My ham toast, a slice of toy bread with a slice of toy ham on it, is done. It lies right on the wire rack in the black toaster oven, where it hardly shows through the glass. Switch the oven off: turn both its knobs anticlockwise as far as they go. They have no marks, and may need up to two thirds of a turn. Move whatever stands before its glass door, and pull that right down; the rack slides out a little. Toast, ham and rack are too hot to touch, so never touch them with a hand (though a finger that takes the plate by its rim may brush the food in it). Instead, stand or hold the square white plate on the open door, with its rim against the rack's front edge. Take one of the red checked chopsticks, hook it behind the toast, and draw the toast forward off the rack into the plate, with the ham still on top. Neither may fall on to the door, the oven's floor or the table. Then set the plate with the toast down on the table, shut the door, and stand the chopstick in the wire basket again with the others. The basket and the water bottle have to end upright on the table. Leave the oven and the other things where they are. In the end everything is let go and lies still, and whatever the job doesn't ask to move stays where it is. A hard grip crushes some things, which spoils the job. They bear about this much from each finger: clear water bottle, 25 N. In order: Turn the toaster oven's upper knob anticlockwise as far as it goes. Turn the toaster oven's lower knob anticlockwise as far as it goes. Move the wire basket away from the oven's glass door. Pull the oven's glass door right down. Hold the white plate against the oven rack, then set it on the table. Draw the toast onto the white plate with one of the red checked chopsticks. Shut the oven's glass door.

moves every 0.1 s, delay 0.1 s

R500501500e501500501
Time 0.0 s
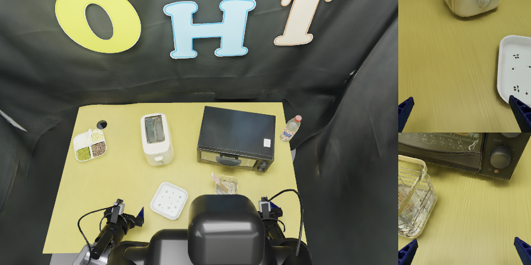C563 R562789311490559580599498514104e577725194 L424791309519559578597499477104e402708202

R499503500e503502502
R497505501498500501500e506504504
R495507502e509506507
R495509503498501500500e512507509
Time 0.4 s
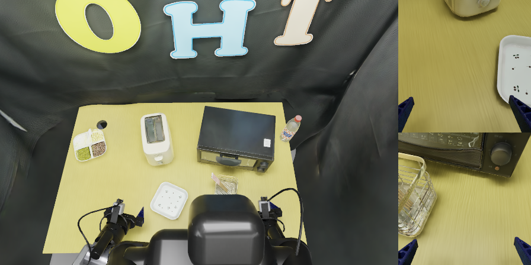C563 R562791312490560580599499513104e579726195 L424791309519559578597499477104e402708202

R495511502497501500500e514508511
R496511504497501500500e516508513
R500510506498503499500e518509515
R502509508499503498500e519509517
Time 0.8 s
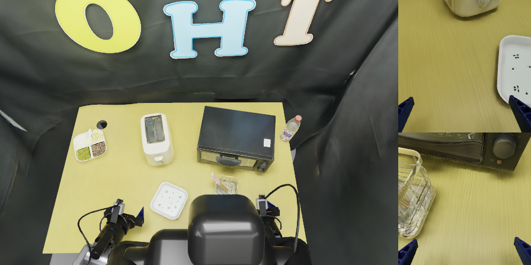C563 R561795313493562578600499510104e584729200 L424791309519559578597499477104e402708202

R503507509500504498500e519508519
R507503511502505497500e520507520
R508499514504505497500e520506521
R510496517506505497500e520505522
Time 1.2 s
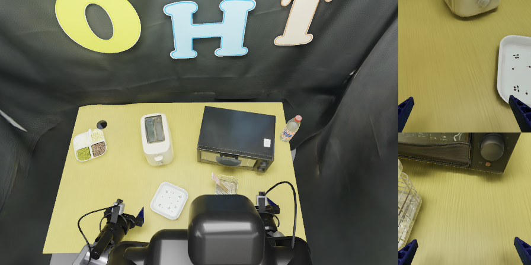C563 R565796318503560580600495500104e593732209 L424791309519559578597499477104e402708202

R512492519508505497500e519504523
R512487520509505497500e519503524
R511483521511505498500e518502524
R510479522513504498500e516501523
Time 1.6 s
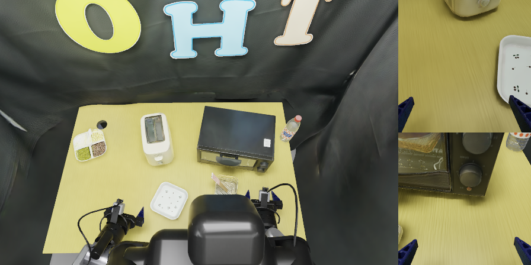C563 R570790327512548587599493491104e601733218 L424791309519559578597499477104e402708202

R508477521513503499500e515500522
R506475519514502500500e514499521
R505475517514502500500e512498519
R503478514512501501500e510498517
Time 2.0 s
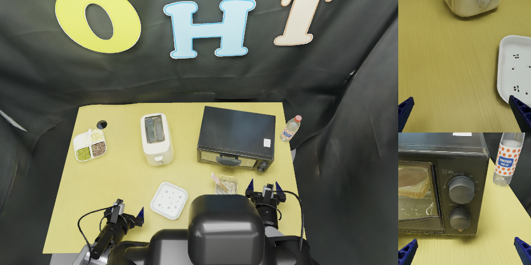C563 R573779335516528595599496485104e606733227 L424791309519559578597499477104e402708202

R501479513510500501500e509497514
R500482510508499501500e507498511
R499486507507499501500e505498508
R500493503504500500500e503499505
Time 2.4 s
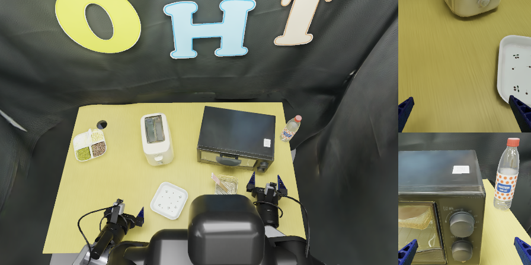C563 R573771340515516598599501485104e609732231 L424791309519559578597499477104e402708202

Re501500502
hold
hold
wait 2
R500500500504503522479
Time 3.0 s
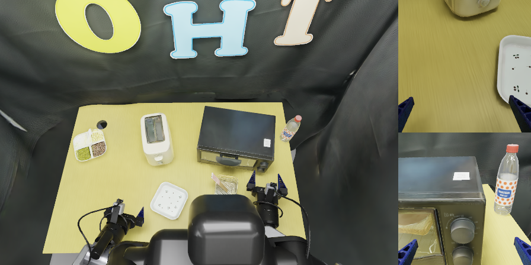C563 R573771340515515598599501485104e609732231 L424791309519559578597499477104e402708202

R500500500508507544479
R502501499508508548468
R502501499508508548478
R503501499508508549477
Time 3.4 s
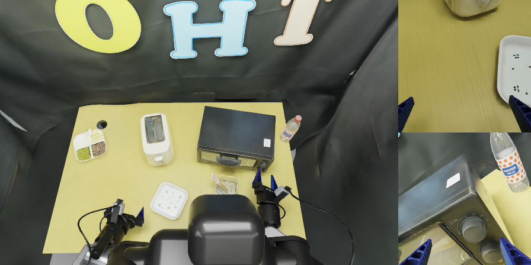C563 R572771340515515598571567479064e608731228 L424791309519559578597499477104e402708202

R503501499508508549487
R502501499508508548493
R502502499508508548500
R502506502507505528500
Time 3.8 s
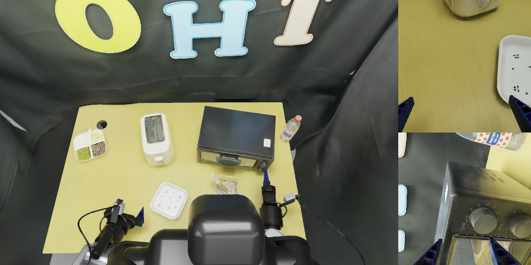C563 R573770340514515598502599484051e605732224 L424791309519559578597499477104e402708202

R502510506506502508500
R500515510508502505500
R500516511509502505500
R500514508506501503500
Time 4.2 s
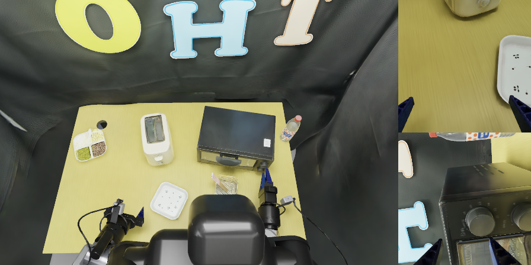C563 R573775344516505599490599496051e601737226 L424791309519559578597499477104e402708202

R501509508504501503500
R501506509503501505500
R501504509503500505500
R501503507503500504500
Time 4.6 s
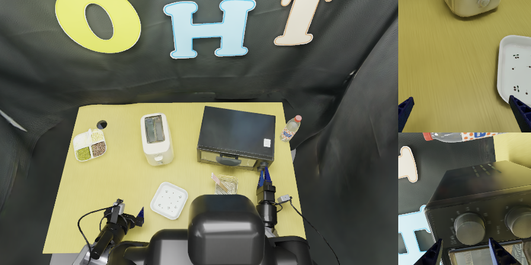C563 R573777347517502599484599501051e598741230 L424791309519559578597499477104e402708202

R500503505502500503500
R500502505501500503500
R501500505500500503500
R501500506500500504500
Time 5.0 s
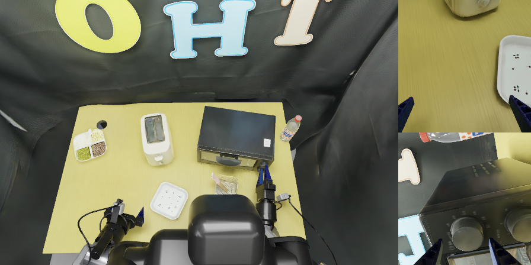C563 R573779349516501599479598503051e598742233 L424791309519559578597499477104e402708202

R501499506501500504500
R501499504501501501472
R501500501500501498472
R501499501499500494485e505498504
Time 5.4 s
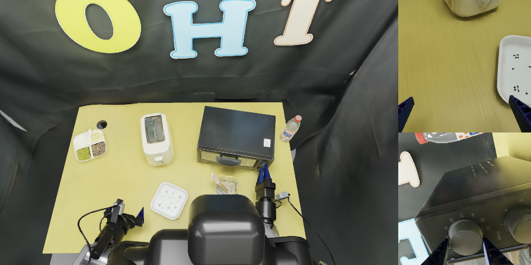C563 R573779350517501599477597503036e598742234 L424791309519559578597499477104e402708202

R501498501499500492487e505497504
R501498501495500472487
R501498501491500453487
R501498501491500449490
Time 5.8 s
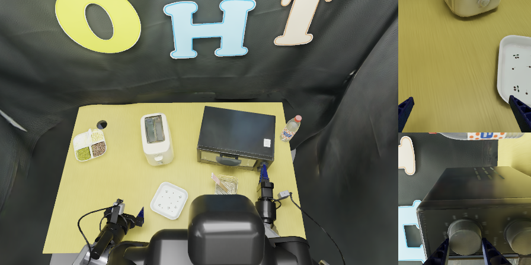C563 R573779350516501599519598496036e598742234 L424791309519559578597499477104e402708202

R501497501491500450490
R501497501495501471490
R501497501495501470490
R501497501492500454490
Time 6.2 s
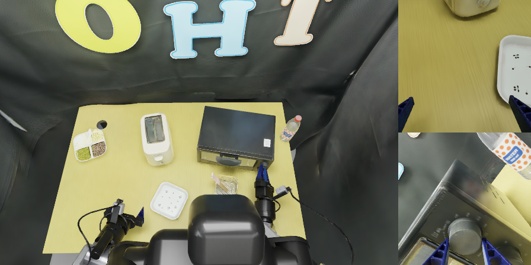C563 R573779350517500599571569488036e597742232 L424791309519559578597499477104e402708202

R501497501491500449490e497502501
R501496501491500448490
R500496501491500448490
R500497502491500449490
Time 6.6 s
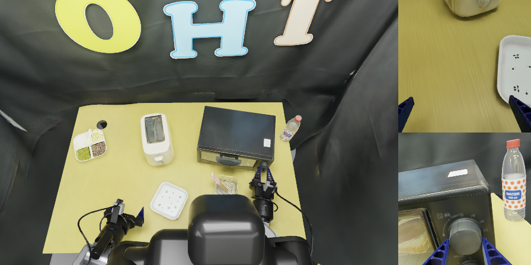C563 R574779350516500599599495484036e595744232 L424791309519559578597499477104e402708202

R500498502491500449490
R500498502491500448490
R500498502490501448490
R500500500500500500490
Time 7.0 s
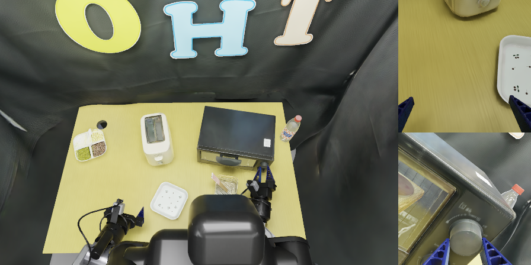C563 R574779350516500599564424490036e592745232 L424791309519559578597499477104e402708202

R500500500500500500490
R500500499497500487490
R500500499499500496490
hold
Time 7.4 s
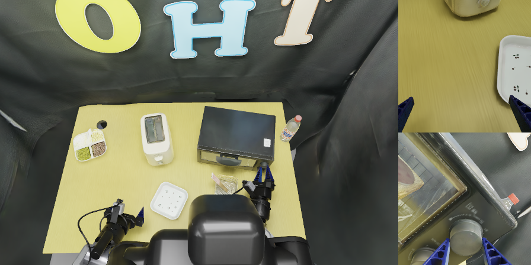C563 R574779350516500599564424490036e591746232 L424791309519559578597499477104e402708202

hold
R500500500498500488490
R500500500495500476490
R500500500500500500490
R500500500500500500490
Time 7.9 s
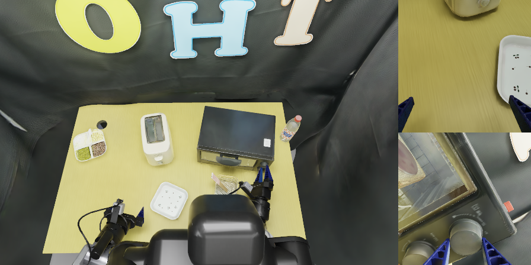C563 R573779350516500599552415492036e591746232 L424791309519559578597499477104e402708202

R500500499498500492490
R500500499499500497490
hold
hold
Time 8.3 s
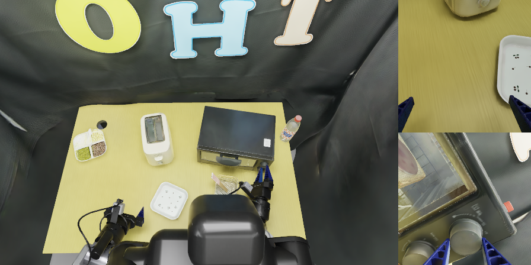C563 R573779350516501599549413493036e591746232 L424791309519559578597499477104e402708202

R500500499500500497516
R500500499499500494516
R500501500499500495511
R500501500499500498500
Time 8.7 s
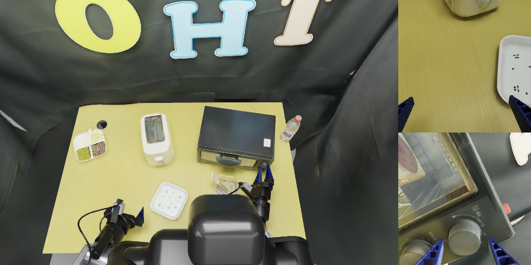C563 R573779350515500599544411493050e591746232 L424791309519559578597499477104e402708202

R499500491501500505500
R497498483503501513500
R498500487506501532500
R499500496510500548500
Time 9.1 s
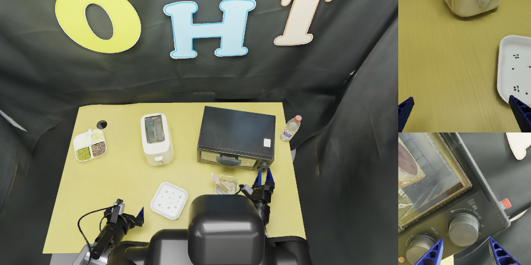C563 R573778346517500599566425489050e592745230 L424791309519559578597499477104e402708202

R500500500510499551500
R499501499509499551500
R499500499510500552500
R499501499510500552500
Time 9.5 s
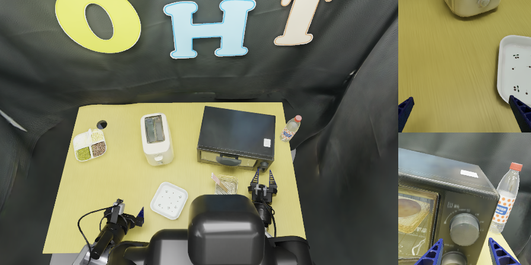C563 R573778346517499599599498483050e595742229 L424791309519559578597499477104e402708202

R499501500509499551500
R499500500509499551500
R499500500510500551500
R499501500510500551500
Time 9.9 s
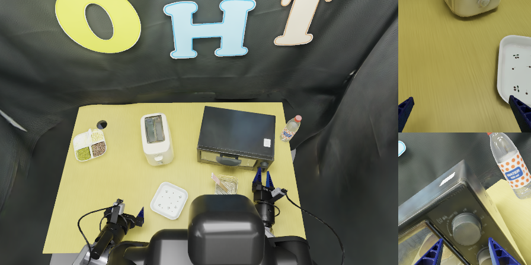C563 R573778345517500599569571488050e598741230 L424791309519559578597499477104e402708202

R500509500506500531500
R500517500502500512500
R499525500501500508500
R500525500502500508500
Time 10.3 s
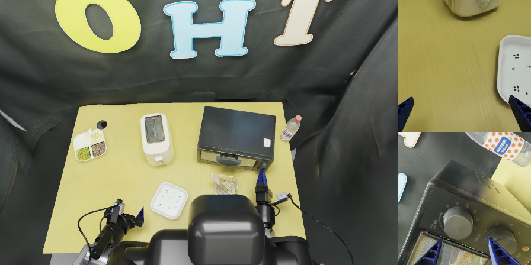C563 R573784345517500599542591493050e598742233 L424791309519559578597499477104e402708202

R500523500501500507500
R500514501500500504500
R500510504501500504500
R500509506502500506500
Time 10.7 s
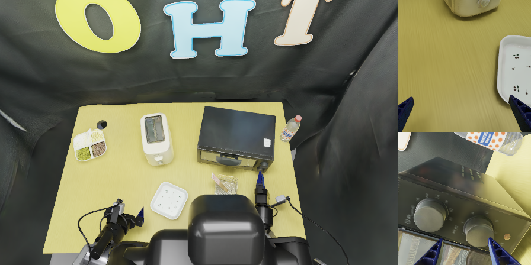C563 R573791346517500599533594494050e595744236 L424791309519559578597499477104e402708202

R500510506501500505500
R501508505501500504500
R500505504501500503500
R500503504500500503500
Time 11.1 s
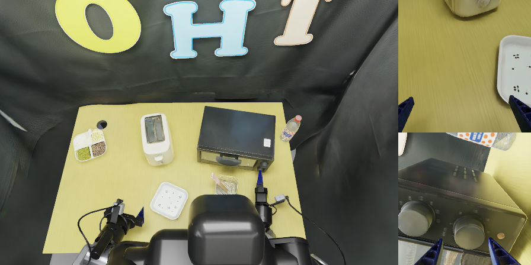C563 R573794348517500599527596495050e594746239 L424791309519559578597499477104e402708202

R500501505500500503500
R501500506500500503500
R502500507501500503500
R502500505
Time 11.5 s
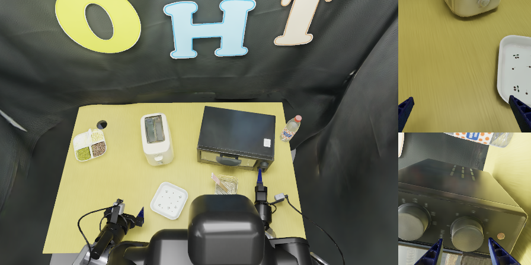C563 R573794350517500599522597496050e593746241 L424791309519559578597499477104e402708202

R501500502
hold
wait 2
R501500501500500500493
R501500502500500500493
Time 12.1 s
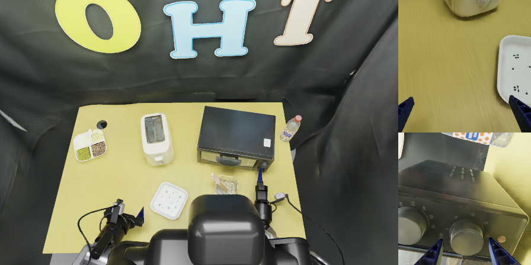C563 R573794350517500599522597496047e593746241 L424791309519559578597499477104e402708202

R501500501500500499476
R501501501499500498479
R500499501499500494487
R500499501499500492487
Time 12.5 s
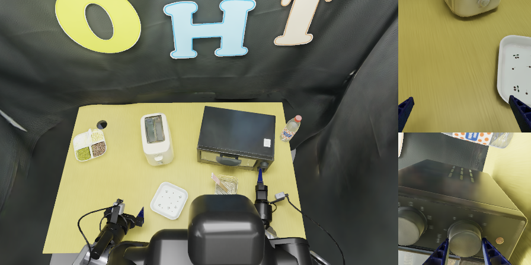C563 R573795350517500599527596495037e593746241 L424791309519559578597499477104e402708202

R500499501495500475487
R500499501492500458490
R500499501491500456490
R500499501491500456490
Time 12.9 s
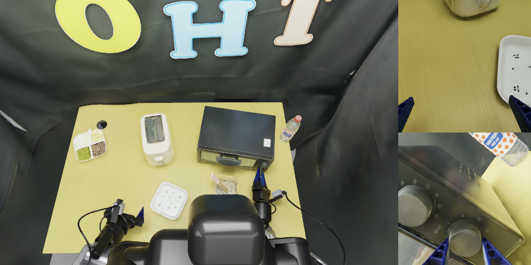C563 R573795350517500599572568488037e592747239 L424791309519559578597499477104e402708202

R500499501491500456490
R500499501492500455490
R500499501492500455490
R500499501491500455490
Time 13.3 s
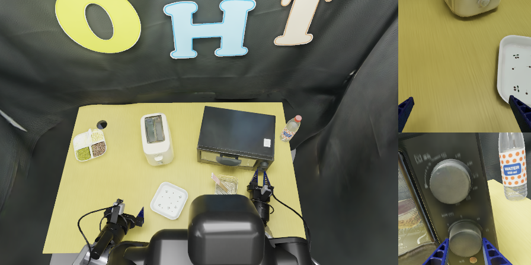C563 R573795350516499599599503484037e588748237 L424791309519559578597499477104e402708202

R500499501491500455490
R501499501492500455490
R501499500492500455490
R501499500491500455490
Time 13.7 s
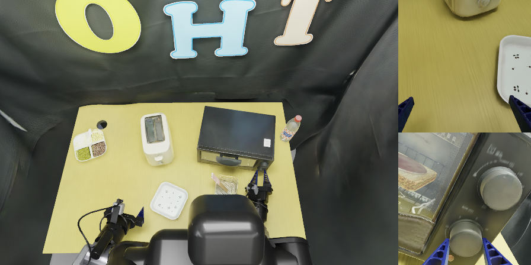C563 R573795350516499599577437487037e584750237 L424791309519559578597499477104e402708202

R500500500500500500490
R500500500500500500490
R500500500497500486490
R500500500499500495490
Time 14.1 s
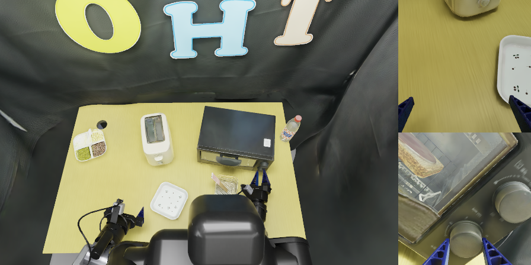C563 R573795350516500599565425490036e583750236 L424791309519559578597499477104e402708202

hold
hold
R500500500499500494490
R500500500498500488490
R500500500498500488490
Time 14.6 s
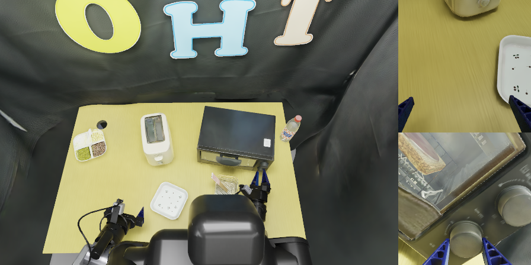C563 R573794350516500599558419490036e582750236 L424791309519559578597499477104e402708202

R500500500500500500490
R500500500500500500490
R500500499
hold
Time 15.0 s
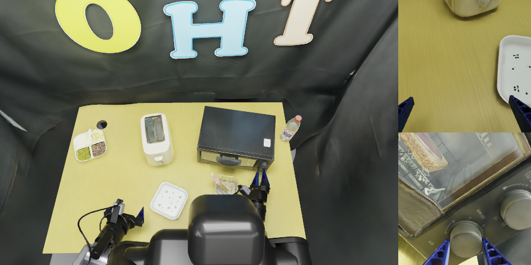C563 R573794350515499599555417491036e582750236 L424791309519559578597499477104e402708202

hold
hold
R500500499500500499515
R500500499500500498515
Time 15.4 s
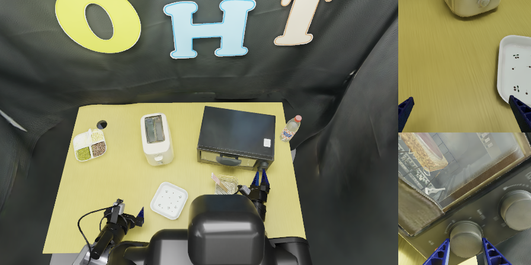C563 R573794350515499599554417491039e582750236 L424791309519559578597499477104e402708202

R499500492500500503511
R498501485500500508500
R496501483494497511500
R495500484489494512500
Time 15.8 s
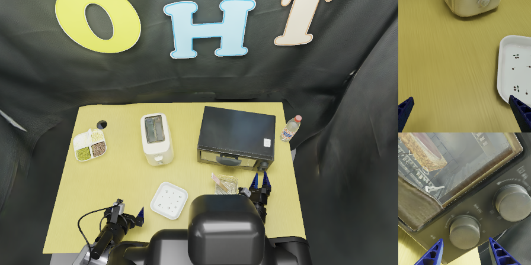C563 R572795345514505599562422495050e584748231 L424791309519559578597499477104e402708202

R496495487488493511500
R496495490488492510500
R495494492488492510494
R495495493487492509494
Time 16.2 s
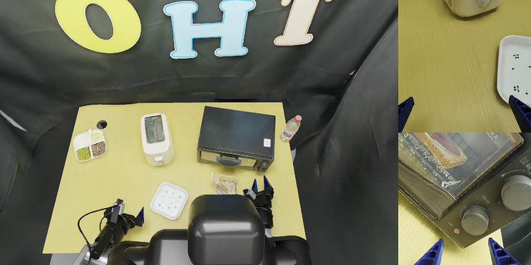C563 R570795340501526597572433518048e594740223 L424791309519559578597499477104e402708202

R495494493486493509495
R494493494486493508500
R491492495486493508500
R490493496485494508500
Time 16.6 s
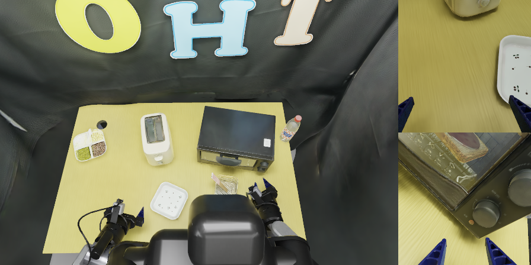C563 R569794337488547588578450538043e609729228 L424791309519559578597499477104e402708202

R491493496484495506500
R491492497484496505500
R490492498484497505494
R491492498484497505494
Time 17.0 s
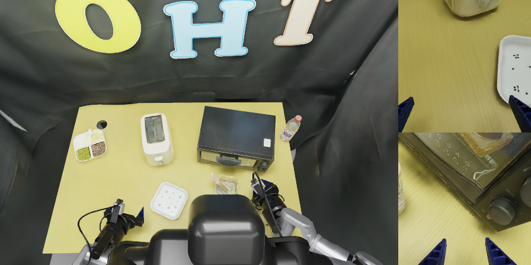C563 R566793334479566572579469552041e622716244 L424791309519559578597499477104e402708202

R491491498483498504500
R491491497483499503500
R486489497484499503500
R484489495483500502500
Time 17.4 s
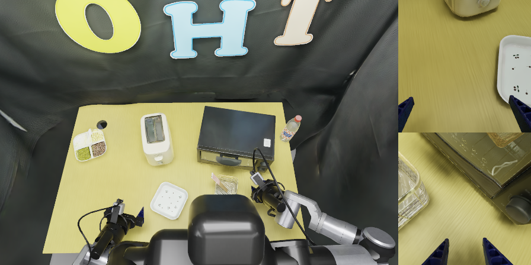C563 R561790331474582551580489559038e625706260 L424791309519559578597499477104e402708202

R479486493483501501500
R476485492483501500500
R472484490485502500500
R471484491488503498500
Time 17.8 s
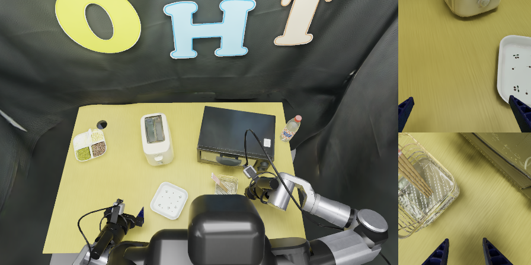C563 R552785326475592529582504557038e621707274 L424791309519559578597499477104e402708202

R474486491490502498500
R474487491491501498500
R476488490491502498500
R478489492492502498500
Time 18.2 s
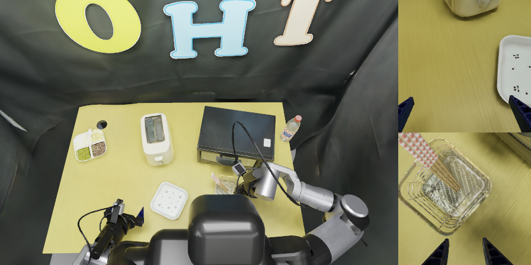C563 R541779320479596515584510553038e613711286 L424791309519559578597499477104e402708202

R484491494494502498500
R488494496496501499500
R490496497497501499500
R492496497497501499500
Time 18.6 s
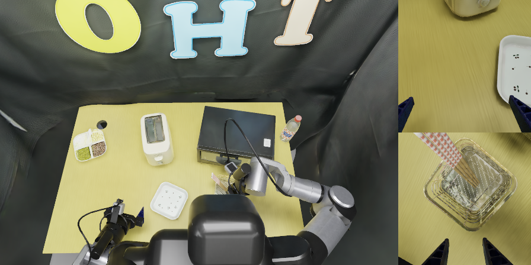C563 R535777318481598509586512550038e606712293 L424791309519559578597499477104e402708202

R492496497497500499500e494490512
R494497498e496488511
R496497499498500499500
R496498498
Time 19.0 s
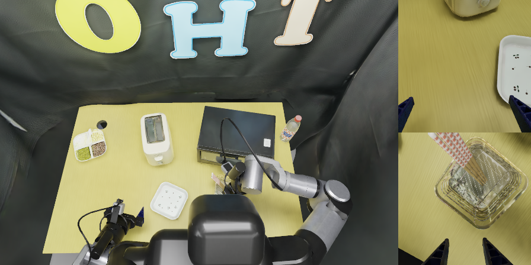C563 R533775316482598505586513549038e603711297 L424791309519559578597499477104e402708202

R496498499498501499500
R496498498
R497498499e499490506
R499499499496521501500e502492502
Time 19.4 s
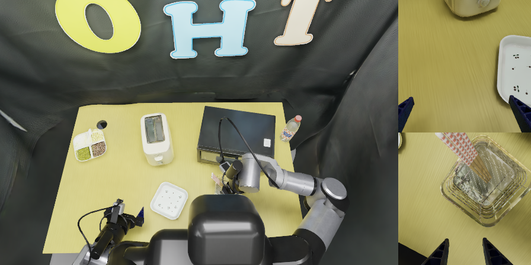C563 R531775315483598503587514548038e602710298 L424791309519559578597499477104e402708202

R501499501493542501500
R500500501492547501500
R500500501492547501500
R500501501492547502500
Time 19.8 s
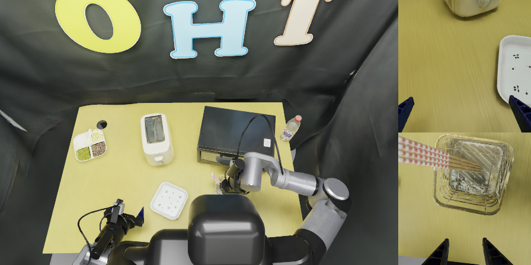C563 R531774315484599503597517481038e603710297 L424791309519559578597499477104e402708202

R501501501492546502500
R501500500492546502500
R500499500492547502500
R500499500492547502500e505502493
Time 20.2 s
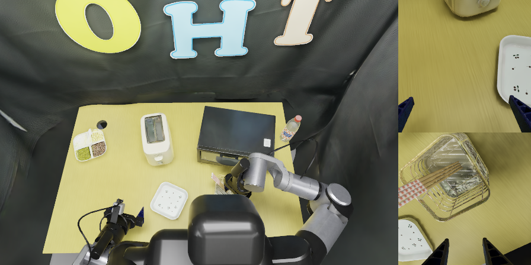C563 R531774315483599502559512420038e605713293 L424791309519559578597499477104e402708202

R500500500492547501500e505501494
R500500501492546501500
R500500500492546501500
R500500499496526501500
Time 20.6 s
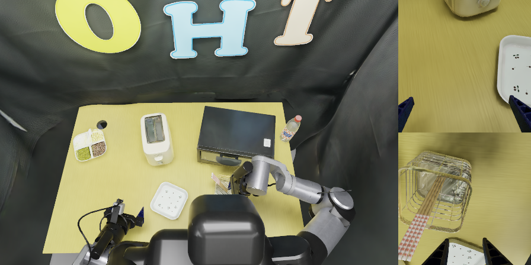C563 R531775316484599502490500401038e607715291 L424791309519559578597499477104e402708202

R500500499500504501500
hold
hold
hold
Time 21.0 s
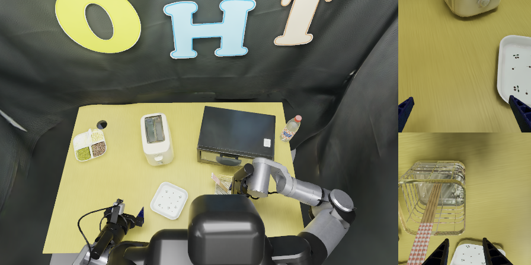C563 R531775315483599502486500401038e607716289 L424791309519559578597499477104e402708202

hold
R498509501500501500493
R497518500500501500493
R496529497499501500490
R496535498499502500494
R497526497
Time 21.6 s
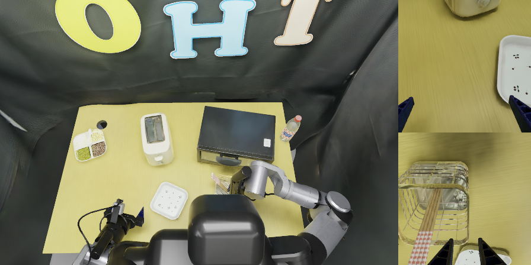C563 R529785316483598504484501401026e606720288 L424791309519559578597499477104e402708202

R498520497
R497520500
R497519498
R498515498
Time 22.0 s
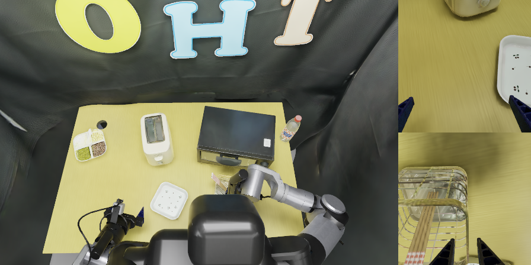C563 R528792316483598503483500401026e604724286 L424791309519559578597499477104e402708202

R499508499499499499475
R500503498499499499475
R500500499500500500488
hold
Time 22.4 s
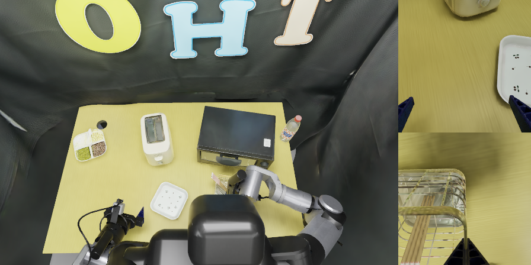C563 R528794316484599503484500401003e603725286 L424791309519559578597499477104e402708202

R500494500
R499488500
R499481501
R499478500
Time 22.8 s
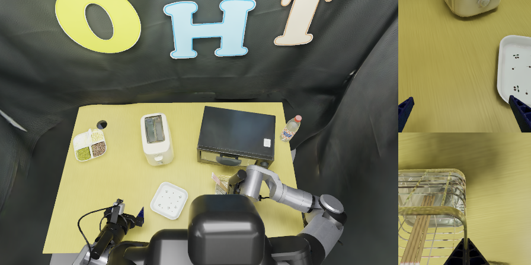C563 R528790315484599502483499401003e604724287 L424791309519559578597499477104e402708202

R499486500
R499494502
R500498501
hold
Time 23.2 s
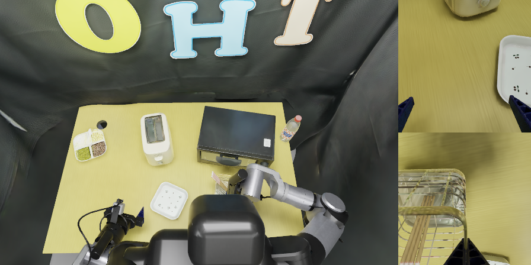C563 R528787315483599503484500401003e605722287 L424791309519559578597499477104e402708202

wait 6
R509500500500496500499
R519500499500491500499
R529501498500488500499
R534501498499485500499
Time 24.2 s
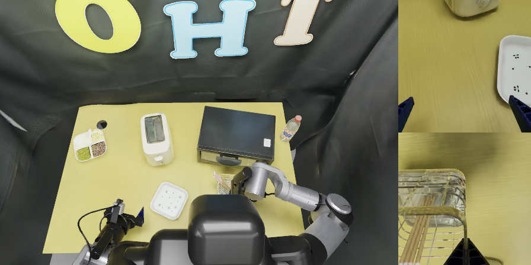C563 R534786315483599501497500400003e609718285 L424791309519559578597499477104e402708202

R525501499499490500499
R525501500500490500499
R531501497500485500499
R526501499500491499499
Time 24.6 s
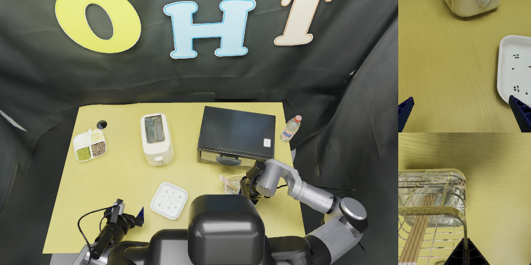C563 R547786314484599497518500402003e616712281 L424791309519559578597499477104e402708202

R524501498499490500499
R530501497499485501499
R527502500500491500499
R526501499500490500499
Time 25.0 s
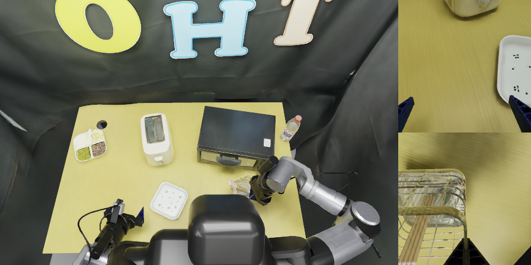C563 R557786314485599494534500406003e620706277 L424791309519559578597499477104e402708202

R531500497500485500499
R526501499500491499499
R525501498499490500499e504496492
R531501497499485500499
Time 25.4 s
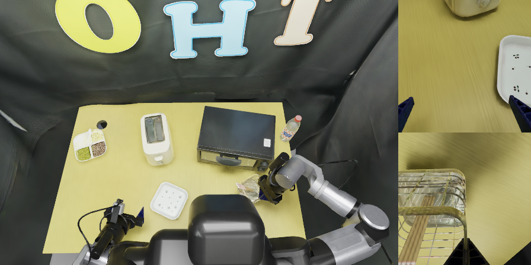C563 R567786314486599492550500413003e622702274 L424791309519559578597499477104e402708202

R527501498499491499499
R526501498499490500499
R532501497500485500499
R527501498500491499499
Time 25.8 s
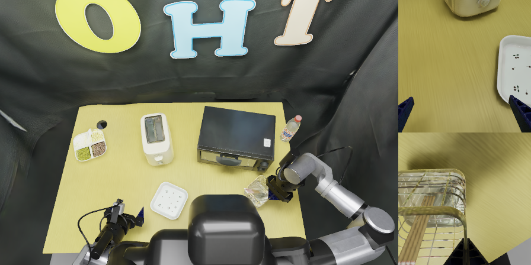C563 R580786313488599489569500427003e624699272 L424791309519559578597499477104e402708202

R525501498499490500499
R532501499499484500499
R524501500499491499499
R521501502499490500499
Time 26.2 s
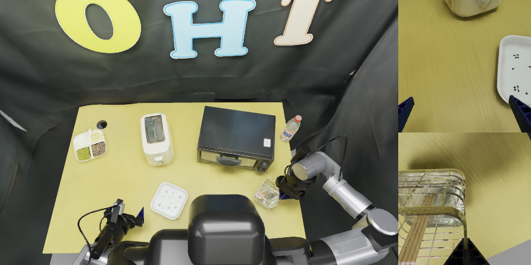C563 R591786313491599487579499439003e625697271 L424791309519559578597499477104e402708202

R526501505500483501499
R530502509500483500499
R527502511499483499499
R523502514499482499499
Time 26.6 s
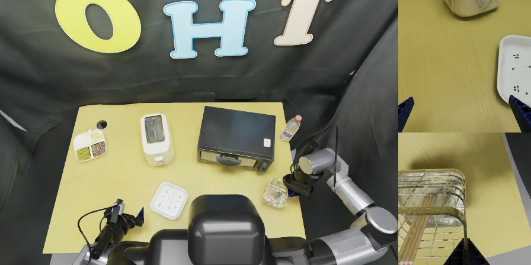C563 R602786317494599485593500463003e623698274 L424791309519559578597499477104e402708202

R520503517499482500499
R517503521500482500499
R515503524500483500499
R511503527499482500499
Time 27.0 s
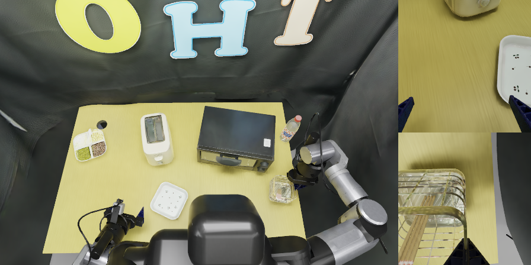C563 R609787326499599484600500491003e619701282 L424791309519559578597499477104e402708202

R509503529499482500499
R507503531500483500499
R507503527500485499499
R505502517499490499499
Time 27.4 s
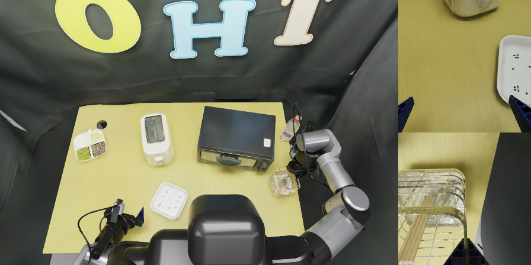C563 R612788339503599485598500518003e611704292 L424791309519559578597499477104e402708202

R505503513499492500499
R505505513499492500499
R504505512500493500499
R503504510500494500499
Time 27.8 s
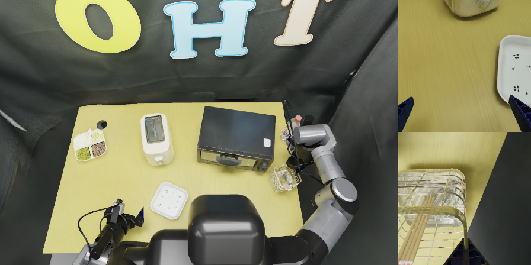C563 R613789345505599484595500530003e605705298 L424791309519559578597499477104e402708202

R503503508500495499499
R502502504
R502504501
R501507500e496498504
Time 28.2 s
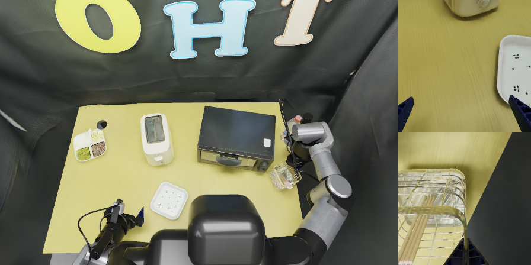C563 R613790347506599485594499534003e602705300 L424791309519559578597499477104e402708202

R500507499e496498504
R504506499
R503506499
R501504499
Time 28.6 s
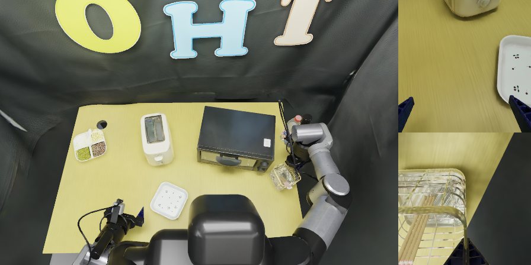C563 R613792347506599485594499534003e602705301 L424791309519559578597499477104e402708202

R501502499
R501502499
R501502499
R501501499
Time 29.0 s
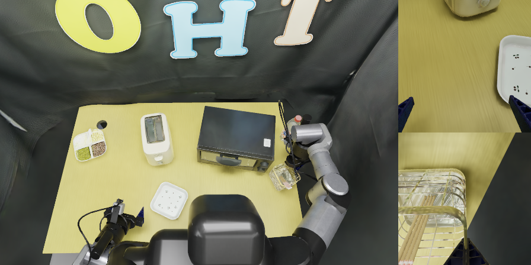C563 R613793347506599485594499534003e601705301 L424791309519559578597499477104e402708202

R501501499
hold
R501502499
R501504499
R500504499
R500504498
R501504498
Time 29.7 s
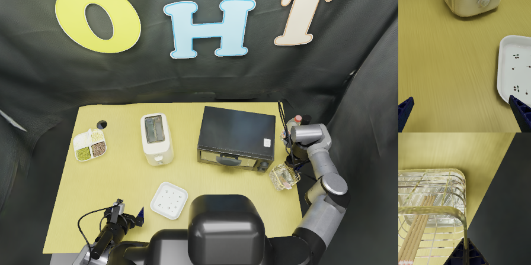C563 R613794348506599485594499534003e601705301 L424791309519559578597499477104e402708202

R501505498
R500505498
R500500500
hold
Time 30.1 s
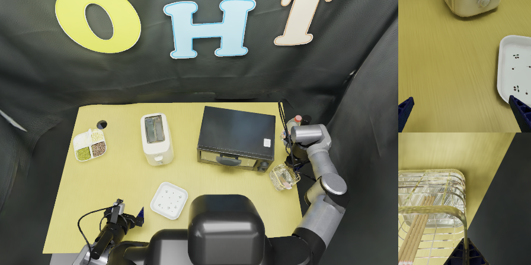C563 R614794348506599485594499534003e600706301 L424791309519559578597499477104e402708202

hold
hold
hold
R500501499500499500521
R500501499500499500521
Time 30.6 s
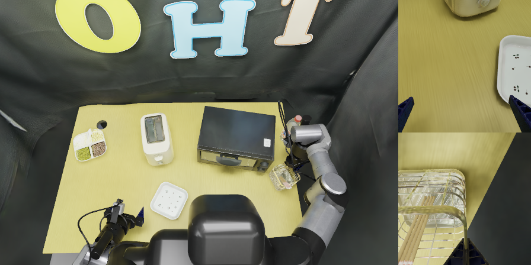C563 R613794348506599485594499535008e600706301 L424791309519559578597499477104e402708202

R500501499500500500514
hold
R500491501
R500482503
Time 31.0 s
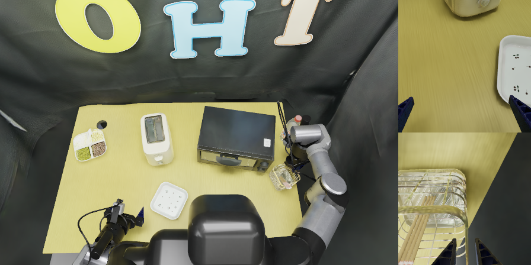C563 R614793347507599485594499535022e602704301 L424791309519559578597499477104e402708202

R493466504503503501500
R487456502505505502500
R481452496509507502492
R474452490512510503492
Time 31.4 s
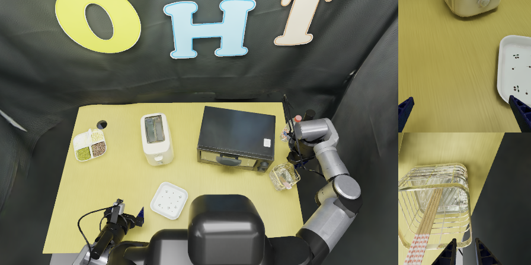C563 R610777347504600491597499525019e610697295 L424791309519559578597499477104e402708202

R464458491512509505491
R455464495511509505495
R457477499508507505500
R462488503507504504500
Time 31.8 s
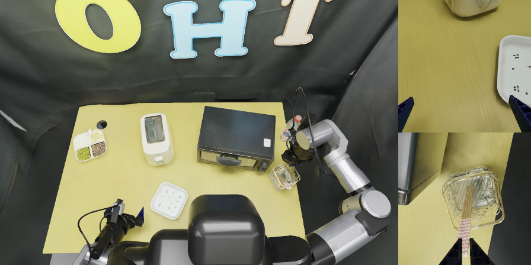C563 R594762344497600506599503510010e619690286 L424791309519559578597499477104e402708202

R464493503506504504500
R476494502504502503500
R476496502503502503500
R468496504504504504500
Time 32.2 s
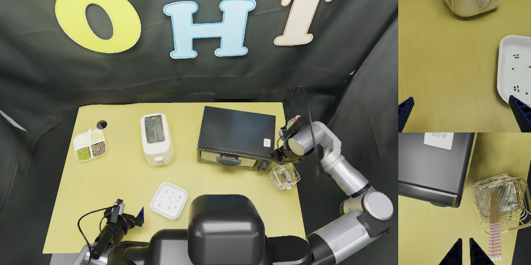C563 R583760345493599512600507504010e619690285 L424791309519559578597499477104e402708202

R461496506505504505500
R474496505503502503500
R474496504503502503500
R468495505504504503500
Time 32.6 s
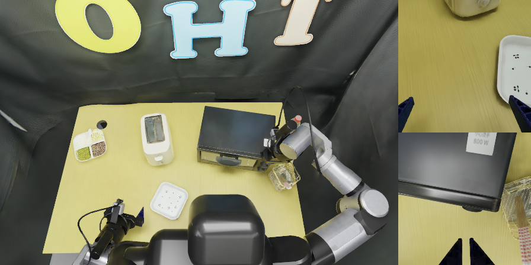C563 R571760346489598517599512498010e617692288 L424791309519559578597499477104e402708202

R462495505505503504500
R475497503503501503500
R475498503503501503500
R467498506504504504500
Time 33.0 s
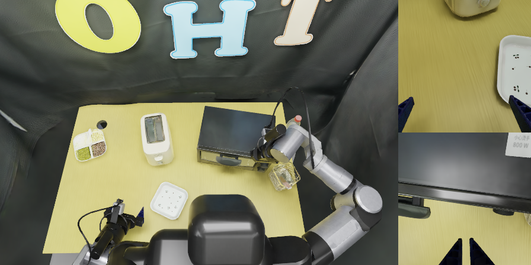C563 R559759348485596523598517494010e614694291 L424791309519559578597499477104e402708202

R461498505505503505500
R475498503503501503500
R476502505503500503490
R473505509504501504490
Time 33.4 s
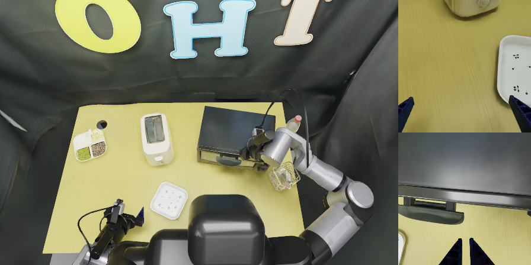C563 R547759350481594529597522491001e611697294 L424791309519559578597499477104e402708202

R472505507504499505500
R478504506503499504500
R485504504
R489504504501500502500
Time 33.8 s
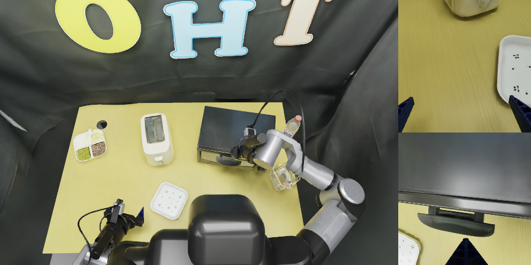C563 R538761352476592532596528493000e608700297 L424791309519559578597499477104e402708202

R490503505502500502500
R491503503502500502500
R493504502
R493503501500499501500
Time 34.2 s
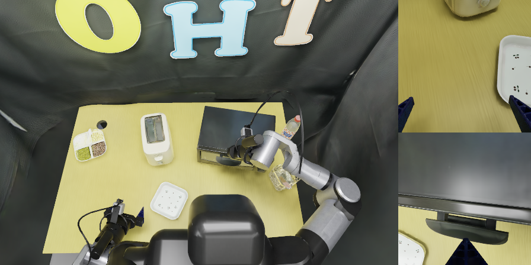C563 R535762354474590534595530493000e606702297 L424791309519559578597499477104e402708202

R494502502500499502500
R494501503
R494502502501500501500
R495502502
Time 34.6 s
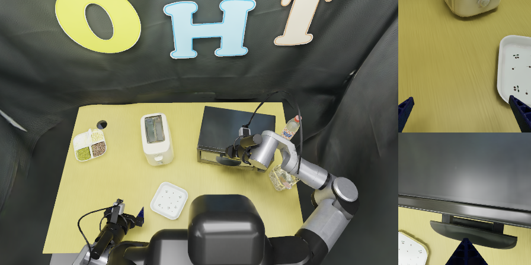C563 R533763355472590535595532494000e605703298 L424791309519559578597499477104e402708202

R497501500
hold
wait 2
R501505504
R503511508
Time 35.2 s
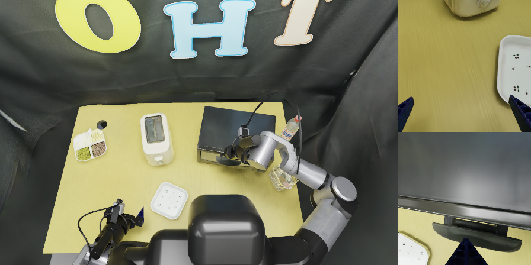C563 R532764356472589535595532495000e605704298 L424791309519559578597499477104e402708202

R504515506
R502516503
R501514501
R500512500
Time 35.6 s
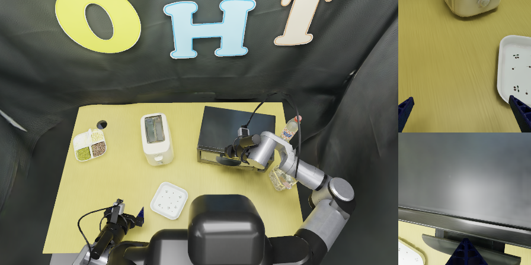C563 R533770358472589535595532494000e605706297 L424791309519559578597499477104e402708202

R499507495500500501500
R499504490
R497502483504499502500
R495504477506498502500
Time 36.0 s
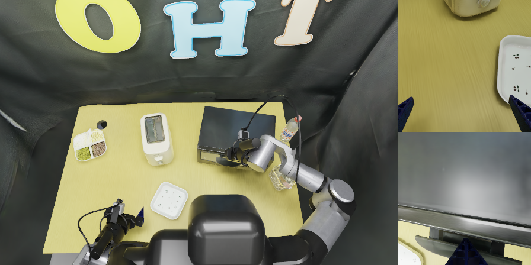C563 R532771355470588538594534495000e607709294 L424791309519559578597499477104e402708202

R493509469509498502500
R493513465511497502500
R494512472505497501500
R495514475507498501500
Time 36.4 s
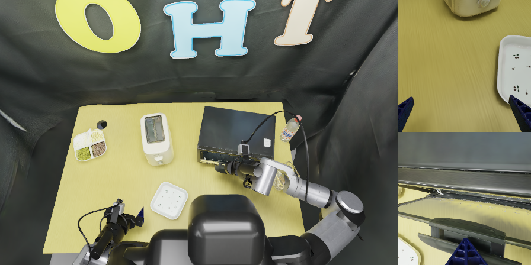C563 R531775344467582548593536502000e613713284 L424791309519559578597499477104e402708202

R495516475515498501500
R495515474507497501500
R495519476506497501500
R496520480514497501500
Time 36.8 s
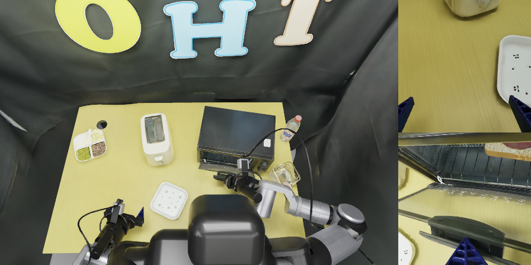C563 R530779339465570562592536512000e615719273 L424791309519559578597499477104e402708202

R496520477506498501500
R496523480506498501500
R496524485513497501500
R500524482506499500500
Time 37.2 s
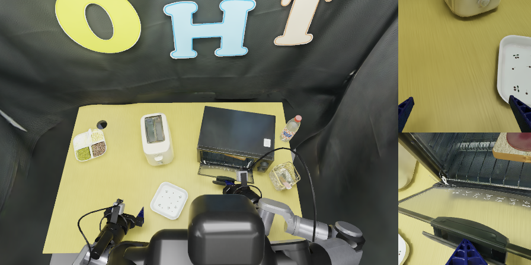C563 R527787332460558571591535522000e614727259 L424791309519559578597499477104e402708202

R501526486506499499500
R498528490513497500500
R502526489506499500500
R505525492504499499500
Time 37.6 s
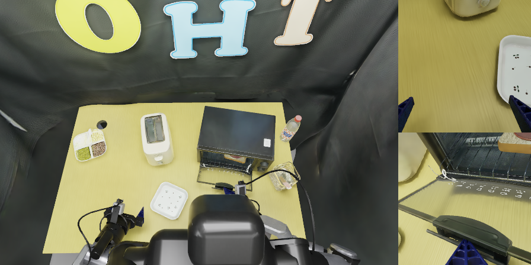C563 R527798326458550576590532528000e609734243 L424791309519559578597499477104e402708202

R501523499510498500500
R504526496507499499500
R506521497503500499500e482509479
R504511501
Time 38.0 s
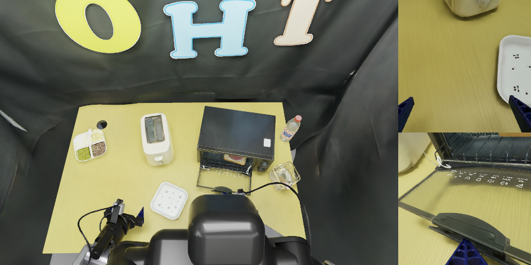C563 R527805326455541580589529535000e602738233 L424791309519559578597499477104e402708202

R503508500
R504503495
R505501490
R506498482
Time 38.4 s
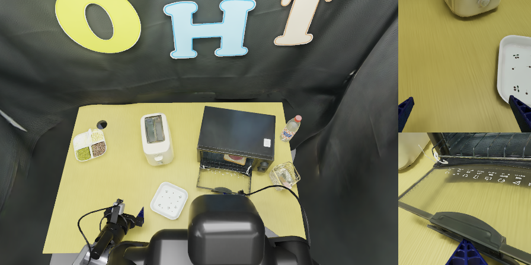C563 R528806324455540580589529535000e601738229 L424791309519559578597499477104e402708202

R507495476
R510490487498504500514
R512488499497508500506
R513482503496512500500
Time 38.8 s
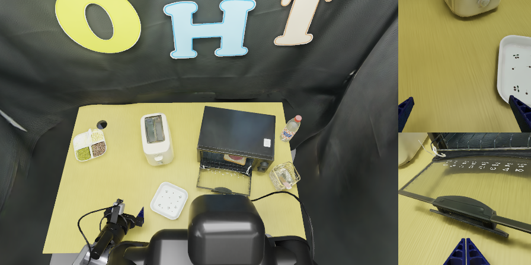C563 R532803318461543581591530528008e603735224 L424791309519559578597499477104e402708202

R517478503494515501500
R521475506493515502507
R524475508492515502507
R526476511492514502507
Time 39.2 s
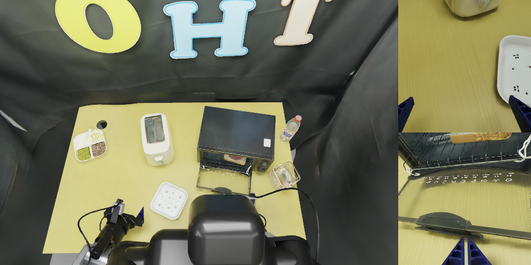C563 R541796320479553582594533503009e607732227 L424791309519559578597499477104e402708202

R527477515492512503500
R522482513494508502500
R523483514495506502500
R527484514492507503500
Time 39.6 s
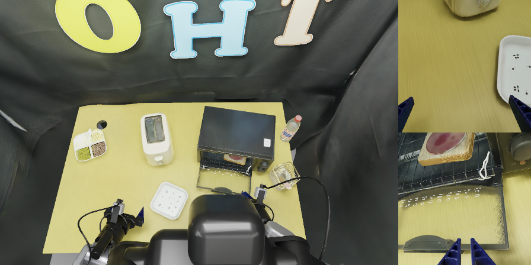C563 R551790323488563577592536485012e613728234 L424791309519559578597499477104e402708202

R527482517493507503500
R528481515494508504506
R532482512493509504506
R530482512494507503500
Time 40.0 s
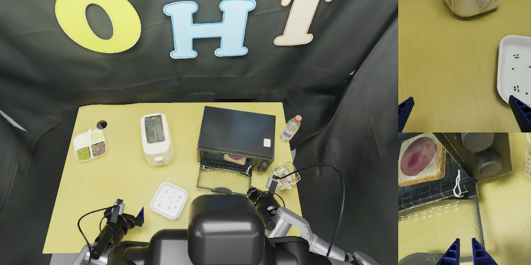C563 R563784328493572569587538469018e621718241 L424791309519559578597499477104e402708202

R531482507496508504500
R533482503496510505500
R532485498495509505500
R531485495498509505500
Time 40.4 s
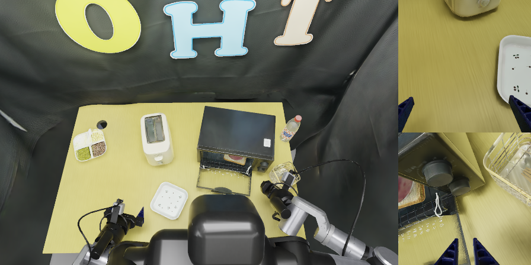C563 R574779329495577564580541457018e627704243 L424791309519559578597499477104e402708202

R533488489498510505500
R532489486497510505500
R531488486499510505500
R528490486500509504500
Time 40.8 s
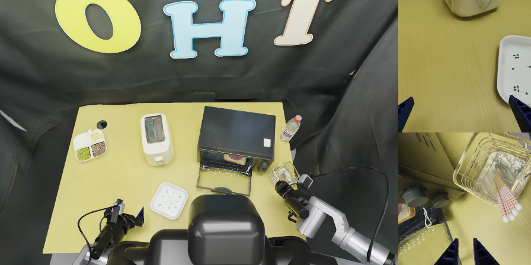C563 R588773324497579562568547443018e628687236 L424791309519559578597499477104e402708202

R524492487499508503500
R519493491499507503500
R514494494500505502500
R512495495500503501500
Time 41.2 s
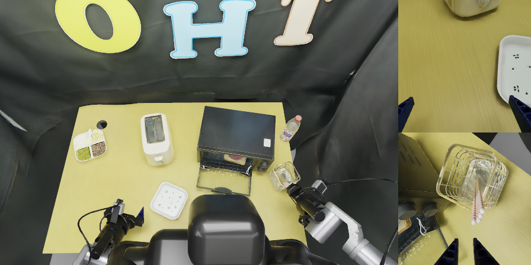C563 R596770320500579561560549436018e626682227 L424791309519559578597499477104e402708202

R510496496500503501500
R509497497500503501500
R507497497500502501500
R507497498500502501500
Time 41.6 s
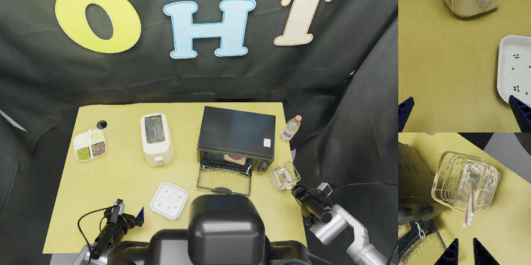C563 R599769318500580560556550434018e625680223 L424791309519559578597499477104e402708202

R506497498
R506497498501502501500
R506498498
R504499499
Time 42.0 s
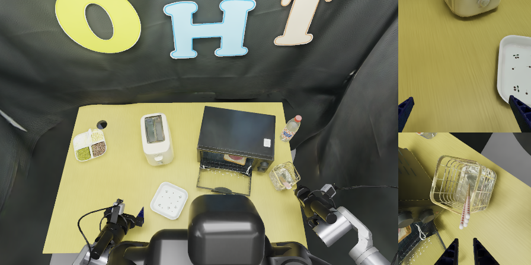C563 R601768317501580561554551433018e624679221 L424791309519559578597499477104e402708202

R502499500
hold
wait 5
L500501500e500500501
L500504500499500499500e498501503
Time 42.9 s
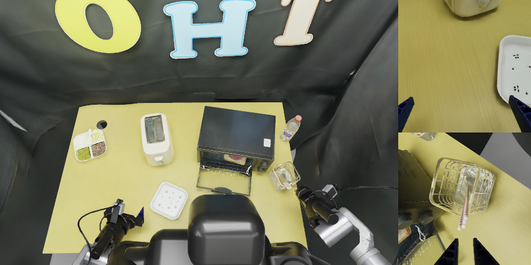C563 R601768317501579561554551433018e623679220 L424791309519559578597499477104e401708202

L501507500497501499500e496502506
L501510501496501498500e495504508
L502513501495501498500e494505511
L502516500493501498500e492505513
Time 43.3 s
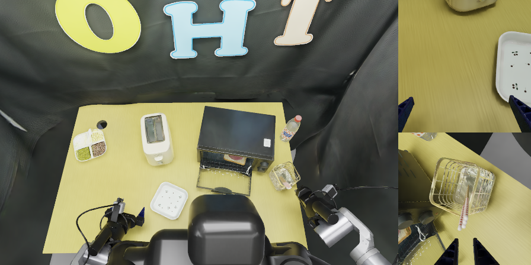C563 R601768317501579561554551433018e623679220 L424795309522563575597495476104e399709205

L504516500493502496500e491505515
L505516500493503496500e491505517
L505516500492503496500e490505518
L506514501492504495500e490504520
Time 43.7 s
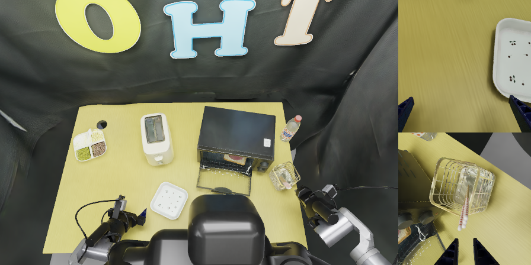C563 R601768317501579561554551433018e623679220 L426801309527568568596487475104e396711211

L507512501492505495500e490504521
L508510502492505495500e491503521
L509506503493505494500e491502520
L508503504495505494500e492501520
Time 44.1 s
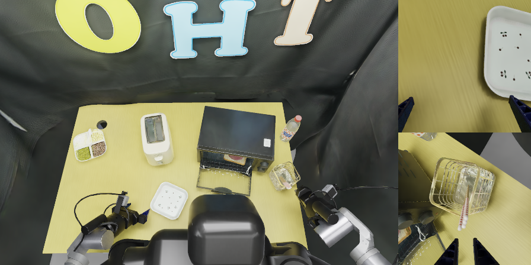C563 R601768317501579561554551433018e623679220 L431805310540572557591474469104e392712220

L507500505496505495500e493500519
L507498505496504495500e493499518
L507495507497504494500e494499517
L506495507497504495500e495499515
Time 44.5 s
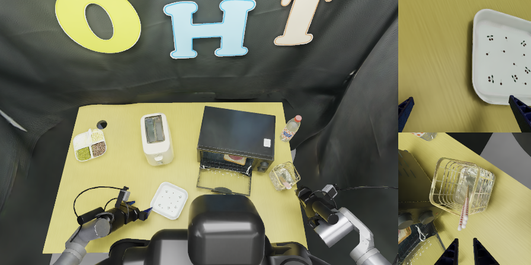C563 R601768317501579561554551433018e623679220 L434804311549571551587465466104e389712226

L505494507498503496500e496499513
L504494506499502496500e497498510
L502496504499502497500e498498507
L501498502e499499504
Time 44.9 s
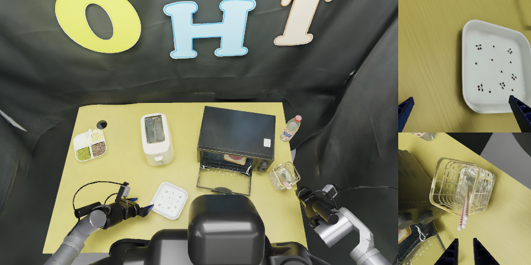C563 R601768317501579561554551433018e623679220 L436801314556568547583458463104e387711231

Le499499501
hold
hold
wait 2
L502503501500500500484
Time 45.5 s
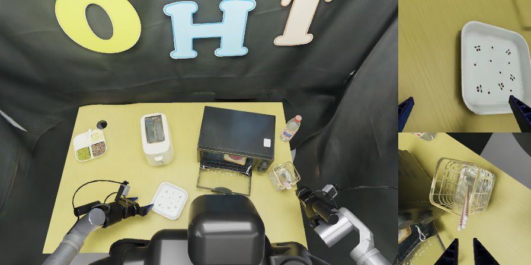C563 R601768317501579561554551433018e623679220 L436801315556568547583458463104e387712232

L504505503500500500484
L506508505500500500461
L507510506501500500469
L508511507500500500460
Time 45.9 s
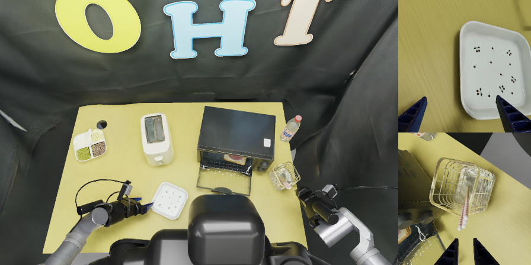C563 R601768317501579561554551433018e623679220 L439804316557568546582458462060e388714234

L508511507500500500467
L511514511500500500476
L515519512500500500491
L513515511
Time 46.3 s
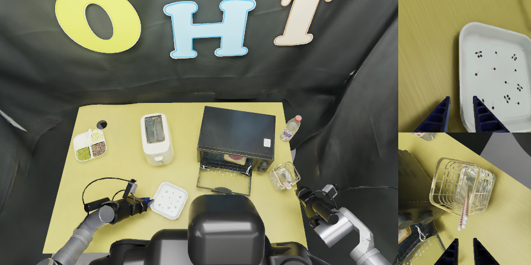C563 R601768317501579561554551433018e623679220 L443809319557568546582458461026e389719237

L508511507
L502506504500499500475
L500502501499498499475
L499501500500499500489
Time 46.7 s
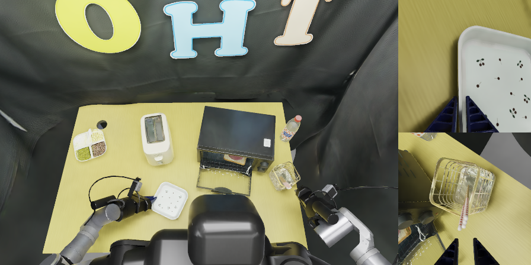C563 R601768317501579561554551433018e623679220 L446812322557568546582457462004e391723240

hold
L501491500
L502482500
L510471501
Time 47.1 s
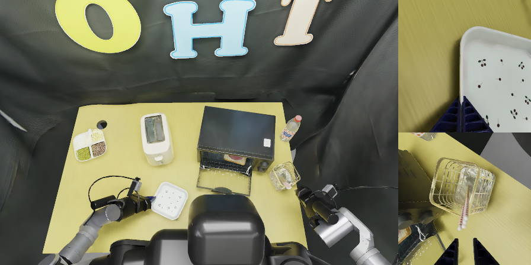C563 R601768317501579561554551433018e623679220 L446809322556569546582458462004e390720241

L517464501
L528471500500499500497
L535482500500497500497
L536485501501497499497
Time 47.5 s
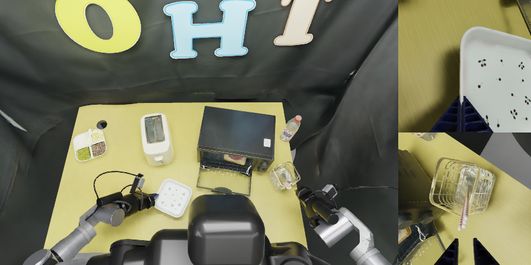C563 R601768317501579561554551433018e623679220 L455799322553570548584459466004e388716242

L536487502500497498497
L535490502500497499497
L534490502500497499497
L535490503500497499497
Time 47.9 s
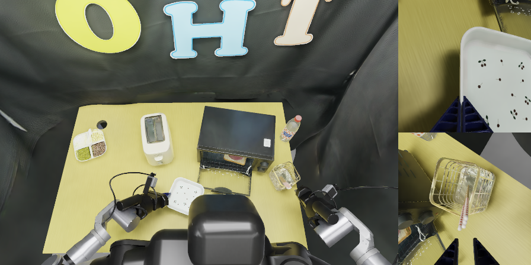C563 R601768317501579561554551433018e623679220 L469796323552570549586458470004e395727240

L536493504500497500497
L536494502500498499497
L536496502499498499497
L537498502499497500497
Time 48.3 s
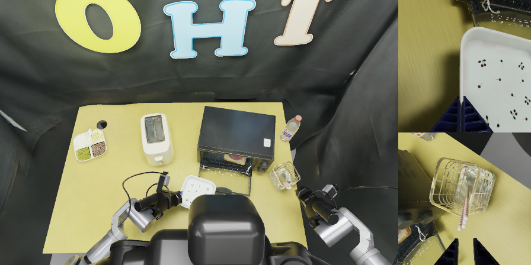C563 R601768317501579561554551433018e623679220 L482794324549571551587458475004e406739240

L536497502
L536498502499498499497
L536500503
L535501502499498499497
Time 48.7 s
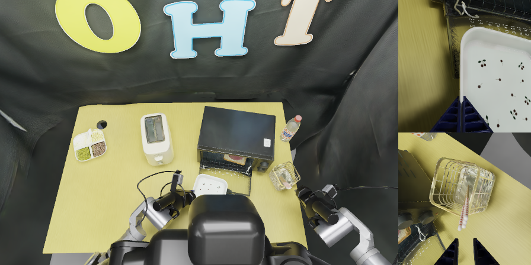C563 R601768317501579561554551433018e623679220 L497794326547571552588458478004e419748243

L531502501
L529501501499498500497
L525501501
L521501501
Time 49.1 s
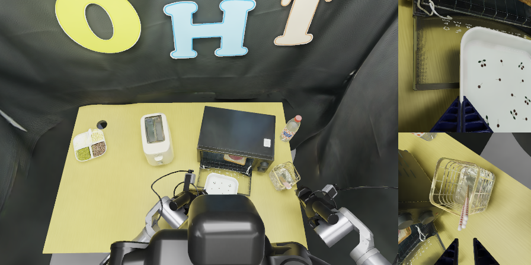C563 R601768317501579561554551433018e623679220 L509794327546572553588458481004e430753246

L514501501499499500497
L511500501
L510500501e501500512
L509501500e497499514
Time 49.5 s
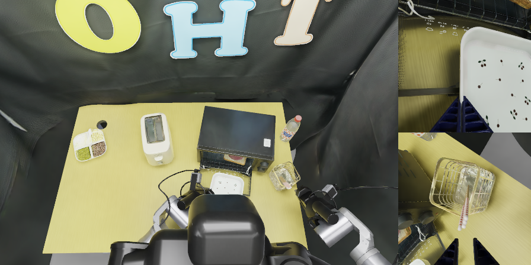C563 R601768317501579561554551433018e623679220 L514795327545572552589457483004e435754248

L507500501500500501497
L507500501
L506500501
L505500501e497499510
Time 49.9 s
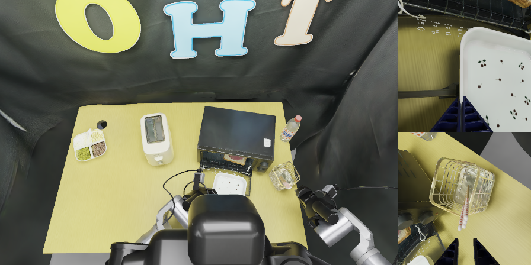C563 R601768317501579561554551433018e623679220 L516795327545573552589458482004e435754251

L505499501e496498512
L504500501
L503500501
L501500501
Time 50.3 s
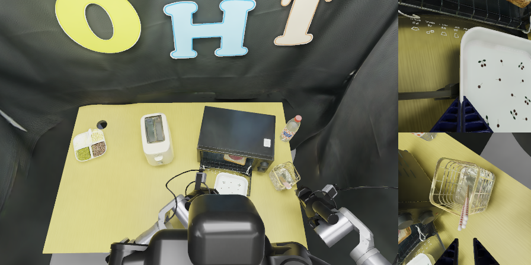C563 R601768317501579561554551433018e623679220 L518795327545573552589458482004e435754254

hold
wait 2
R500501501499504502500 L501502502500499500497
R500503502499507504500 L501504503499498500497
R499506504500510507500 L502505503
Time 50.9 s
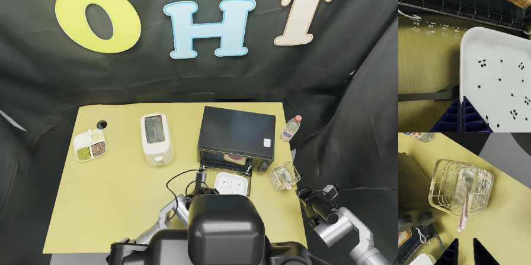C563 R601769317502580560549552430018e624681221 L518796328544573552589458484004e435754255

R499508505500513509500 L502505504e497498510
R499508505500514509500 L502504506499499500497e496497513
R499508505500514508500 L502504506
R498508505500513509500 L501505506
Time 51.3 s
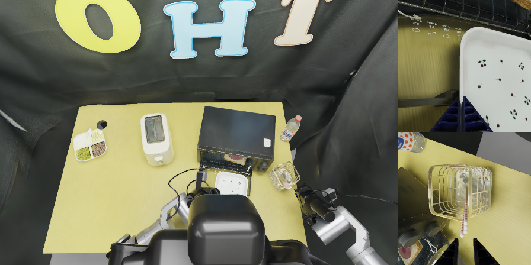C563 R601772319504581559526556422018e624687221 L518798330543574552590458485004e435754257

R498507506500512508500 L502505505
R499505503500508505500 L501502504
R498504503500506504500 L501500503e496497511
R499504503500507505500 L500500502e495496512
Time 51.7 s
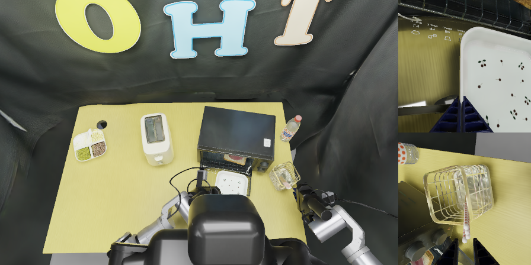C563 R601774321504581558510558419018e624693221 L519800331543574552589457486004e435753259

R499504503500507505500 L501500502
R500504502500506504500
R500504503500506504500 L501500502
R499504503500507504500 L501501502
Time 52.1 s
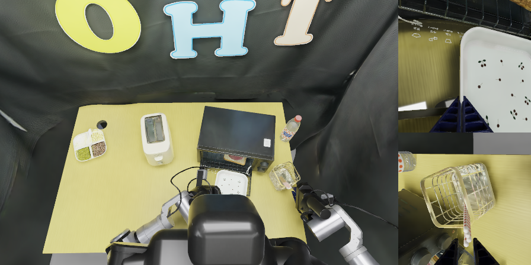C563 R601776322505581558498558419018e623697221 L519800332543574552589458485004e434753261

R499503502500505502500
Le497498507
Le497498507
hold
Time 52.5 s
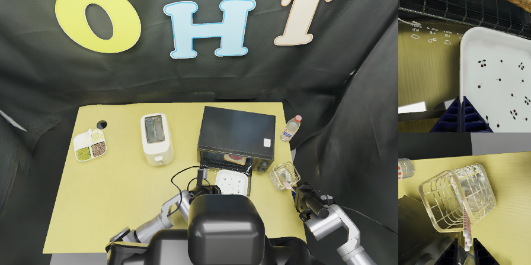C563 R601777322506581558493558419018e623699221 L519800332543574552589458486004e433752263

hold
hold
hold
hold
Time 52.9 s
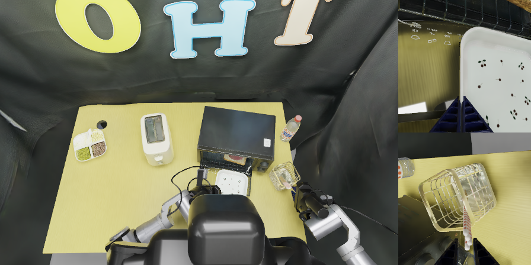C563 R601777322506581558493558419018e623700221 L519800332543574552589458485004e433752263

R501505503
R502510506
R502513508
R502514510
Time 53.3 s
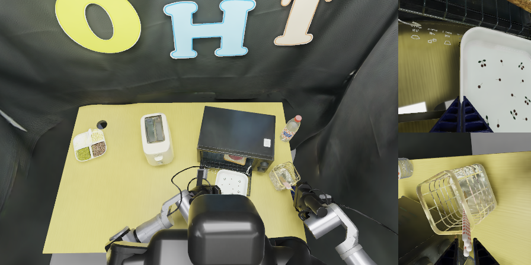C563 R601779324506582558493558419018e623701223 L519800332543574552589458485004e433752263

R501511509
R501508506
R501505503500499500483
R501502501500499500483
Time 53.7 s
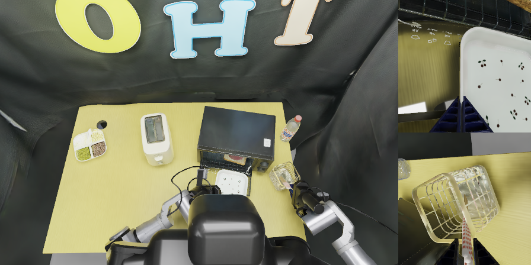C563 R601783327505582558493558419007e623705226 L519800332543574552589458485004e433752263

R501500501500500500494
hold
R501495497
R501490494
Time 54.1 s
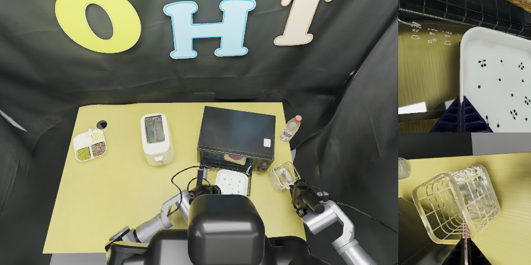C563 R601783326505582558493558419005e623703225 L519800332543574552589458485004e433752263

R500476489
R500465486
R497466483508501502496
R493472481514501503496
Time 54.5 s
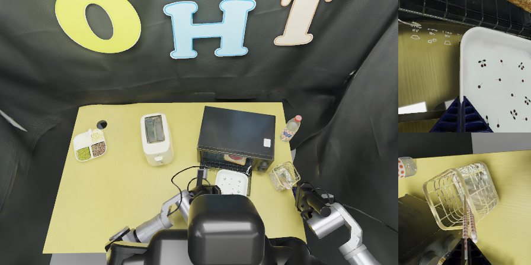C563 R601773322504580560493560420005e622697219 L519800332543574552589458485004e433752263

R492485479516502505496
R492492484516502505496
R495500487509502503496
R496500490507502502496
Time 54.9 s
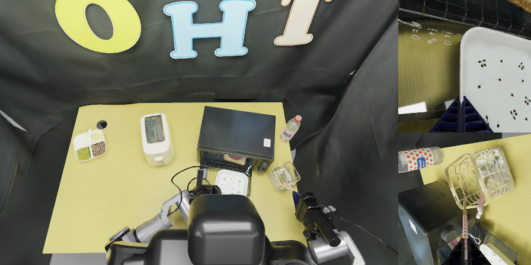C563 R597766315501565576487576436005e608696199 L519800332543574552589458485004e433752263

R496498491509501503496
R496500490508501503496
R498501491506502502496
R498501494504501502496
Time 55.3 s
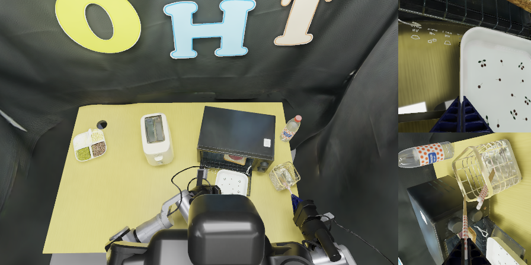C563 R595765312499554584483583446005e602695194 L519800332543574552589458485004e433752263

R499501494504501501496
R498500494504501501496
R498500494504501502496
R498500495504500501496
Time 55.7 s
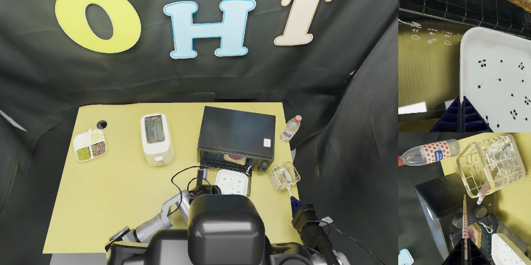C563 R594764311499549587480585452005e600694192 L519800332543574552589458485004e433752263

R500502496
R501502497
hold
hold
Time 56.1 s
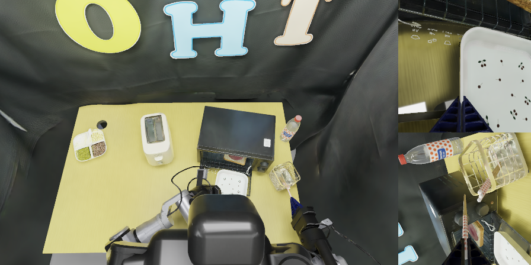C563 R594764310499547588480586454005e600694192 L519800332543574552589458485004e433752263

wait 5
R499500500e499501500
R495501501500499501496e501502501
R490503502499498502496e503503502
R485504504499497502496e505505504
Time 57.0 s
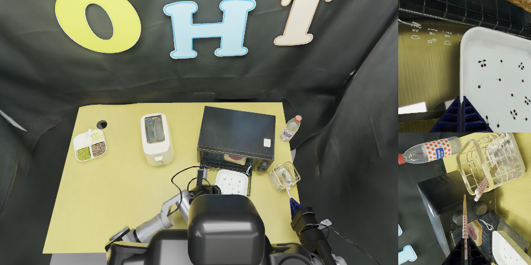C563 R593766310497548588480586452005e600694192 L519800332543574552589458485004e433752263

R482505505499496503496e506507505
R479506506498495503496e509506507
R479506506498495502496e509507508
R478505506498495502496e509507509
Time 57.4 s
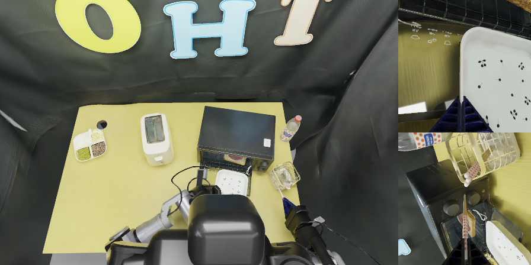C563 R585768311490551586480583449005e603696195 L519800332543574552589458485004e433752263

R478505506498496502496e511506510
R479503507499496502496e512506511
R480501508500496501496e513506512
R482500509501497501496e512506513
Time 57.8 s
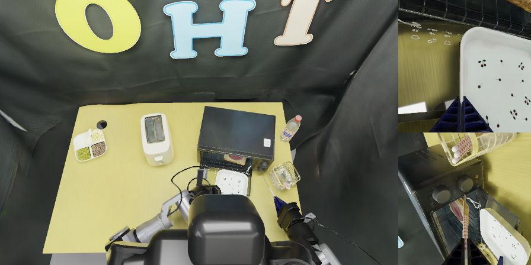C563 R577771313484553584481581445005e607699199 L519800332543574552589458485004e433752263

R483498510502497501496e511506512
R485496511502497500496e510506512
R486493511502498501496e510505512
R487491511504498501496e509504511
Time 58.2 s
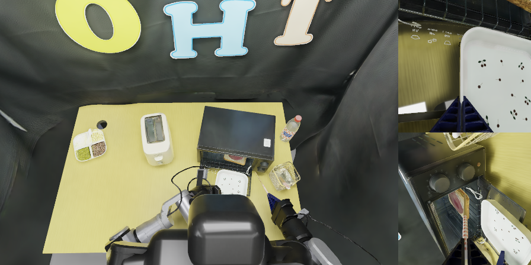C563 R571769317481551584482582446005e611701204 L519800332543574552589458485004e433752263

R488490511504498501496e507504510
R490490510504499501496e506504509
R491489509504499501496e506503508
R492491507503499501496e505502507
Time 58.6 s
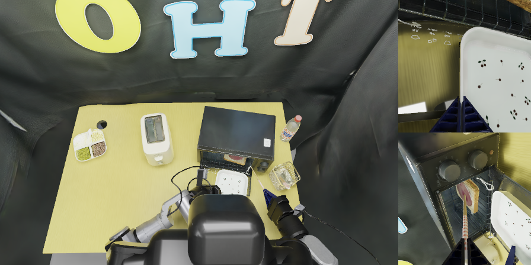C563 R566766320479546586481585450005e614702207 L519800332543574552589458485004e433752263

R494492506503500501496e503502505
R496494504e502502503
R497497502e501501502
R499498502
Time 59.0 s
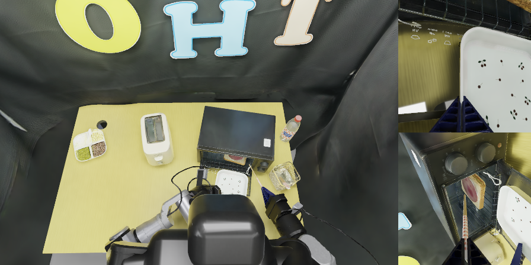C563 R565764321478544587481586452005e615703209 L519800332543574552589458485004e433752263

R499498502
R500498502
R500498501
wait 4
R491505506502501497496
R483511511504502493496
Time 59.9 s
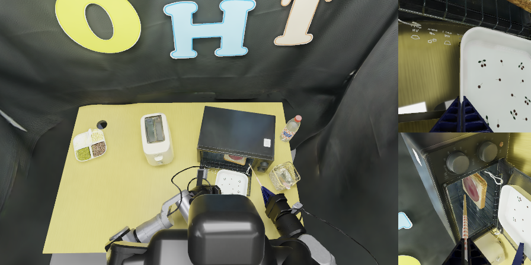C563 R564765322480543588483587454005e614707210 L519800332543574552589458485004e433752263

R474515514505503492496
R472518515505504491496
R472517514505504491496
R476516518504504492496
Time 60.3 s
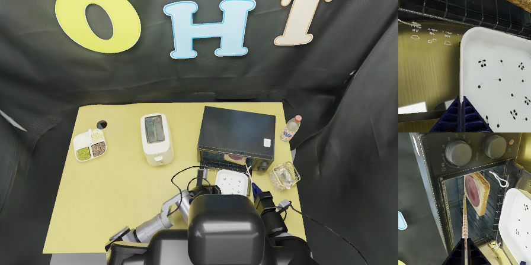C563 R554770328491537593493592463005e607724215 L519800332543574552589458485004e433752263

R479517523504504493496
R481515525504504493496
R490512528502503496496
R498508533501502499496
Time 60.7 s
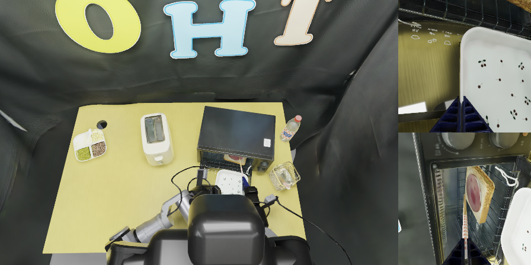C563 R546776339499533595499595467005e596739222 L519800332543574552589458485004e433752263

R503505535
R503503522501502499496
R503502518
R503505519
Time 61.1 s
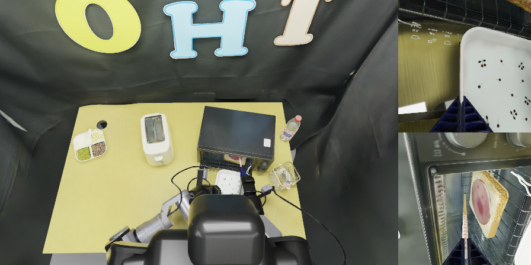C563 R547778349501532595499595468005e593744231 L519800332543574552589458485004e433752263

R504502520500501499496
R503502515
R502502512
R502502510499501500496
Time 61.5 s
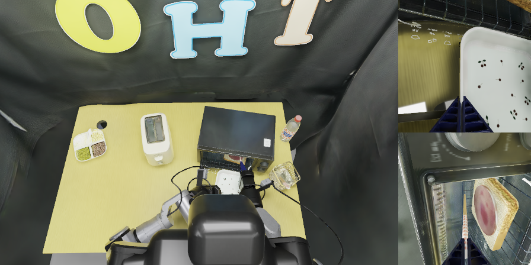C563 R547778355502532595499595469005e593746236 L519800332543574552589458485004e433752263

R502502508
R502501507
R501502505
R500502505497501499496
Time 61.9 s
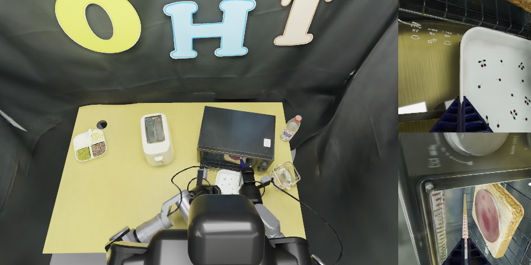C563 R548779358502532595498595468005e593746240 L519800332543574552589458485004e433752263

R501503505494501500496
R499501505494500500496
R500501503497499500496
hold
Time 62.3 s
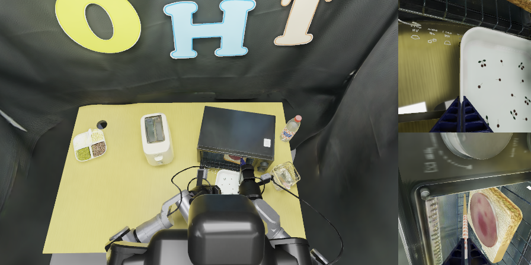C563 R548780360503539592498592461005e594746244 L519800332543574552589458485004e433752263

hold
hold
hold
R500500500496500500496
R500499500493500500496
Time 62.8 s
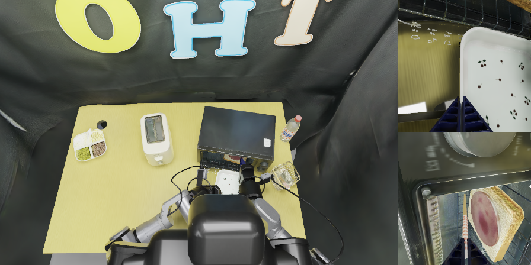C563 R549781360503542591498591458005e595745246 L519800332543574552589458485004e433752263

R498491498493499500496
R497490493492499500496
R497489492492498500496
R498489493492497501496
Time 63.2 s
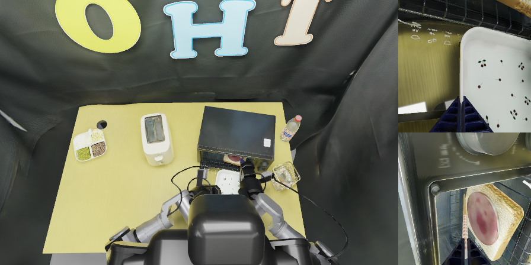C563 R548778357501552585499585448005e599743252 L519800332543574552589458485004e433752263

R499489493491496500496
R499488493491496500496
R500490494493497500496
R500492496495497499496
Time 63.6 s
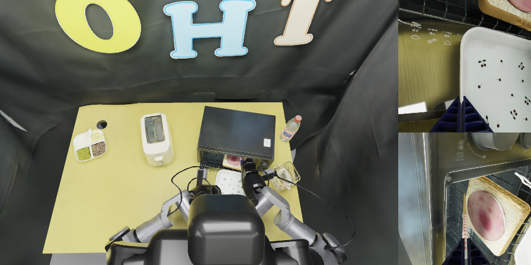C563 R547774354497563577502577437005e604739257 L519800332543574552589458485004e433752263

R500495499
R500497501
hold
hold
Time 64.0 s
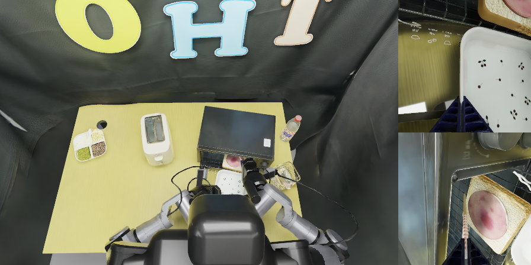C563 R547773354496565576504576435005e605737260 L519800332543574552589458485004e433752263

R500497498498499500496
R500495496496498500496
R500492495495497500496
R499492493493495500496
R499491492492494499496
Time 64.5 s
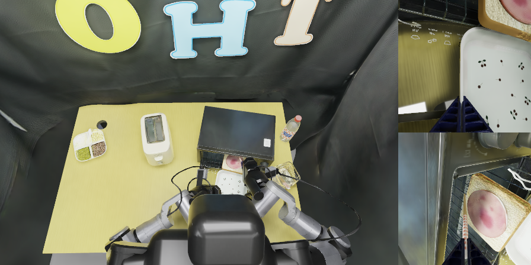C563 R547771351492571570507570429005e608734264 L519800332543574552589458485004e433752263

R499491492492495499496
R499493493494496499496
R499494495496497499496
R500497498498498499496
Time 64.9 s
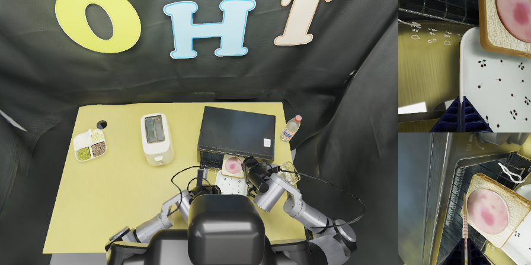C563 R546768347489578562513563423005e610730268 L519800332543574552589458485004e433752263

hold
hold
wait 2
R500498497497498500496
R500496494495497499496
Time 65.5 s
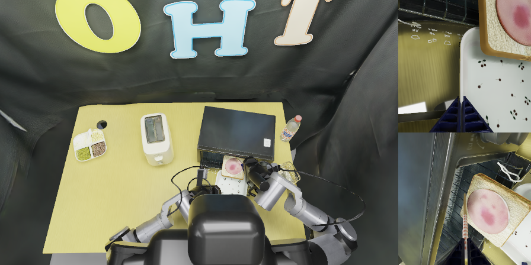C563 R546768347488579560515561422005e611728270 L519800332543574552589458485004e433752263

R501494492493496498496
R500494488492494498496
R499494487493496498496
R497495486493498498496
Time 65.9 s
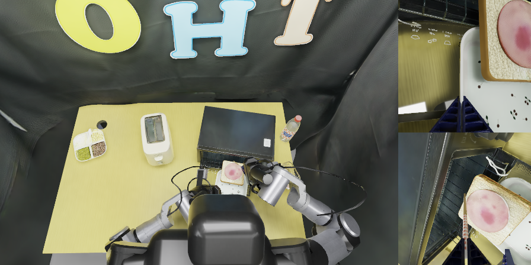C563 R546766342487586550522551417005e611725274 L519800332543574552589458485004e433752263

R495496487495499499496
R495498488497500500496
R494502486497500500496e504490505
R494504486497499499496e505488506
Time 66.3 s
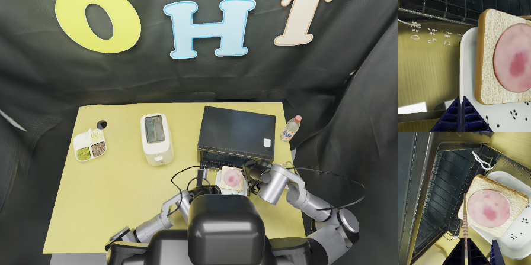C563 R545765337488589544522546414005e611723277 L519800332543574552589458485004e433752263

R496507489497499498496
R496510489497499499496
R496509491497500500496
R497508493e503493504
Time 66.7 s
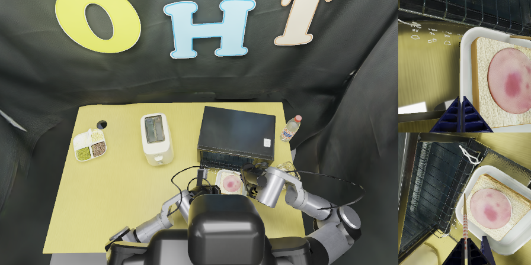C563 R543768333489590541523543413005e612720279 L519800332543574552589458485004e433752263

R499499497e505486507
R500491500
R507480500501499500496
R515473499502498500496
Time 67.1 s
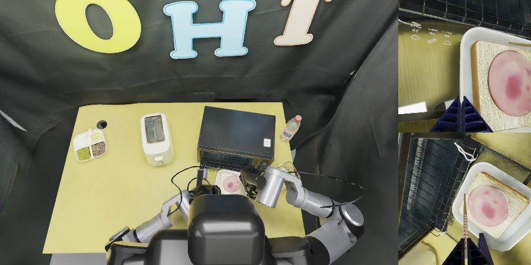C563 R544764332489591540524542412005e615715279 L519800332543574552589458485004e433752263

R521470498503498500496e523465486
R523470495503498501496e525462478
R521476496503499500496
R516482497502499500496
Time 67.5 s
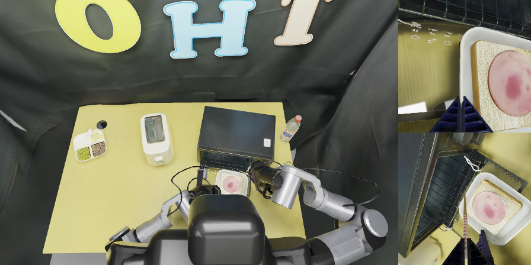C563 R552754331487589543526545414005e622704275 L519800332543574552589458485004e433752263

R507491498
R502498500
hold
hold
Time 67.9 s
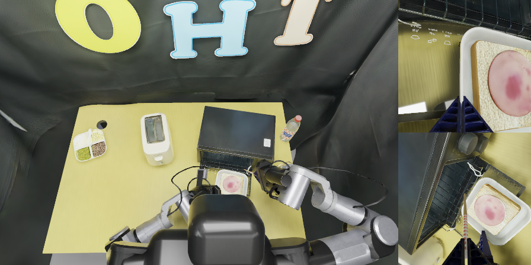C563 R555750331487589544527546415005e625699269 L519800332543574552589458485004e432752263

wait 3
R509501497499502501496 L497496498
R518501496497503501496 L495493496502500500497
R528501497497504500496 L488489495504500499497
R532501497497504500496 L483485494505500498497
R534502496496505500496 L474487499505500498497
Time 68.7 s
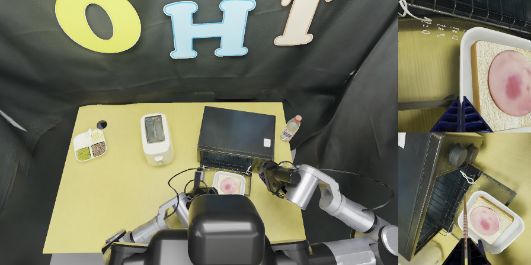C563 R564751329488591540523542412005e627697262 L513798329543573554590459484004e427751260

R535502496497505500496 L469490503503499498497
R526501497499504500496 L475493504
R525502497500504500496 L477493504
R529502496500503500496 L471493505502500498497
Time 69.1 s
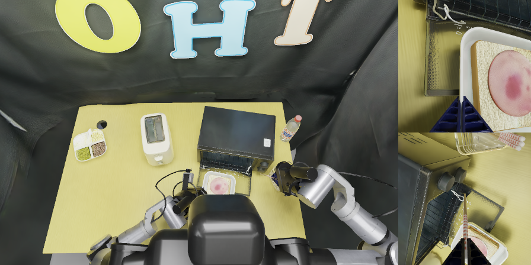C563 R575752328490591539519540411005e628697252 L502797329543571555589458484004e417747255

R526502496499503500496 L473494506
R526502496501503500496 L475493505503499499497e481489488
R529502495502503500496 L471493505503499498497e479486486
R526503495502503500496 L473495504
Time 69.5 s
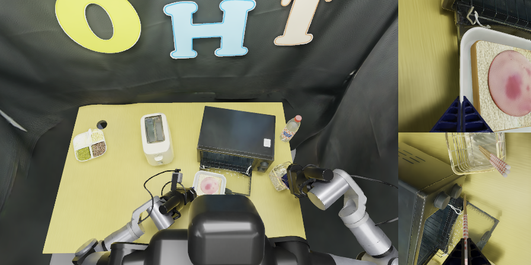C563 R587753326491591540516541410005e627702243 L488797329543571557589458485004e407741251

R526502496502503500496 L474494505
R530503495503503500496e493507476 L471494505
R526502495502503500496 L473495506502499500497
R524502495502503500496 L473495505
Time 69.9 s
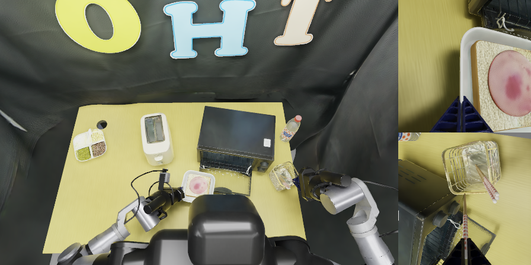C563 R597754324492590544513544411005e625706234 L476796330542570557590458485004e398733248

R525502496503502500496 L470495504
R522502497503502501496 L472496505502499500497e487483491
R518501498502502501496 L473497505e489484491
R518501497502502500496 L470496505502499499497
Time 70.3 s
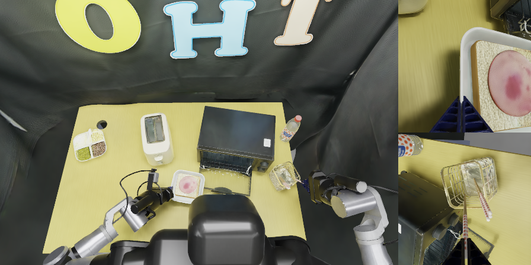C563 R606755323492588547512548413005e623708229 L465796330542570558589458486004e392725245

R514501498 L472497506
R507500499 L475503505
R502499500 L472508506502499499497
L478509504
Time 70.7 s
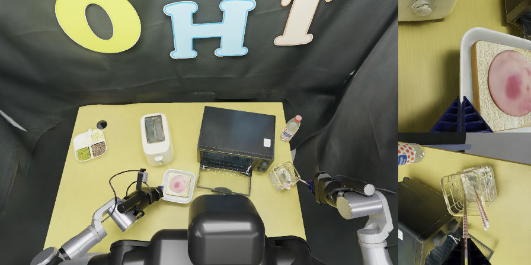C563 R609755323493587548511549413005e622709227 L452798332541569560590458486004e388718245

L487513502
L492515503
L492516504
L496509505
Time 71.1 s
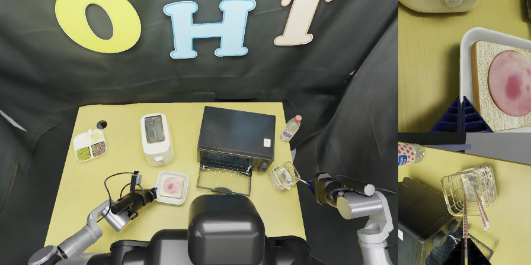C563 R609755323493587548511549413005e622709227 L446805331541569559590458487004e388717246

L500507505
L501506505
L502505504
L502503504
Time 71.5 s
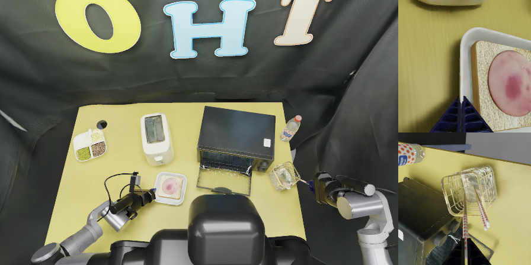C563 R609755323493587548511549413005e622709227 L445810332540570559590459487004e388718247

L503502504
L503500504
L504500504
L504500504
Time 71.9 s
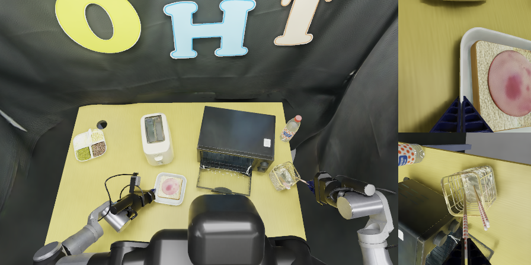C563 R609755323493587548511549413005e622709227 L445812332541569560590458487004e389719248

L504501503
L503501502
L502500502
L502500501
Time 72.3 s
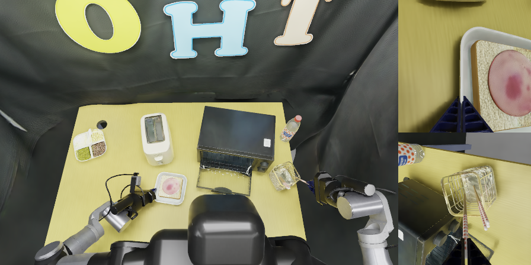C563 R609755323493587548511549413005e622709227 L445812332541569560590458487004e389720248

hold
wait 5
L501500501501501500514
L500500501501501500508
hold
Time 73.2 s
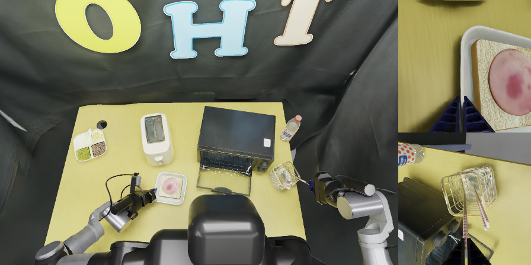C563 R609755323493587548511549413005e622709227 L445813332541569560590458486013e389719248

L500498503
L496481496
L491464489
L503464486505505501500
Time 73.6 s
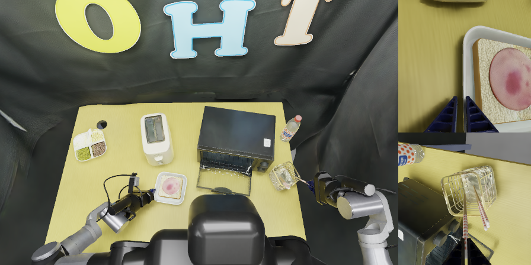C563 R609755323493587548511549413005e622709227 L442806330541569560590458487012e387716246

L517471486508509502500
L528484490510512502500
L533493495512514503500
L536498495512514503500
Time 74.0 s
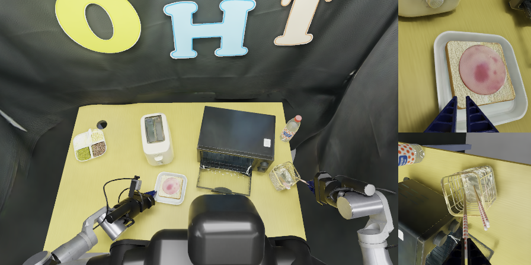C563 R609755323493587548511549413005e622709227 L451800325547563562588467467012e387714240

L536497496512513503500
L536497496512513503495
L537497497512514502495
L536497497512514502500
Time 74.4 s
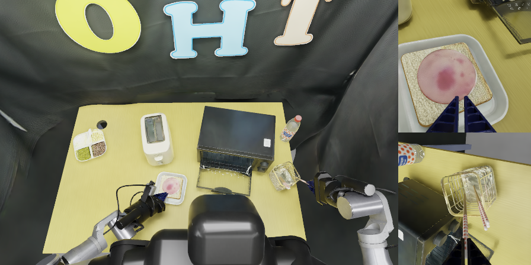C563 R609755323493587548511549413005e622709227 L465800323556556561581479445004e391721240

L534499497512514503500
L534499496512514503496
L534498496513514504500
L534505498509509502500
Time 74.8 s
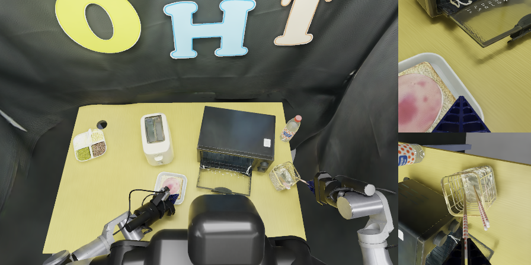C563 R609755323493587548511549413005e622709227 L478801322564550558569496427000e395728242

L534512500505505500500
L530514500503503500500
L527515505
L527516510
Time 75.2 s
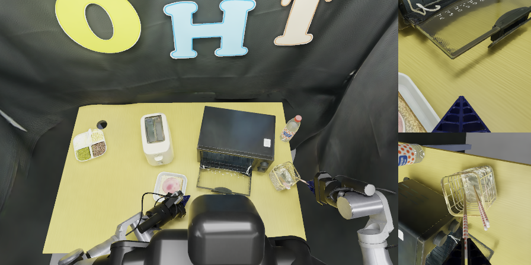C563 R609755323493587548511549413005e622709227 L490806322567547557565499424000e401735244

L525511517
L522506520
L519500521
L518498519
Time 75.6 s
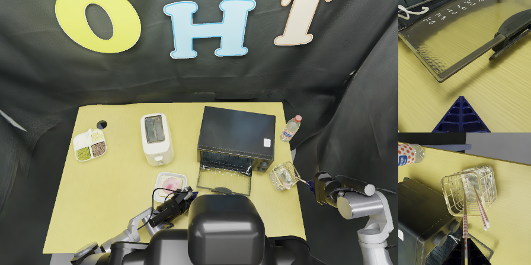C563 R609755323493587548511549413005e622709227 L500811329567547557565499424000e409742250

L513491512e508505506
L507485505e502502499
L503478503502500498500
L502475502503501497500
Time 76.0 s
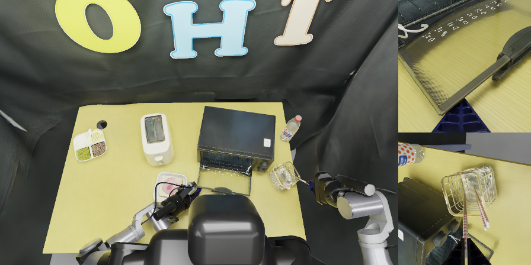C563 R609755323493587548511549413005e622709227 L502807332567548557565500424000e411743252

L503465505503501497500
L504457508503501497500
L506454513503500497500
L507455517
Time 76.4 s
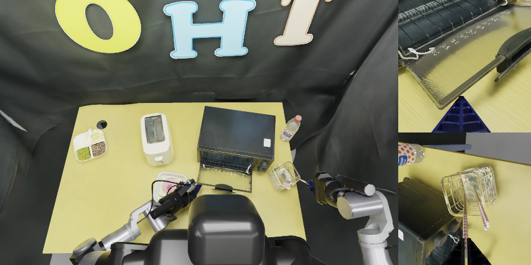C563 R609755323493587548511549413005e622709227 L502797333568546557565499424000e408741253

L508457523502498499500
L508459527503497499500e508504513
L509464530503496498500e512506515
L508468532502496498500
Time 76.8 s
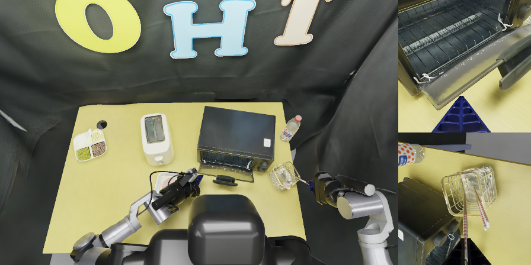C563 R609755323493587548511549413005e622709227 L504781343565545561568499427000e409741259

L508474532503497498500
L508479530504497497500
L506486526503498498500
L504489523502498499500
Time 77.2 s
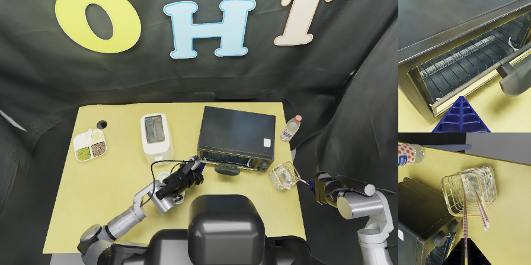C563 R609755323493587548511549413005e622709227 L507774354564542565571500430000e413742266

L504491521e510502511
L504493518
L503494515
L502494512
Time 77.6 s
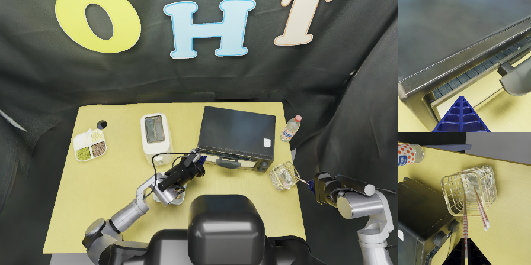C563 R609755323493587548511549413005e622709227 L508773360563542565572500431000e415742269

L500492498501499499514
L499491488502500499512
L500492484501500499508
L499494491
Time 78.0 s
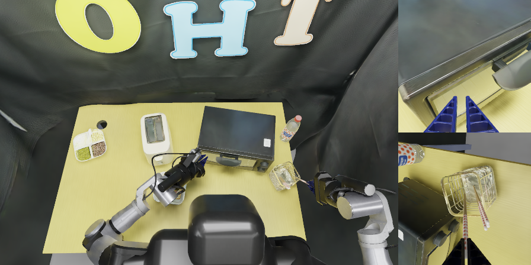C563 R609755323493587548511549413005e622709227 L507771358562541566573500431012e415743268

L500494493501500499512
L499493493501501499512
L499494492501500499507
L499494494
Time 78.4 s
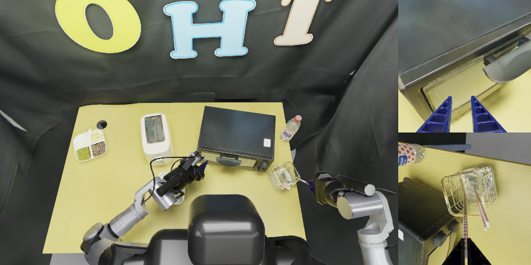C563 R609755323493587548511549413005e622709227 L506770355563541566573500431023e414743265

L500495494
L500495496
L500496496
L500495496
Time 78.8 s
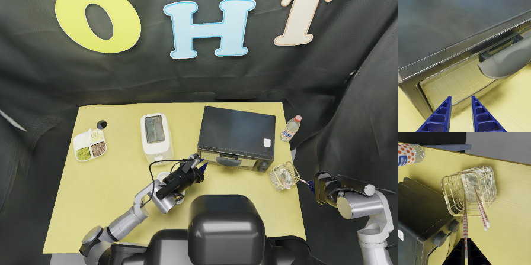C563 R609755323493587548511549413005e622709227 L507770353563541566573500431023e414743263

L499495497
L499496499
L500496500
L501496501
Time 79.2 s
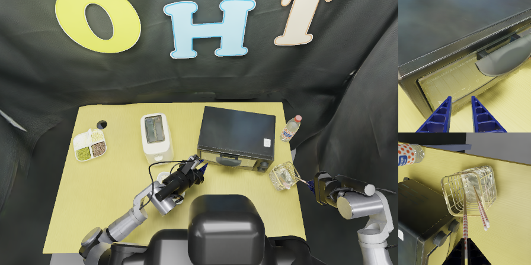C563 R609755323493587548511549413005e622709227 L506769352563541566573500431023e413743262

L501496501
L500496501
L500496501
L501497501
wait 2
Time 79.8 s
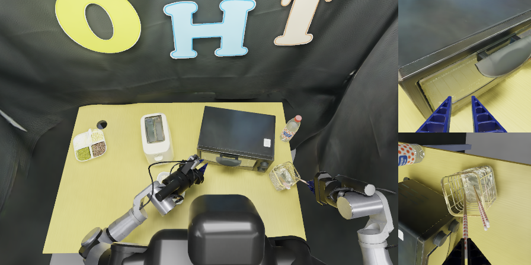C563 R609755323493587548511549413005e622709227 L506769352563540567573500431023e413743262

hold
R500503500
R500506501
R500511502
R500513502
R499513502
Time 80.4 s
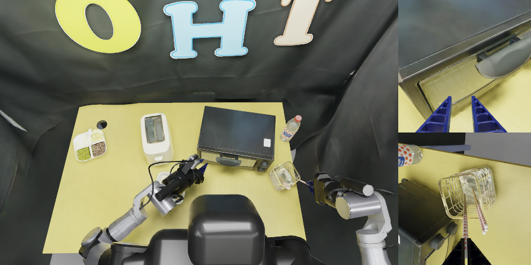C563 R609759323493587548511549413005e621710226 L506769352563540567573500431023e413743262

R499513503
R499513503
R499513503
R498513504
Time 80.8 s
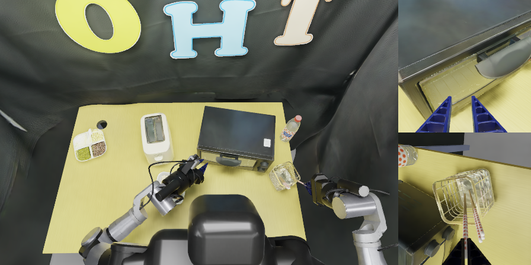C563 R610764324493587548511549413005e620712226 L506769352563540567573500431023e413743262

R498512504
R499512504
R499513505
R498513506
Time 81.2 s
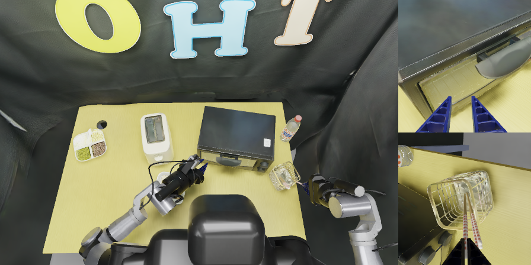C563 R609769325493587548511549413005e620714227 L506769352563540567573500431023e413743262

R498512506
R498512506
R498512506
R498512506
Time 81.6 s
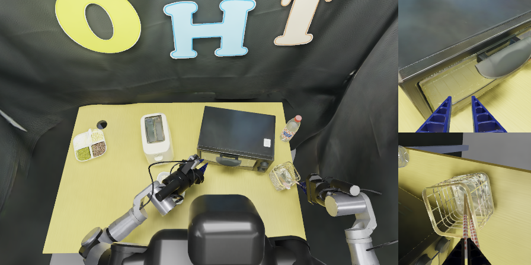C563 R609775327493587548511549413005e619716229 L506769352563540567573500431023e413743262

R499512506
R499511506
R498511506
R498509505
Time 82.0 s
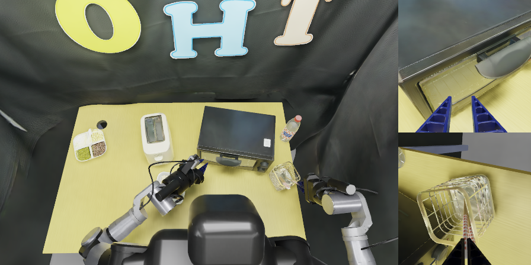C563 R609780329493587548510549413005e619718230 L506769352563540567573500431023e413743262

R498507504
R499503503501499500514
R499501502501498499514
R499500501500499500510
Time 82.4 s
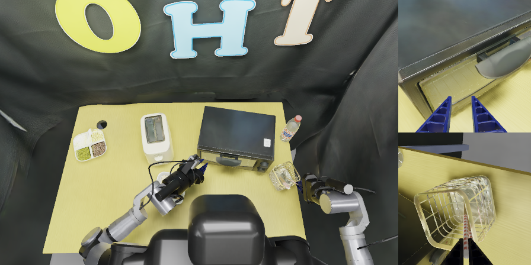C563 R609781330493587549512549414017e618719231 L506769352563540567573500431023e413743262

R499500501500501501500
R500493497
R501485494
R502476489
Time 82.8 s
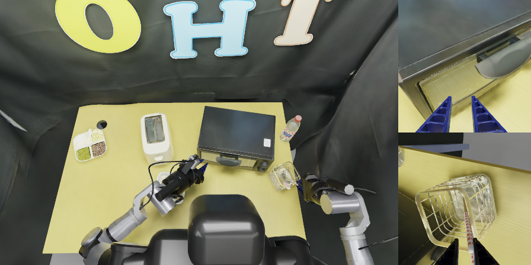C563 R608779328492587549510549414018e618718229 L506769352563540567573500431023e413743262

R502471486
R502475488
R502480490e503486491
R501489495e503490495
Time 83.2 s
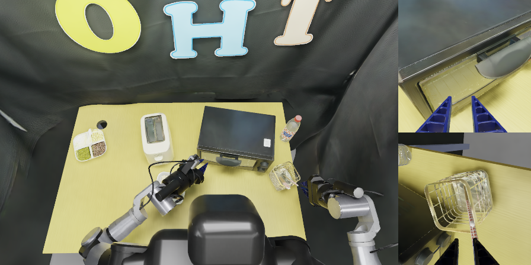C563 R609769323492587549510549414018e619714226 L506769352563540567573500431023e413743262

R501497499
hold
hold
hold
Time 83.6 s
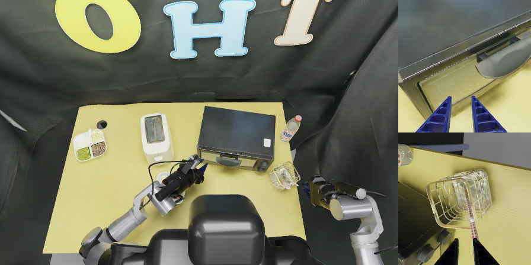C563 R609768323493587549511549414018e620712225 L506769352563540567573500431023e413743262

hold
hold
hold
hold
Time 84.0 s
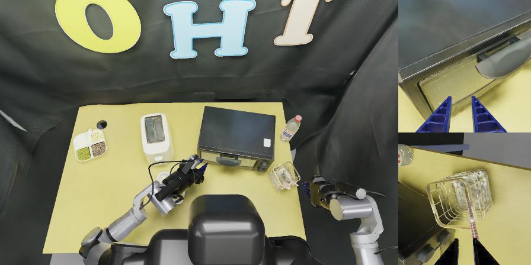C563 R609768323493587549511549414018e620712225 L506769352563540567573500431023e413743262

hold
hold
hold
hold
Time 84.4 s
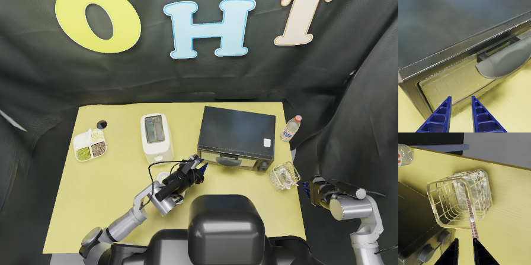C563 R609768323493587549511549414018e620712225 L506769352563540567573500431023e413743262

hold
hold
hold
hold
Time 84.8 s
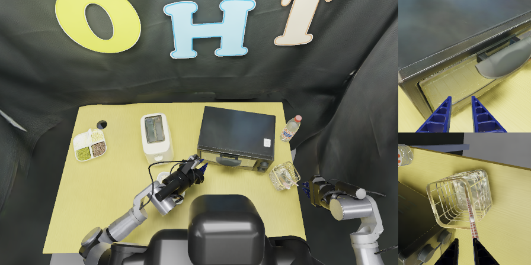C563 R609768323493587549511549414018e620712225 L506769352563540567573500431023e413743262

done
